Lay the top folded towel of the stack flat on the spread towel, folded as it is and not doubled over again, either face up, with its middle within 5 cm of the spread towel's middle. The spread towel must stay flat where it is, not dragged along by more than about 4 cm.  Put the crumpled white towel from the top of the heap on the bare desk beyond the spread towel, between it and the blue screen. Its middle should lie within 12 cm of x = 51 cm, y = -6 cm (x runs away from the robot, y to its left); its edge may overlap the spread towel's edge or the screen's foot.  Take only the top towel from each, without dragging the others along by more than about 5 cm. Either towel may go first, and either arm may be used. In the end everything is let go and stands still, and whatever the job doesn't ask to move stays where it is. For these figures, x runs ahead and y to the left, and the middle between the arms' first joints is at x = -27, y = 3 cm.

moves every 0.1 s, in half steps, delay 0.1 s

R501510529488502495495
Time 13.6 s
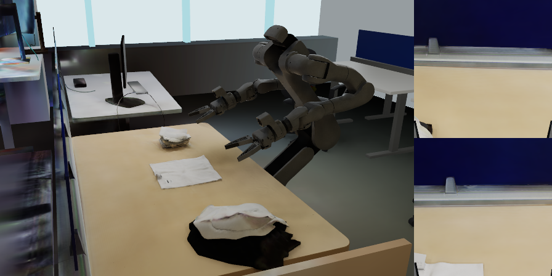C520 R484663762412535469466499594119e643613799 L529662643412535468464495593119e683610696

R503522555477504491495
R502522553479506491500
R500520553477506491493e492510520
R502526561473504488493e488514536
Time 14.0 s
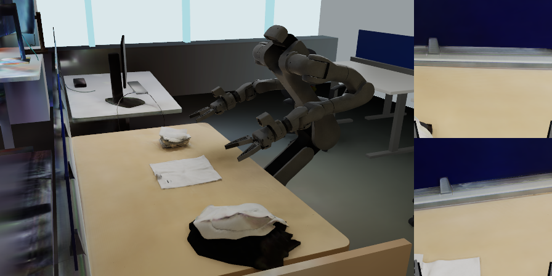C520 R484666772413536467469513594112e642615798 L529662643412535468464495593119e683610696

R504522550479502491500
R503524549479504491494
R503528557475504489494
R502524551479504491500e485514530
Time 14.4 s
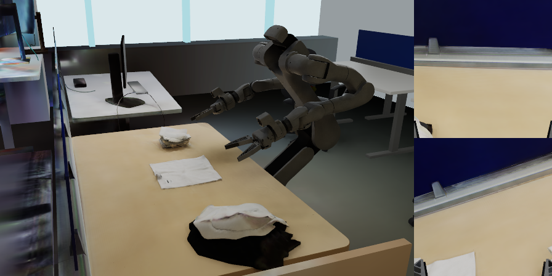C520 R485670783414536463474531591102e640618804 L529662643412535468464495593119e683610696

R502524551479504491494e484512537
R504528559474504488494
R502526551479504489500
R501524549479502491494
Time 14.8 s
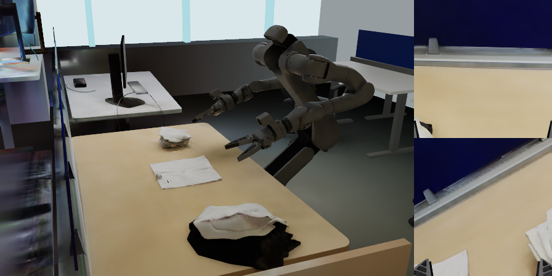C520 R485675795416536460480547586094e636621810 L529662643412535468464495593119e683610696

R503524557473504490494
R501524549477504491500
R501524549479502489493
R502524559474504488493
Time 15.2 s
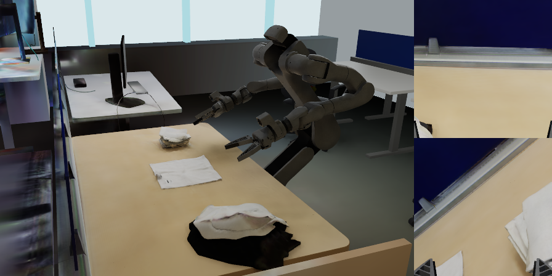C520 R486679806417535457486562577087e632624816 L529662643412535468464495593119e683610696

R502522551479504491500
R500522551477502491494
R499522558473504490494
R498522552479504491500
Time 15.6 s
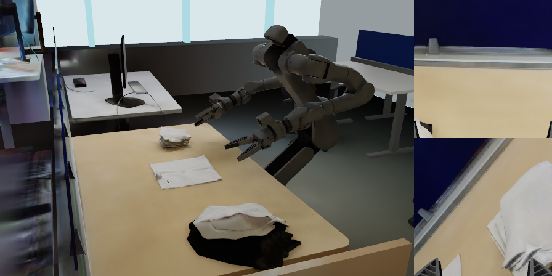C520 R487683818418533453493575566077e625626823 L529662643412535468464495593119e683610696

R500520551479504491494
R500520560473504490494
R498520552477502491500
R496520552477502489494
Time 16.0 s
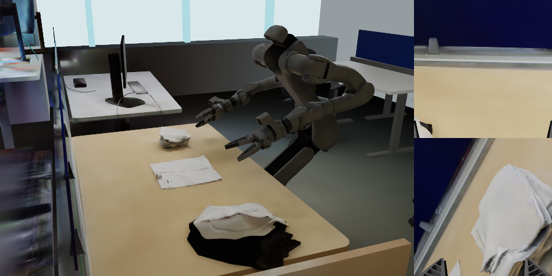C520 R487688829419531451500585553069e617628830 L529662643412535468464495593119e683610696

R495522559473504488494
R494518543479504491500
R485520530479504491494
R482524527477502489494
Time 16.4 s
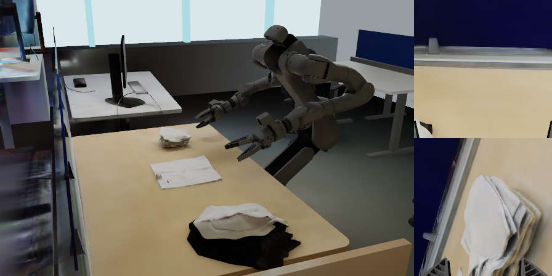C520 R487692839420530448508591541062e608630836 L529662643412535468464495593119e683610696

R479522525479502491500
R483508514489502496500
R485510506491500496494
R486516501488500495494
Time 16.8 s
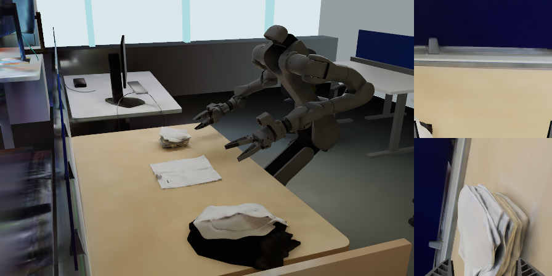C520 R484696844420528446514595528055e596632840 L529662643412535468464495593119e683610696

R484514504490500494500
R486510501493500496500
R488510501493500496500
R490508500493500496500
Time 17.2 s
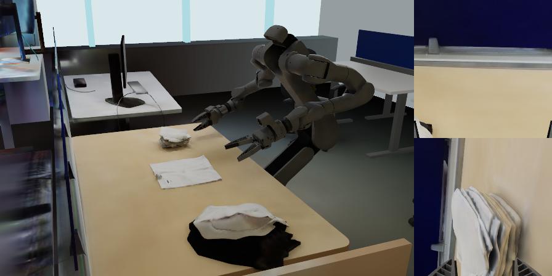C520 R482699845421527445518596522050e589634841 L529662643412535468464495593119e683610696

R490506500495500497500
R492508500495500497500
R492508500493500497500
R494504499
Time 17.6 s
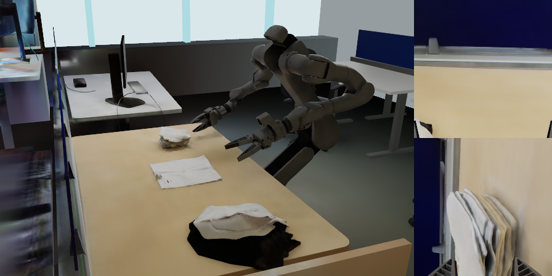C520 R480701845421527444520596518050e584635841 L529662643412535468464495593119e683610696

R496500499
hold
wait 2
R484500485
R471502474
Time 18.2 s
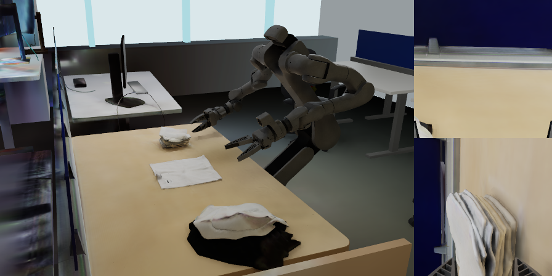C520 R479702845422527444521596517050e582636841 L529662643412535468464495593119e683610696

R465496473
R480496484
R483494488
R483496488
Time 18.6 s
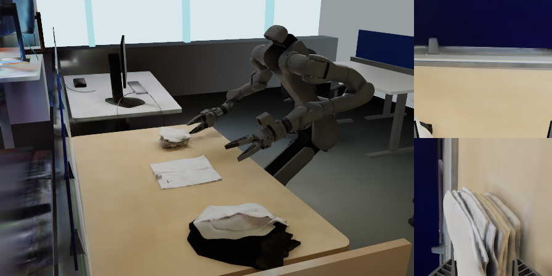C520 R475702841422527444521596517050e581637839 L529662643412535468464495593119e683610696

R480494486
R483494490
R486494491
R488496493
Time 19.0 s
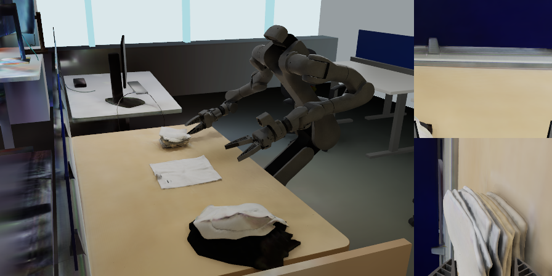C520 R472703838422527444521596517050e581638839 L529662643412535468464495593119e683610696

R488496493
R488494493e503496503
R488494493e505494505
R496500499502500500460
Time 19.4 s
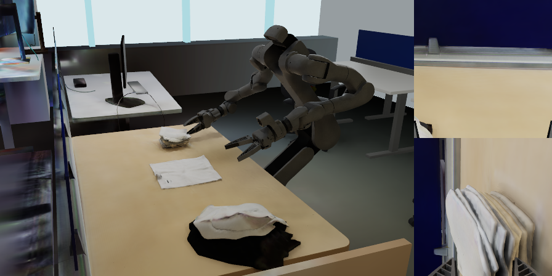C520 R470702836422526444521597516050e581638838 L529662643412535468464495593119e683610696

R499498502502500500460
R499498502502500500469
R497496505500500502489
R497496503500500502490
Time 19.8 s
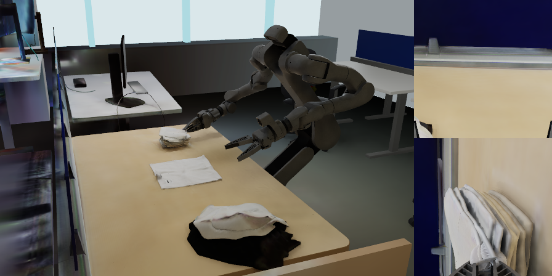C520 R470702836422527443521596517011e581638839 L529662643412535468464495593119e683610696

R499502502502500500490
hold
hold
hold
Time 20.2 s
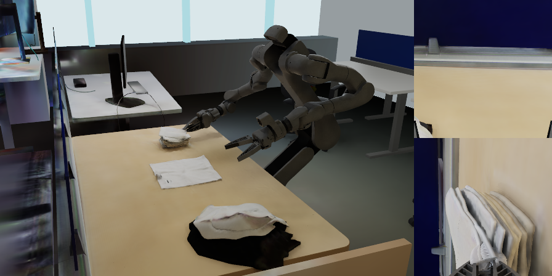C520 R470702836422527443521596517011e582637839 L529662643412535468464495593119e683610696

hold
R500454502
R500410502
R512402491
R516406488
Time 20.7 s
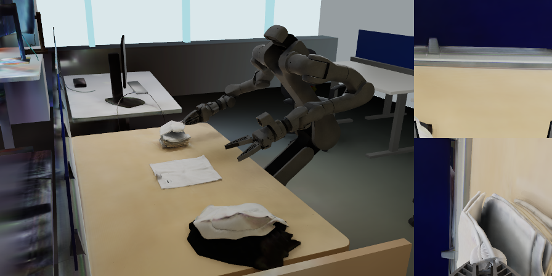C520 R468689838421526445519597517006e587634841 L529662643412535468464495593119e683610696

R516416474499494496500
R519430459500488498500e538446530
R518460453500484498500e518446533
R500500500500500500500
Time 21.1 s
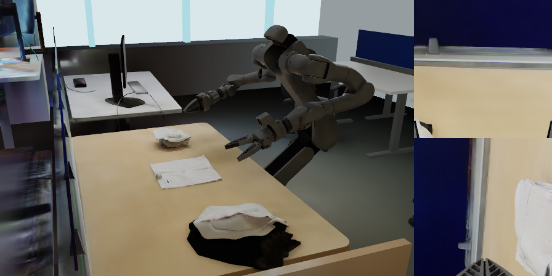C520 R470672833423525441519597517000e595627845 L529662643412535468464495593119e683610696

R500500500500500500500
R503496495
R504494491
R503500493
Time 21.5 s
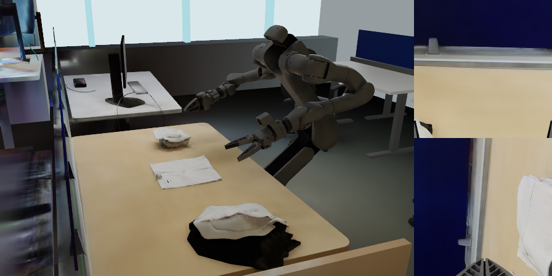C520 R470671833424525441519597517000e595624846 L529662643412535468464495593119e683610696

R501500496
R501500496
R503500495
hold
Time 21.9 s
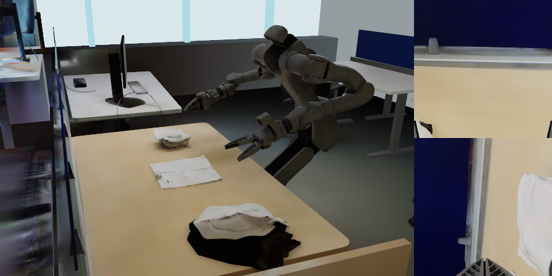C520 R470671832424525440519597517000e596624846 L529662643412535468464495593119e683610696

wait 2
R493502481515504505514
R487502462531510509508
R486498456536514512509
R488498458534514513500
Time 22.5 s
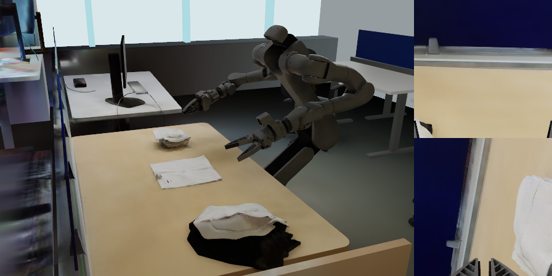C520 R468672826421531446516594530008e604625842 L529662643412535468464495593119e683610696

R488500460536514512507
R487500456536514512506
R486496456536514514509
R484492457534514515507
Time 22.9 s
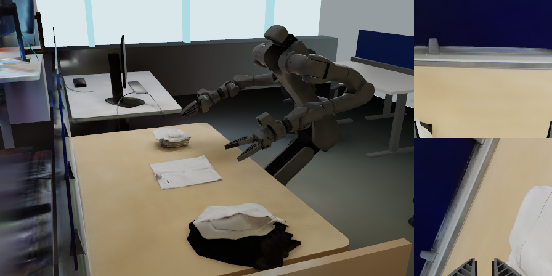C520 R466673818416536460513586550013e616628832 L529662643412535468464495593119e683610696

R480488458534514515510
R480486458534512515507
R478486458534512515509
R478486460534514515507
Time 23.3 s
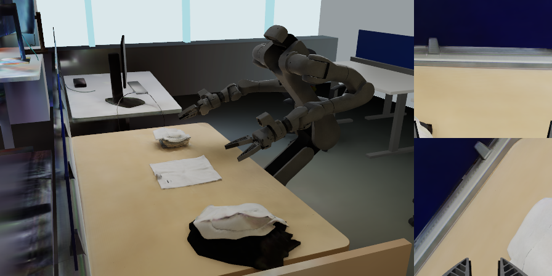C520 R463674809410538477512571570024e623632818 L529662643412535468464495593119e683610696

R475486463535514516509
R474486467535514516507
R471488472534514515509
R467490475534512513506
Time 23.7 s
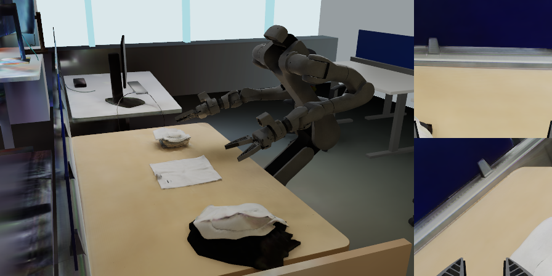C520 R459675799406533496513548587035e625636804 L529662643412535468464495593119e683610696

R469494481534510504505
R472498484534508496500
R471500480537506491500
R470498478537506491500
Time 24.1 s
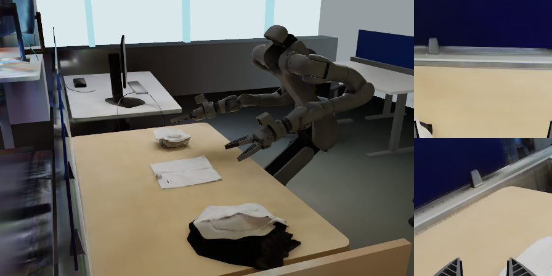C520 R454677796406533511520525595040e620642799 L529662643412535468464495593119e683610696

R467498481537506493505
R465498484537506493505
R464504486537506491505
R462504488537506491500
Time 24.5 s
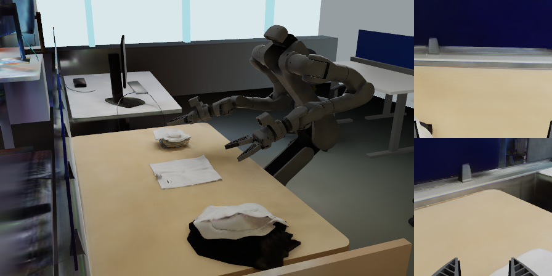C520 R450679793410535525526497597044e609650797 L529662643412535468464495593119e683610696

R463504490537506493500e436534447
R463504490537506493500e442528436
R466512485535508490505
R465510490537508489505
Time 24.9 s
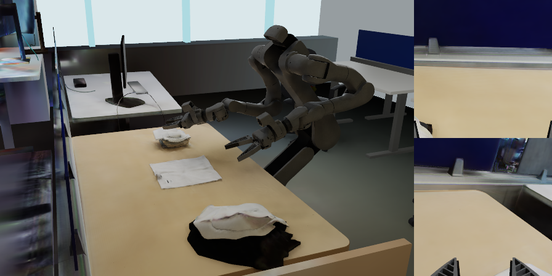C520 R444682792414532538529469591047e597656789 L529662643412535468464495593119e683610696

R463506490537506491505
R463504490537506491500e445508431
R463504490539508491500e449502422
R468518479535508490500
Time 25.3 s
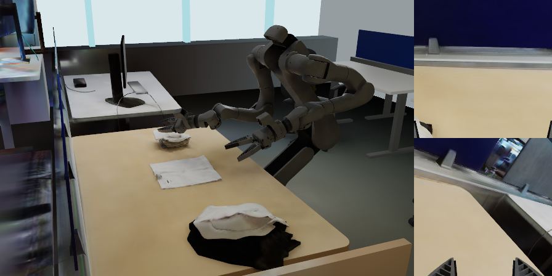C520 R437684792418526551530443577051e585659780 L529662643412535468464495593119e683610696

R470512485537506491505
R473508488537506491505
R479510489537508489505e455486432
R483512488537508489500e460480425
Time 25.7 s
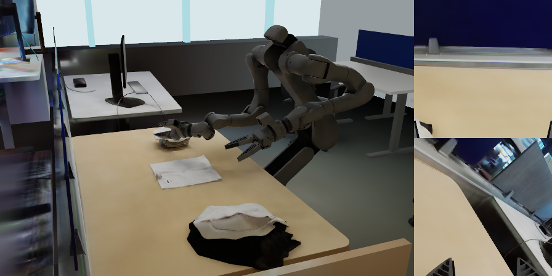C520 R433687791423516562529423557055e574659770 L529662643412535468464495593119e683610696

R492530481526508479500
R495530487520510471500
R503526493517512469500
R509526494517514469500e450460426
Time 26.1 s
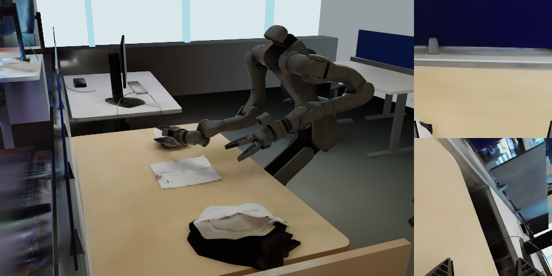C520 R432693790429516568520411541056e566656759 L529662643412535468464495593119e683610696

R511526493516512472500e453454425
R511532477511508475500
R508522484509506479500
R502504489506504490500
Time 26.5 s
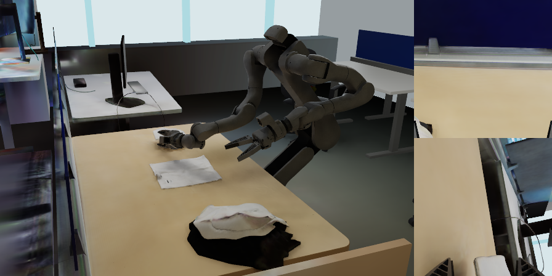C520 R436701790440521577502404528056e556648746 L529662643412535468464495593119e683610696

R501504494504502493500
R503510493504502491500
R505510495504504491500e476470469
R503508493504504491500e476468467
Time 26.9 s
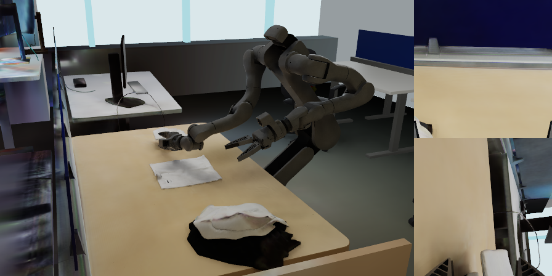C520 R437702790443522579497403525056e552645744 L529662643412535468464495593119e683610696

R497510478501500494500
R497502486503500495500
R498502492505502495500
R498502492
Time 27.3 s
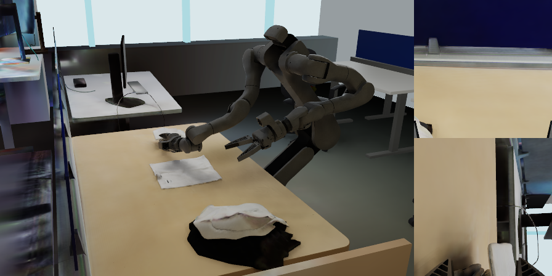C520 R439705791447523582491403521057e547640739 L529662643412535468464495593119e683610696

R493498487
R494498491
R495500495
R495500495
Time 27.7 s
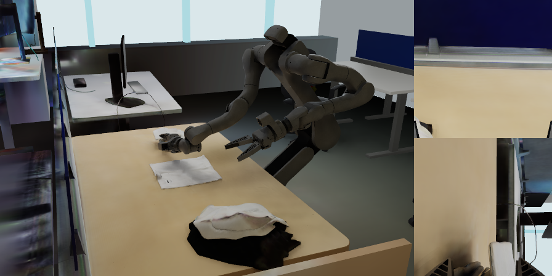C520 R439705790448522582490403520057e545639738 L529662643412535468464495593119e683610696

R495500495
R497500497
hold
hold
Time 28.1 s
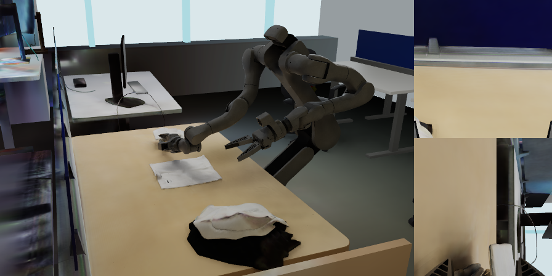C520 R439705790448523582490403520057e544639739 L529662643412535468464495593119e683610696

R489500523498504499500
R479500548498510499500
R484494545501508498500
R482490535502504500500
R484494539500504500500e481494505
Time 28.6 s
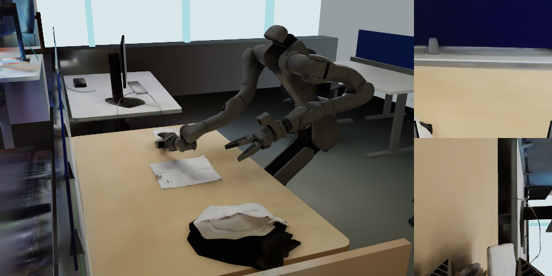C520 R436705796451524584490403522057e540638740 L529662643412535468464495593119e683610696

R487494540500506500500e478492503
R487496522
R488492519500502500486
R492490520500502500486
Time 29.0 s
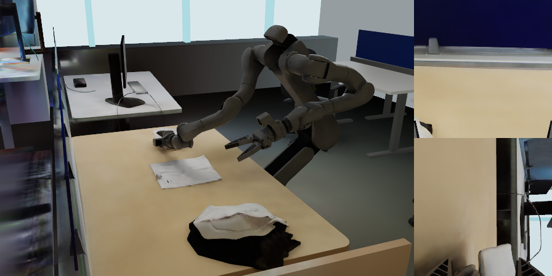C520 R434705802454525585490403523057e537637741 L529662643412535468464495593119e683610696

R494486518502502500492
R496488517
R498488517
R497488515
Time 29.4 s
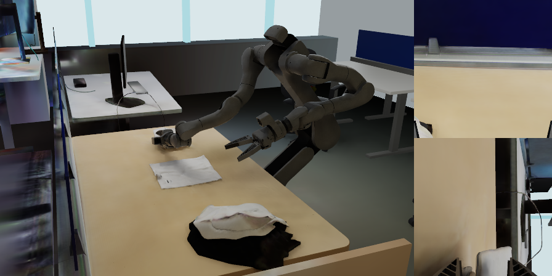C520 R433704804455526585490403524041e536637742 L529662643412535468464495593119e683610696

R498488519e499498496
R500490516e497496497
R498496500498500500460
R496494501500500502460
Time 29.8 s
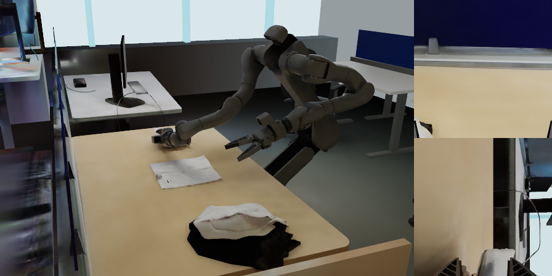C520 R432703807455525586490403523041e536638742 L529662643412535468464495593119e683610696

R499494502502500501479
R500498502502500500485
R500498500500500500485
R500498500500500500485
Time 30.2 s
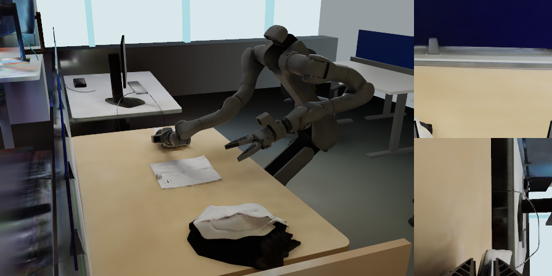C520 R432703807455525586491403523016e536637742 L529662643412535468464495593119e683610696

hold
hold
hold
hold
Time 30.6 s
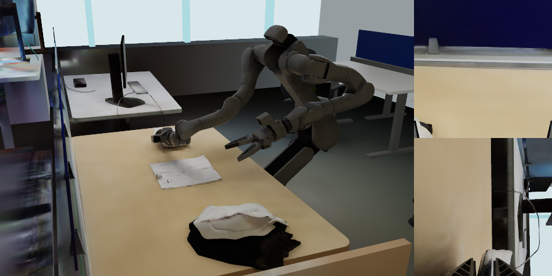C520 R432702807455525586491403523015e538638742 L529662643412535468464495593119e683610696

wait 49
R498476499502492508490
R495450497502482516490
R502444510504480518490
R508448519506480517490
R504442516503476514490
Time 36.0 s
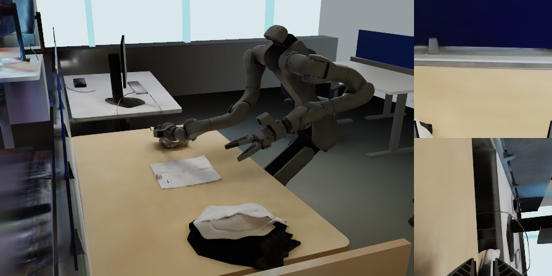C520 R429692805442519579498403522015e552648748 L529662643412535468464495593119e683610696

R498438511502470510490
R497432515501470506490
R497430515501468504490e571534609
R493424514503468503490e570520595
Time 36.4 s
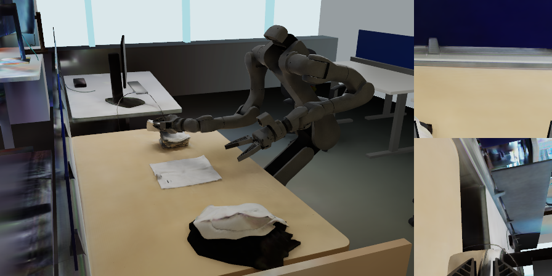C520 R428680804426516565499403524015e567658768 L529662643412535468464495593119e683610696

R491434498500464502490
R494456499501478504490
R499478504505492503490e519500518
R498496500
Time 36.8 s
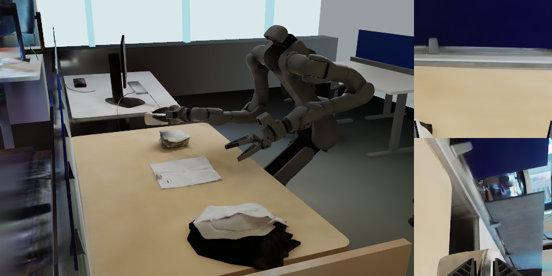C520 R427670805415515551497403523015e576660782 L529662643412535468464495593119e683610696

R498496499
R498494499
R496494499
R496494499
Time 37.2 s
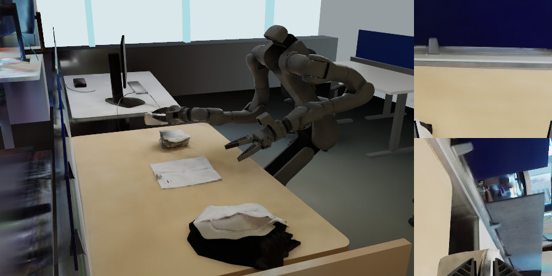C520 R427670805415515551496403523015e577660782 L529662643412535468464495593119e683610696

R498496500
hold
hold
hold
R510504471500494500490
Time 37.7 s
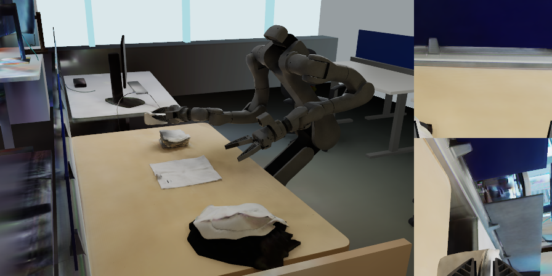C520 R427670805415515550496403522015e578660782 L529662643412535468464495593119e683610696

R519510442501490498490
R524516429503488495490e546490469
R519514457501492496490e540490462
R521524450499490496490
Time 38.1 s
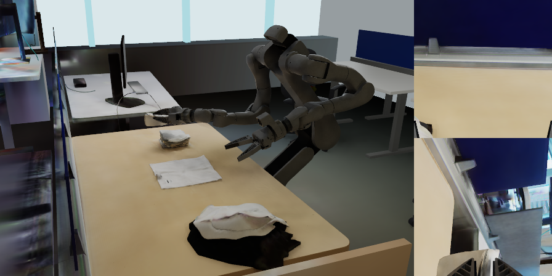C520 R430670795412514545495402520015e582660779 L529662643412535468464495593119e683610696

R525520439501488498490
R526518428503486495490
R520512454503492497490e530490479
R520514452501492498490e531488474
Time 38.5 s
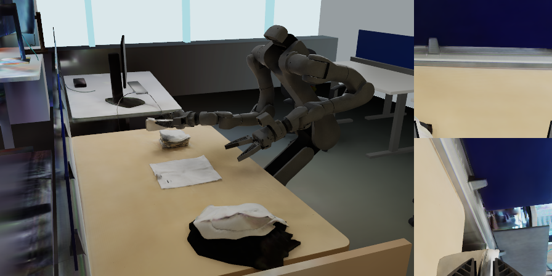C520 R434672784409515539491402518015e588658777 L529662643412535468464495593119e683610696

R525520439501488496490
R528520428503486495490
R520514454503492497490
R520516452501492496490
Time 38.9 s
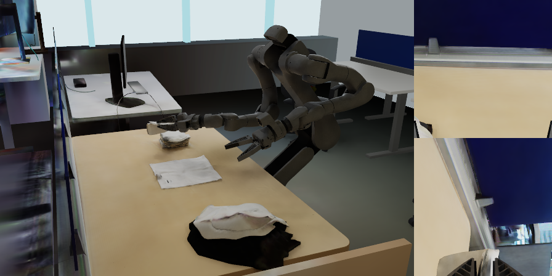C520 R437675772407516532489402516015e594656774 L529662643412535468464495593119e683610696

R523516439503488497490
R526522428503486495490
R520516452503492497490
R520516452501492498490
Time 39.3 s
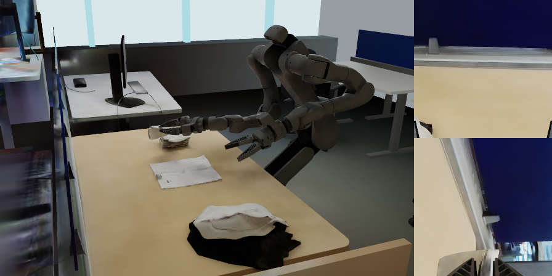C520 R441676762405517526486402513015e596655774 L529662643412535468464495593119e683610696

R525516439503488497490
R527518430503486495490
R520516452501490496490
R520514452501492496490
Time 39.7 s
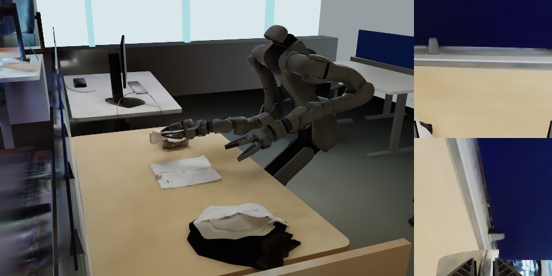C520 R445679750403518519484402510014e599654773 L529662643412535468464495593119e683610696

R524516437503488497490
R528520428503486495490
R520514452503492497490
R520516452503492497490
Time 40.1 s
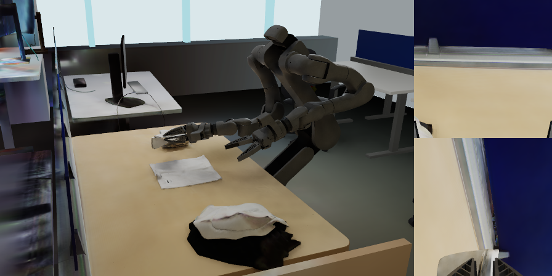C520 R449681738403520512481402507014e600653772 L529662643412535468464495593119e683610696

R523514439503488497490
R524512429501486498490
R517512451501492498490
R517510451501492498490e492504500
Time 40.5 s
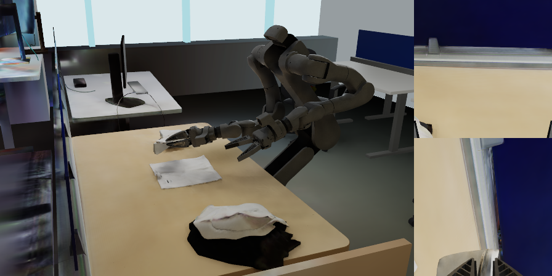C520 R453684727402521505479402504014e601653771 L529662643412535468464495593119e683610696

R522510437503488497490e490504502
R524514435503488497490
R517510457501492498490
R518512455501490498490
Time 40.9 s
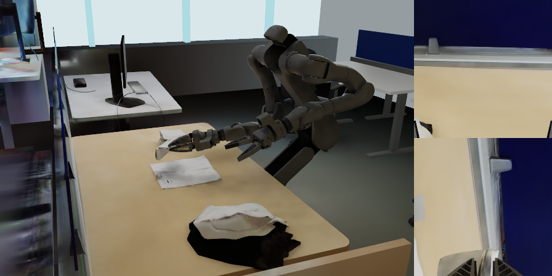C520 R457686716403523498477403500014e601653770 L529662643412535468464495593119e683610696

R525516439503486497490
R526520434503486497490
R533534455501492498490
R540548470e503498493
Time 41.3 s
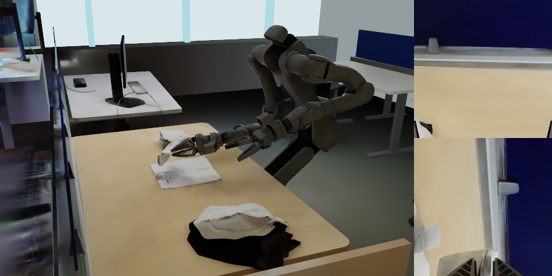C520 R461688706403525492476403497014e601652770 L529662643412535468464495593119e683610696

R539554485e503498495
R544542496
R559538496501502496490
R553536500501502494490
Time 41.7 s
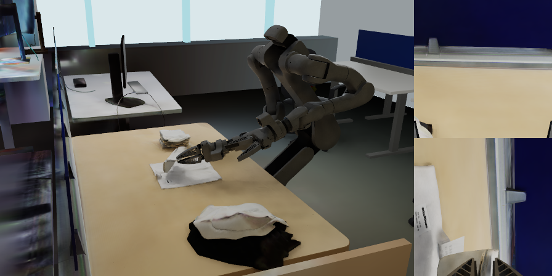C520 R470696701403524490476403496014e603651769 L529662643412535468464495593119e683610696

R548538501500502492490
R548542501502500489490
R547544499501500487490
R533538502502502489490
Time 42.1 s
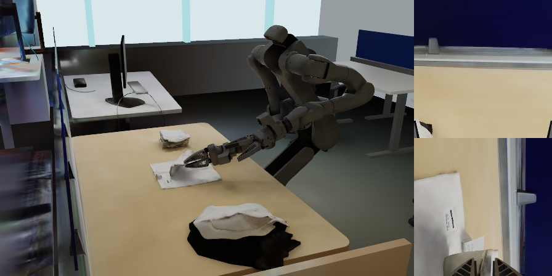C520 R478701701404527490473404496014e607649768 L529662643412535468464495593119e683610696

R529546501501500487490
R526546504501500487490
R519532502500500492490
R516528500501500494490
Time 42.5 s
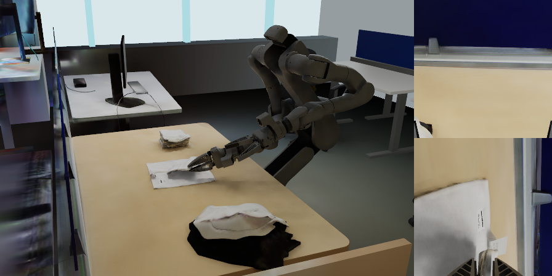C520 R482707701406533491468406495014e608648768 L529662643412535468464495593119e683610696

R515524501501500494490
R513520501
R511520502501502494490
R510518500
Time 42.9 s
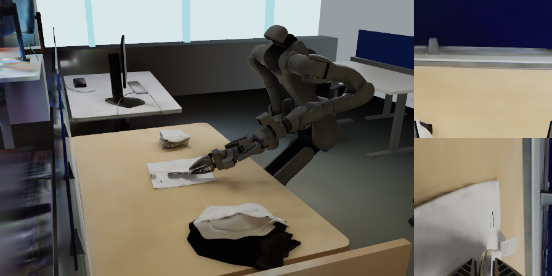C520 R484710701407535491465406495014e609648768 L529662643412535468464495593119e683610696

R509518502501500496490
R507516504
R507514504
R505510503
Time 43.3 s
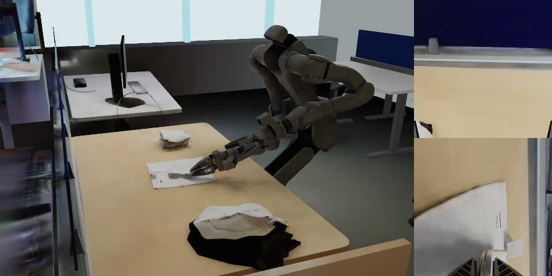C520 R485712700407537491464407495014e609648767 L529662643412535468464495593119e683610696

R505508503
R505508503
R505508503
R505508503
R505508503
R503504503
hold
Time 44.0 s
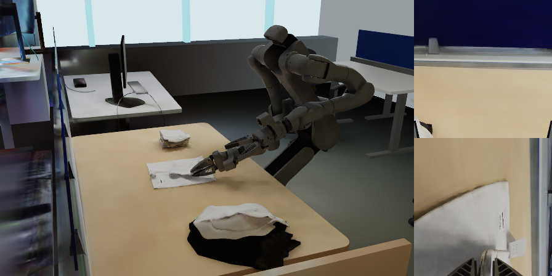C520 R485713701408537491463407495014e609647767 L529662643412535468464495593119e683610696

hold
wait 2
R500496500500502498514
R500494500
R513488501500500500513
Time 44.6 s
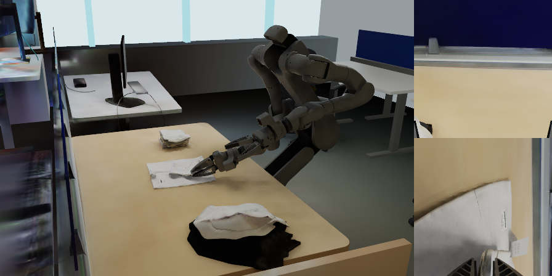C520 R485714701408538491462408495019e609647768 L529662643412535468464495593119e683610696

R510486500e501502512 Le500500500
R519490502
R509492502e496506511 Le500500500
R504494501e489510513 Le500500500
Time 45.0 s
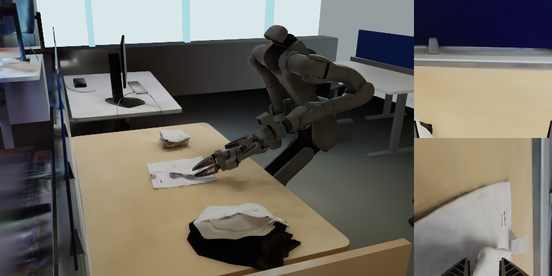C520 R489712701408539491462408494026e610647769 L529662643412535468464495593119e683610696

R526492504
R523488503e503502514 Le500500500
R511494504e493508512 Le500500500
R526494506
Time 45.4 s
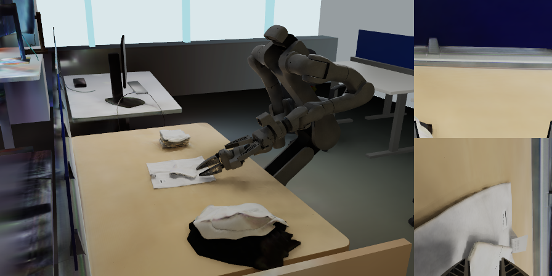C520 R493711701408539491462408494026e611648772 L529662643412535468464495593119e683610696

R536490504
R526496504500500500505e507498511 Le500500500
R526480516498502500505
R516478517e500504525 Le500500500
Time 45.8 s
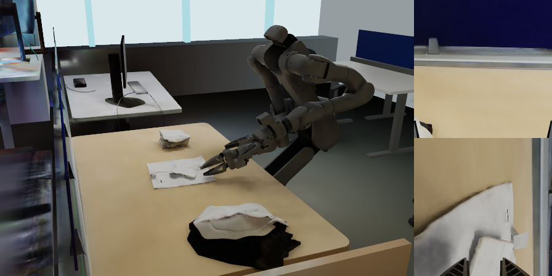C520 R499710702408538491462408495029e612648774 L529662643412535468464495593119e683610696

R508488508e488510519 Le500500500
R516480517
R514444542500500502508
R509422566500500502508
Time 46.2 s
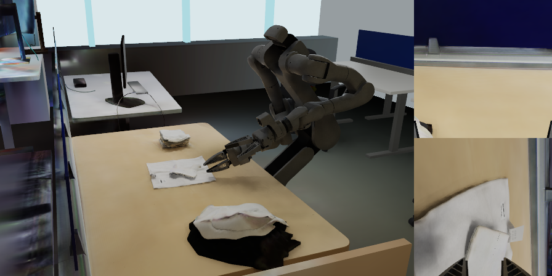C520 R502706706408538491462408495032e612648780 L529662643412535468464495593119e683610696

R503452547500500500512e508498550 Le500500500
R506454542500498500509
R500462527500498502505e503496532 Le500500500
R501452539
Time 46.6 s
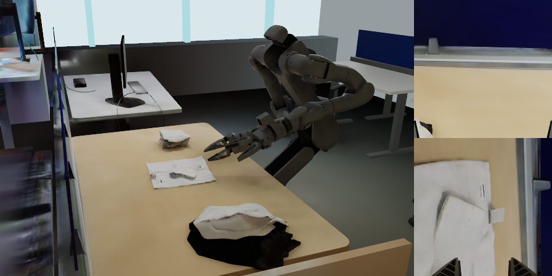C520 R503695716408538491462408495043e615647790 L529662643412535468464495593119e683610696

R500460527
R503484512
hold
R497496497
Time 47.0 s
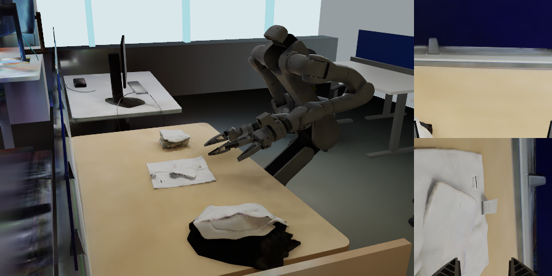C520 R503690720408538491462408495044e617646795 L529662643412535468464495593119e683610696

R497496497
R497494497
R498496499
hold
hold
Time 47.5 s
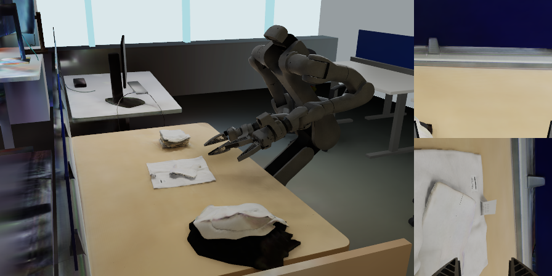C520 R503690720408538491462408495044e617646795 L529662643412535468464495593119e683610696

hold
L508504471501498496491
L515506441502496491491
L512504438504498493500
L510504438504498493490
L512504436504496491490e488536466
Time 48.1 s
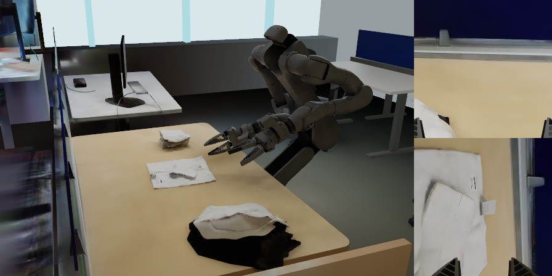C520 R503690720408538491462407495044e617646795 L533664632415540467462496592107e681614694

L510502440504496493495e488534460
L509504440502498491491
L512506436504498491491
L509506440504498493495
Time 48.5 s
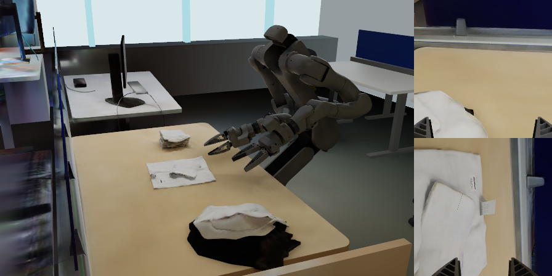C520 R503690720408538491463407495044e617646795 L536665618419547465459496591091e679621688

L508506438504498493490
L511508434504498491490
L510506438504498491500
L508506438504496493491
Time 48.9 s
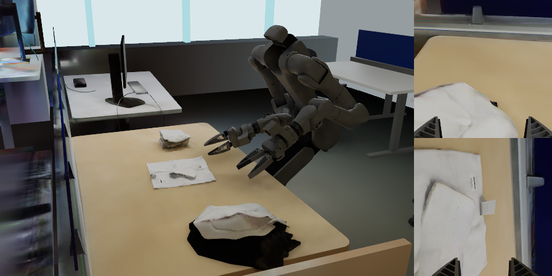C520 R503690720408538491463407495044e617646795 L539666605423553465457496590078e674628678

L509506434504496491491e487502427
L510504438502498491495e493488426
L515506433502498489490
L515508435504498491490
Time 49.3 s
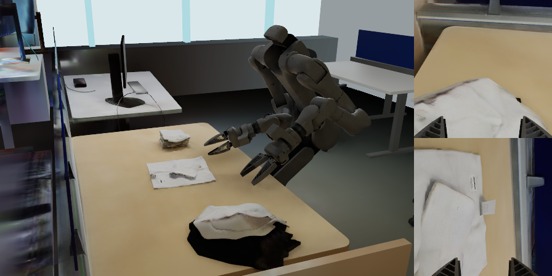C520 R503690720408538491463407495044e617646795 L542667592427558464454497589065e671629665

L510506440503498493500e494476438
L506504464e504470456
L508502465501498494491
L509502467503498493491
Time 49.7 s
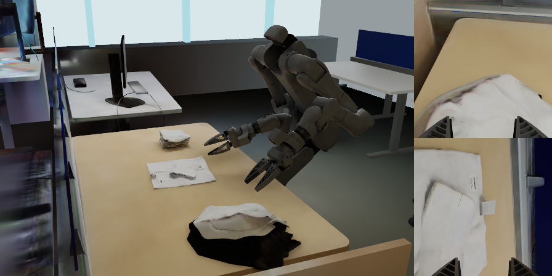C520 R503690720408538491463407495044e617646795 L544669582430562464453497588055e670626655

L507502468501498496495e504466464
L504502474e512458471
L509504475499500496500
L506502482
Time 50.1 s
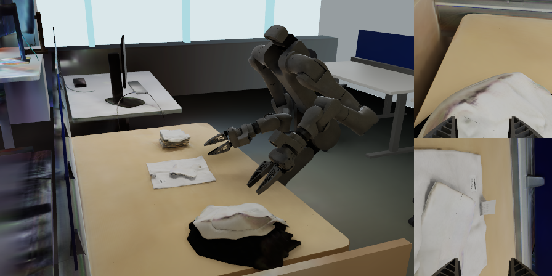C520 R503690720408538491462407495044e617646795 L546669576432564464452498587047e670621649

L503500487501500498500
L502502491e508466480
L502502491501498498500e511460479
L507502486
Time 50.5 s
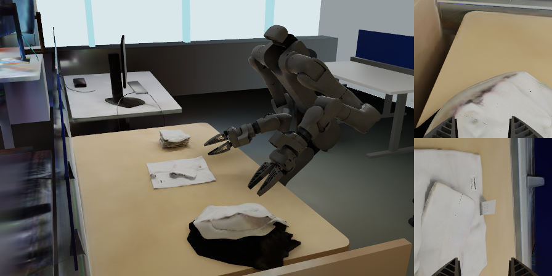C520 R503690720408538491462407495044e617646795 L546669574433565465451498587047e671617646

L505502486
L502500491
L501498496e504480491
Le504480493
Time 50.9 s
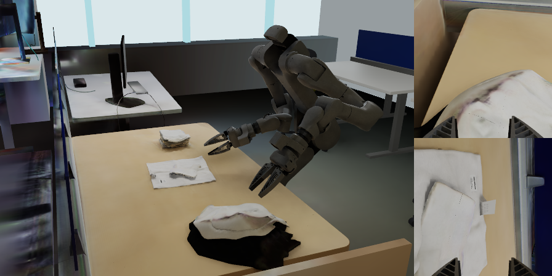C520 R503690720408538491462407495044e617646795 L547670572434566464451498587047e671614645

hold
hold
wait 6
L479520489
L462538478
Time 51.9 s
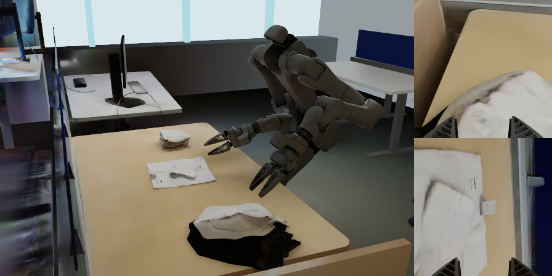C520 R503690720408538491462407495044e617646795 L546670572434566464451498587047e671612643

L466528477
L471518480498500500492
L474522484500500500492e479500474
L475520483e480498478
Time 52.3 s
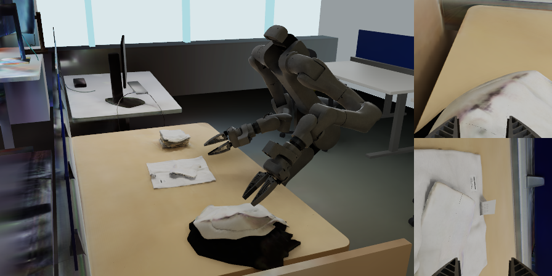C520 R503690720408538491462407495044e617646795 L540677568434566464451498587041e667614639

L481516488
L488508493
L490508494
L492512494
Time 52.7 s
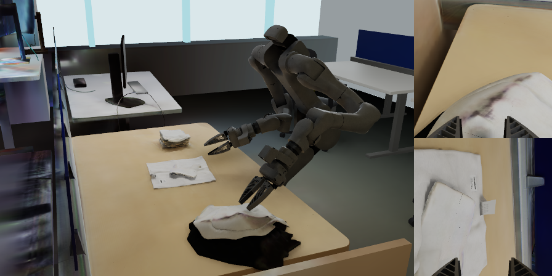C520 R503690720408538491462407495044e617646795 L537680566434566465451498587039e664614636

L492512494
L493510496
L493508497
L495508497
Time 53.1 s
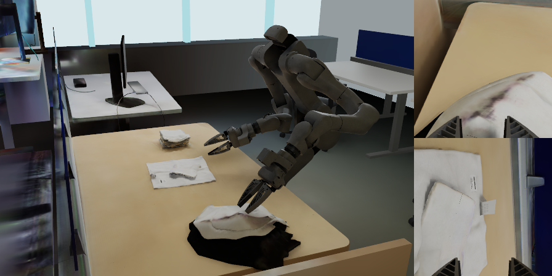C520 R503690720408538491462407495044e617646795 L536682566434566464451498587039e663614635

L495508497
L496508499
L498506500500500498461
L500506502500500498461
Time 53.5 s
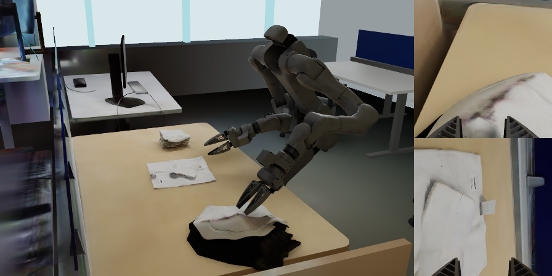C520 R503690720408538491462407495044e617646795 L535683565434566464450498587030e662615634

L501506504500502498479
L501504504500502500492
L501504504500500500492
L500502502500500500492
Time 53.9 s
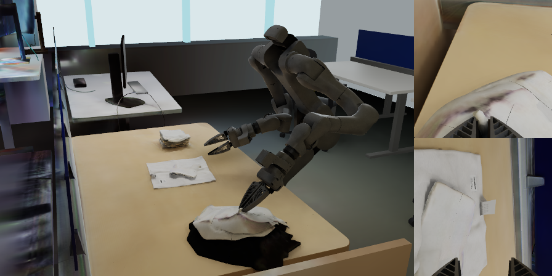C520 R503690720408538491462407495044e617646795 L535684565434566464451498587009e662615634

hold
hold
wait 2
L500474500
L500448500
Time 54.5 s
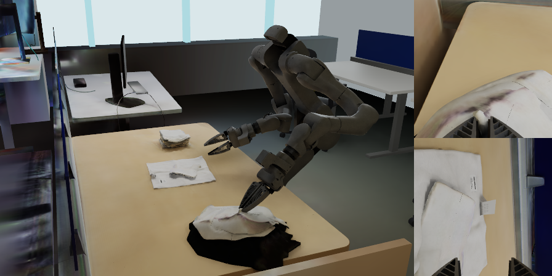C520 R503690720408538491462407495044e617646795 L535683565434566464451498587009e662615634

L498432500
L499426502499502502492
L499420502497504505492
L499420504499506504492
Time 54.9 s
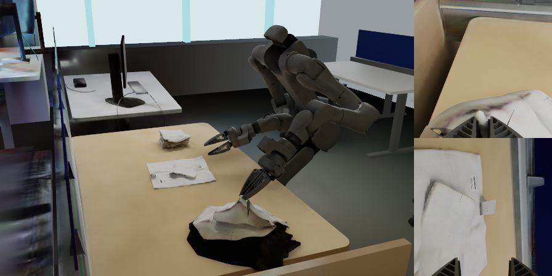C520 R503690720408538491462407495044e617646795 L535668564433565464451498587009e663612633

L499420506499506502492e509456488
L497418505499504502492e511450487
L494428510497504503492
L490436517497506503492
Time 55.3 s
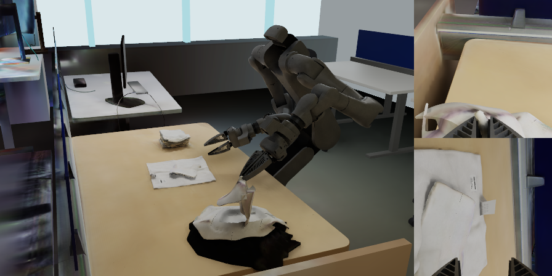C520 R503690720408538491462407495044e617646795 L534651565430562465454498589009e665605632

L476452530497508505492e507468494
L469466536497510507492e507468496
L475482533499510504492
L476486528499508504492
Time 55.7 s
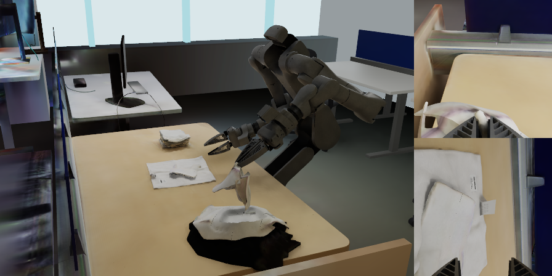C520 R503690720408538491462407495044e617646795 L530642570426559468459498591009e666601631

L477488524499506504492
L480490521e501486498
L484490518499504502492e503484497
L487494513
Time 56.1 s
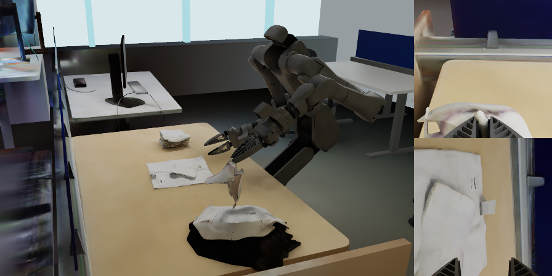C520 R503690720408538491462407495044e617646795 L526640575423557471463498593009e666599631

L490496511
L490496511500502502492
L490494509
L490494509499502504492
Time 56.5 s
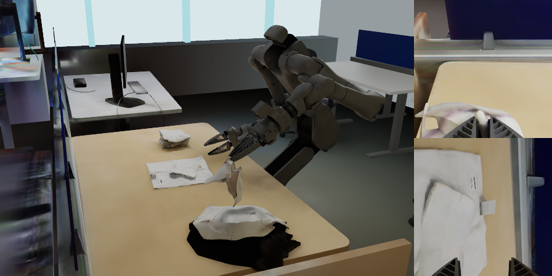C520 R503690720408538491462407495044e617646795 L525640577423557471464498593009e666598630

L490494509
L493494506e502492500
L497494503e501490498
hold
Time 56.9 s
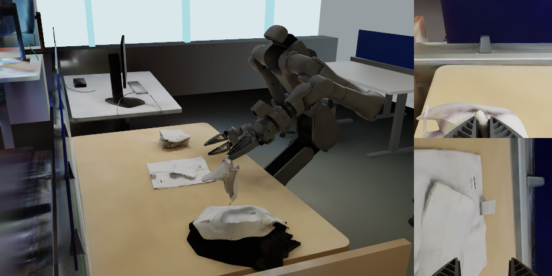C520 R503690720408538491462407495044e617646795 L523639578422555472465498594009e666598631

hold
hold
L498496499
hold
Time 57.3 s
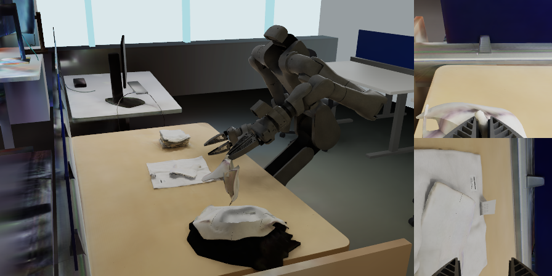C520 R503690720408538491462407495044e617646795 L523639578422555472465498594009e666598631

hold
hold
hold
hold
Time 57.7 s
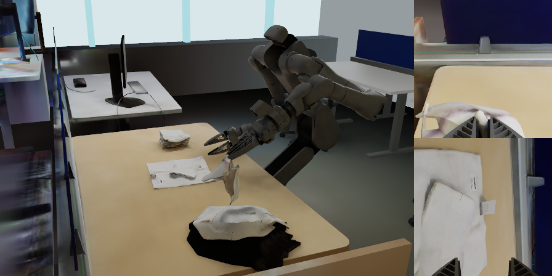C520 R503690720408538491462407495044e617646795 L523639578422555472465498594009e666598630

hold
hold
hold
hold
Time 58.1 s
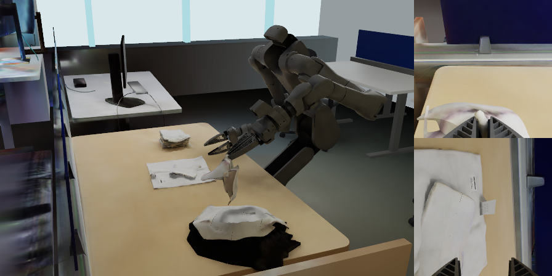C520 R503690720408538491462407495044e617646795 L523639578422555472465498594009e666598630

hold
hold
hold
hold
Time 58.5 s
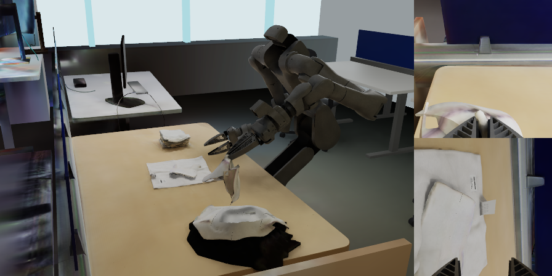C520 R503690720408538491462407495044e617646795 L523639578422555472465498594009e666598630

hold
hold
hold
hold
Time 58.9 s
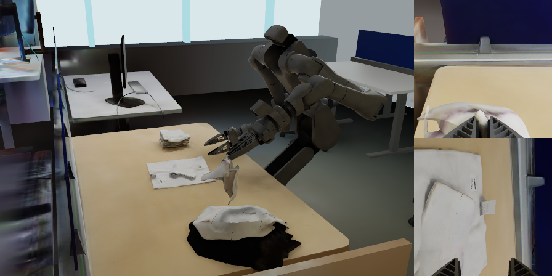C520 R503690720408538491462407495044e617646795 L523639578422555472465498594008e666598630

hold
hold
hold
hold
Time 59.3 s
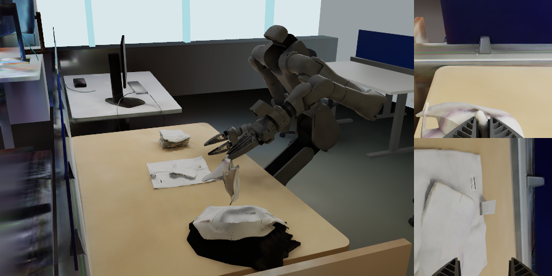C520 R503690720408538491462407495044e617646795 L523639578422555472465498594008e666598630

hold
hold
hold
hold
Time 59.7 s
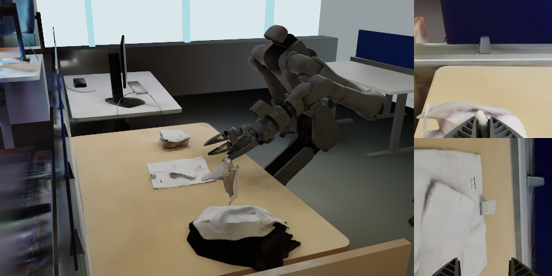C520 R503690720408538491462407495044e617646795 L523639578422555472465498594008e666598630

hold
hold
hold
hold
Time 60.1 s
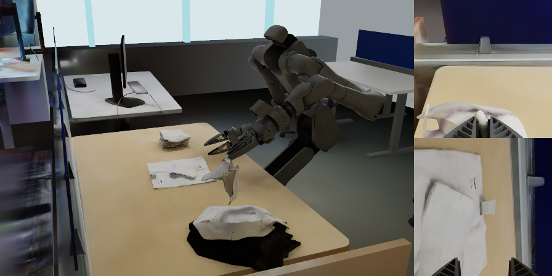C520 R503690720408538491462407495044e617646795 L523639578422555472465498594008e666598630

hold
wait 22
L478506522500504500492
L456512541
L450510549500506502492
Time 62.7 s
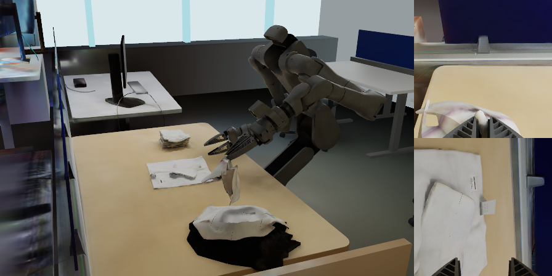C520 R503690720408538491462407495044e617646795 L521640580422556472465498594008e665598629

L447506547499506502492
L446510550
L448508549499506502492
L448506549499506502492
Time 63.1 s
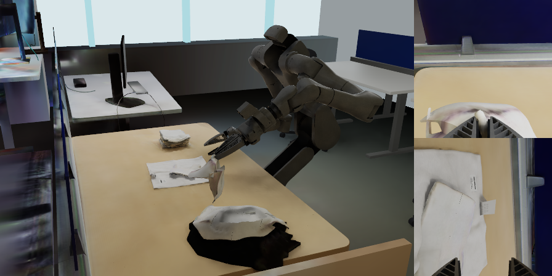C520 R503690720408538491462407495044e617646795 L511643590420555475468497595008e659598625

L446508550499504502492
L448506549499506502492
L448504549499506502492
L446506552499506502492
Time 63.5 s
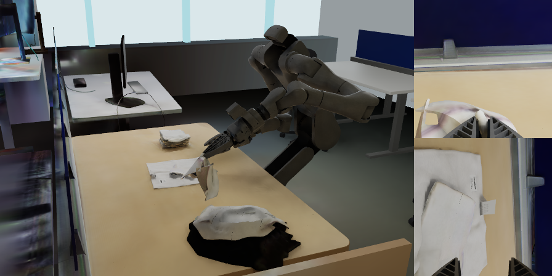C520 R503690720408538491462407495044e617646795 L501646599419554477471497596008e652596620

L448504549499506502492
L447506547
L446506550499504502492
L447504545499506502492
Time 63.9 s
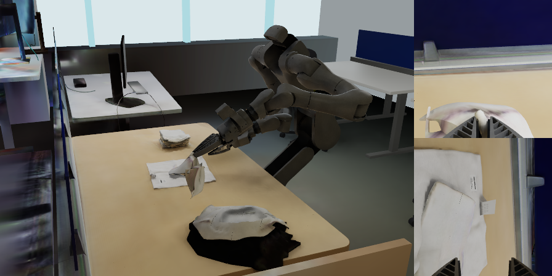C520 R503690720408538491462407495044e617646795 L491649609418554479474497596008e643593615

L447504543499506502492
L445506546e436482480
L447502545499504502492e436482482
L438480541497506507492
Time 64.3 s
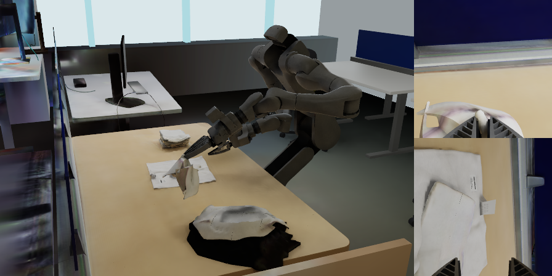C520 R503690720408538491462407495044e617646795 L482655619418555482476497597008e631589611

L438488543497506507492
L445492538495504505492
L428466542496504509492e447584484
L413456549496506511492e443626493
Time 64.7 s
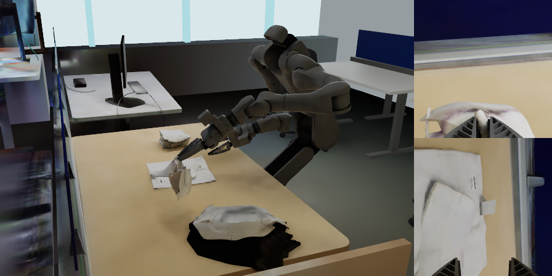C520 R503690720408538491462407495044e617646795 L475660626419556484478497598008e618587608

L414460563498508511492e436622501
L424472559500506510492
L436494552499506506492
L444500548499506504492
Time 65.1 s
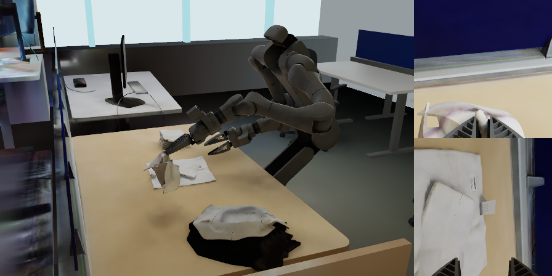C520 R503690720408538491462407495044e617646795 L461658637416552486482497598008e607607608

L445500546
L444504550500504502492
L446502550
L447502547499506502492
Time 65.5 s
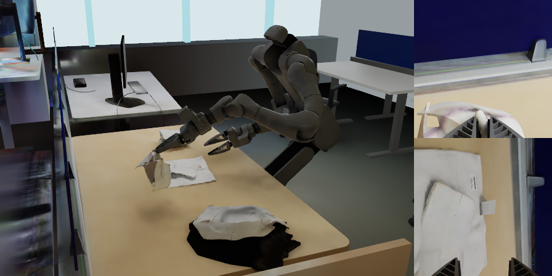C520 R503690720408538491462407495044e617646795 L451660646415551488485497599008e595616612

L446506552499506502492
L448508549e449540535
L448508551500506502492e450538539
L448512558500506502492
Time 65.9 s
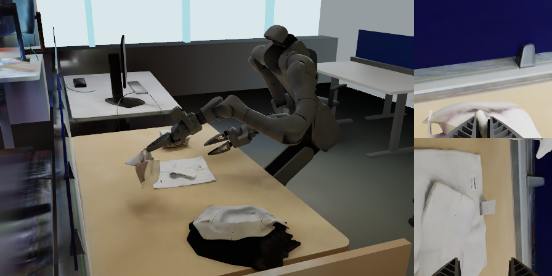C520 R503690720408538491462407495044e617646795 L441662654414549490487498599008e585622617

L451512555500506502492
L449508553500506502492
L445508552
L450506549500504502492
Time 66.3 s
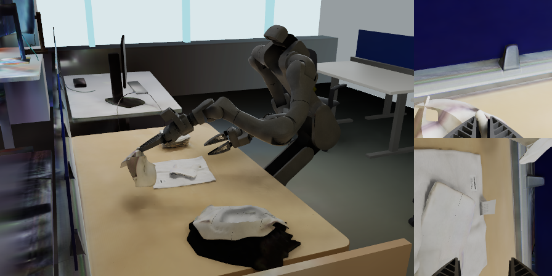C520 R503690720408538491462407495044e617646795 L431666664413549493490498600008e575626624

L452506548500506502492e461514536
L448514549500506502492e460514540
L465516543500506502492
L468522540500506500492
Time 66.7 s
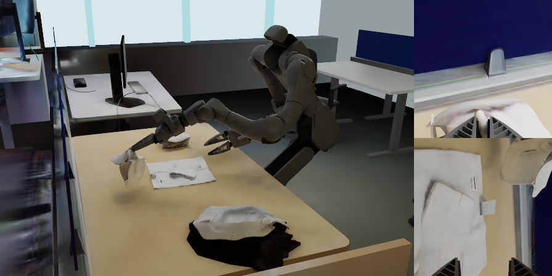C520 R503690720408538491462407495044e617646795 L422668672413548495493498600008e566628631

L462534540
L456540547501506498492
L468524536
L462524523
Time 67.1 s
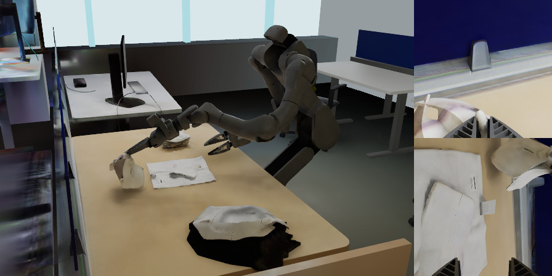C520 R503690720408538491462407495044e617646795 L415676680413550498497498600008e560628636

L452536522
L461530517
L466526512
L467534510
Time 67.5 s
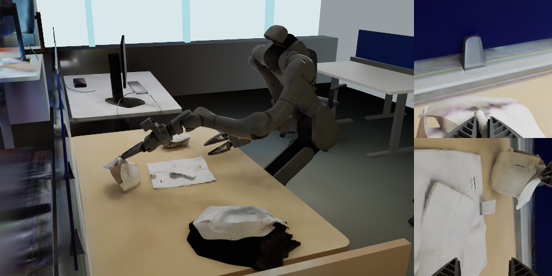C520 R503690720408538491462407495044e617646795 L407683682413550498497498600008e554627642

L471534509
L481516507
L487512507
L489516507
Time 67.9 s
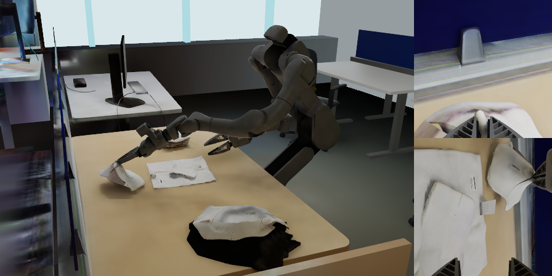C520 R503690720408538491462407495044e617646795 L403689683413550498497498600008e551626646

L489520507
L491514506
L493510506
L493508506
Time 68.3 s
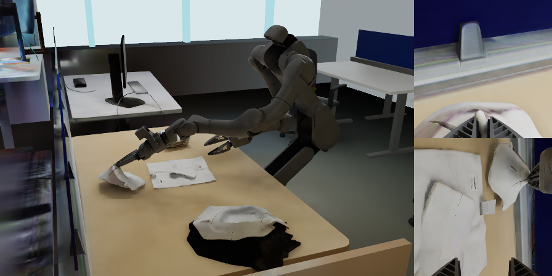C520 R503690720408538491462407495044e617646795 L401692683413550498497497600008e549626649

L493508506
L494508508
L496508507
L496506507
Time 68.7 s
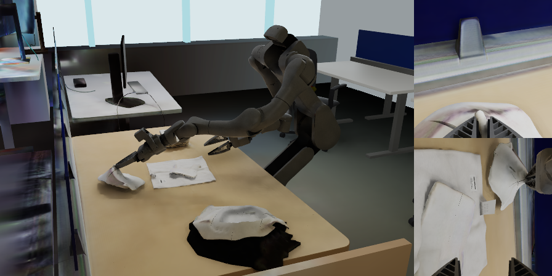C520 R503690720408538491462407495044e617646795 L400694683413550498497497600008e548625650

L497502505
L497498505
L497498505
L499498506
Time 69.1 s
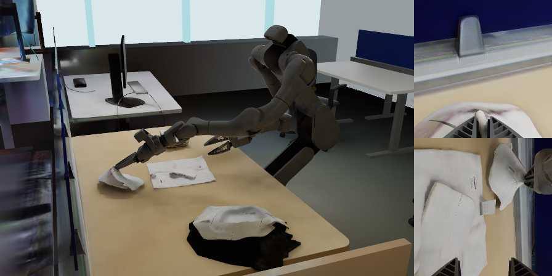C520 R503690720408538491462407495044e617646795 L400695683413550498497497600008e548625651

L499498506
L499498506
L499498504
hold
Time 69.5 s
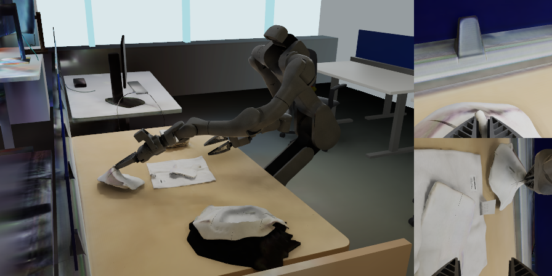C520 R503690720408538491462407495044e617646795 L400695683413549499497498600008e548625651

hold
hold
hold
L500500500500502500518
L500500500500502500518
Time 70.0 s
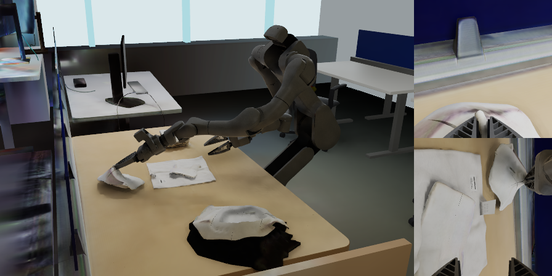C520 R503690720408538491462407495044e617646795 L400695684413549499498498600009e548625651

L501500498500500500516
hold
hold
L501504498
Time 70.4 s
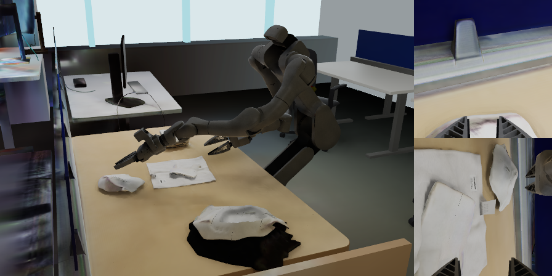C520 R503690720408538491462407495044e617646795 L400694684413549500498497600025e548625651

hold
L508494498500500500525
L514488499500500500525
L541464499500500498532
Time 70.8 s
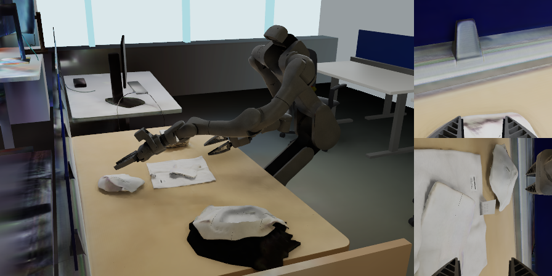C520 R503690720408538491462407495044e617646795 L400693684413549499498498600041e549626649

L564442499500500498521
L570450494500500500513
L571470489
L563480489
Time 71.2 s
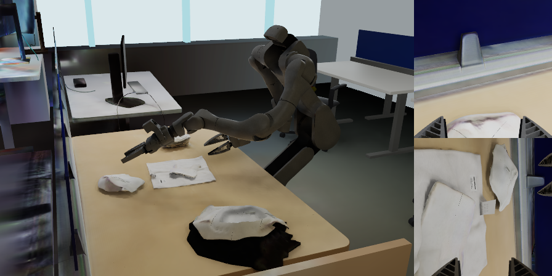C520 R503690720408538491462407495044e617646795 L410684683413549499498498600068e556629641

L563480489
L563480489
L561484490e550520478
L539494493e535516490
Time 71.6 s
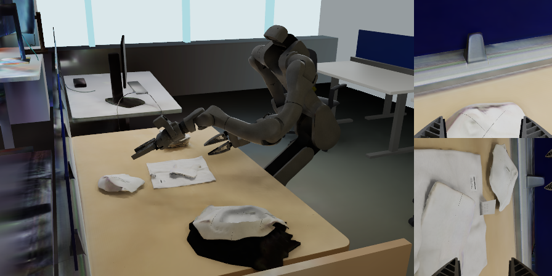C520 R503690720408538491462407495044e617646795 L422678681413549499497497600069e566631634

L534500498
L532492495
L530492495
L526494496
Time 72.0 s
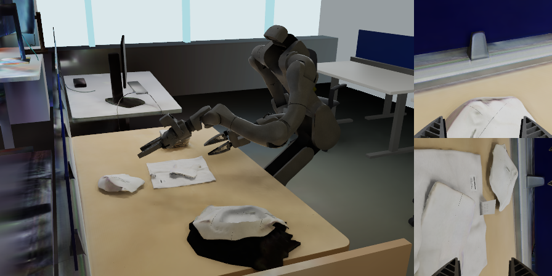C520 R503690720408538491462407495044e617646795 L429676680413549499497498600069e572634632

L522496497
L516498498
L514498499
L512496499
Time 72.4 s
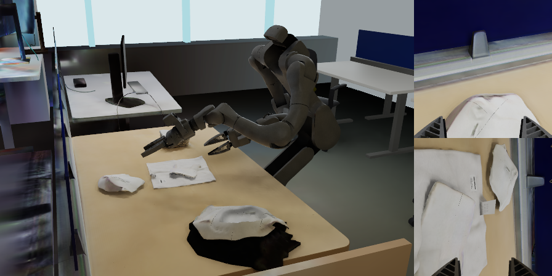C520 R503690720408538491462407495044e617646795 L433675679413549499498498600069e575634630

L512498499e511510504
L512498499e512512505
L512500505
L505500505
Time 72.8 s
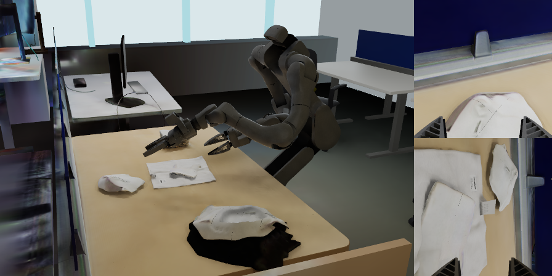C520 R503690720408538491462407495044e617646795 L436674678413549499497498600069e578635630

L502500501
hold
hold
hold
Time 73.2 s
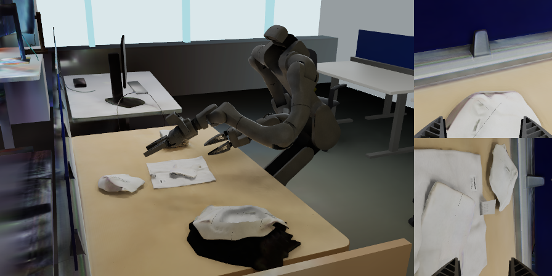C520 R503690720408538491462407495044e617646795 L436674678413549499497498600069e578635630

hold
hold
hold
hold
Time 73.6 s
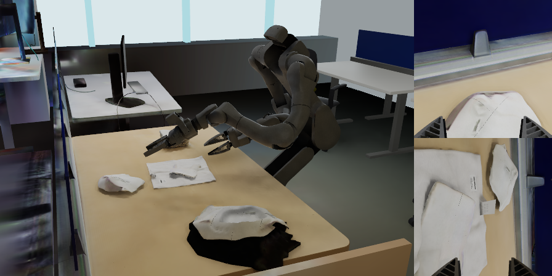C520 R503690720408538491462407495044e617646795 L436674678413549499497498600069e578635630

hold
hold
hold
hold
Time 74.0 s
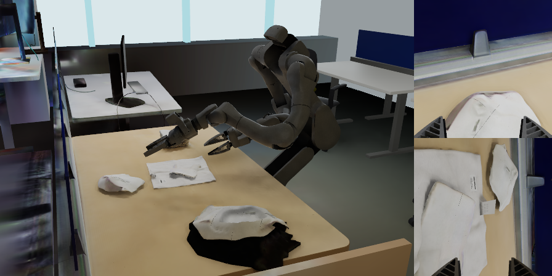C520 R503690720408538491462407495044e617646795 L436674678413549499498498600069e578635630

done
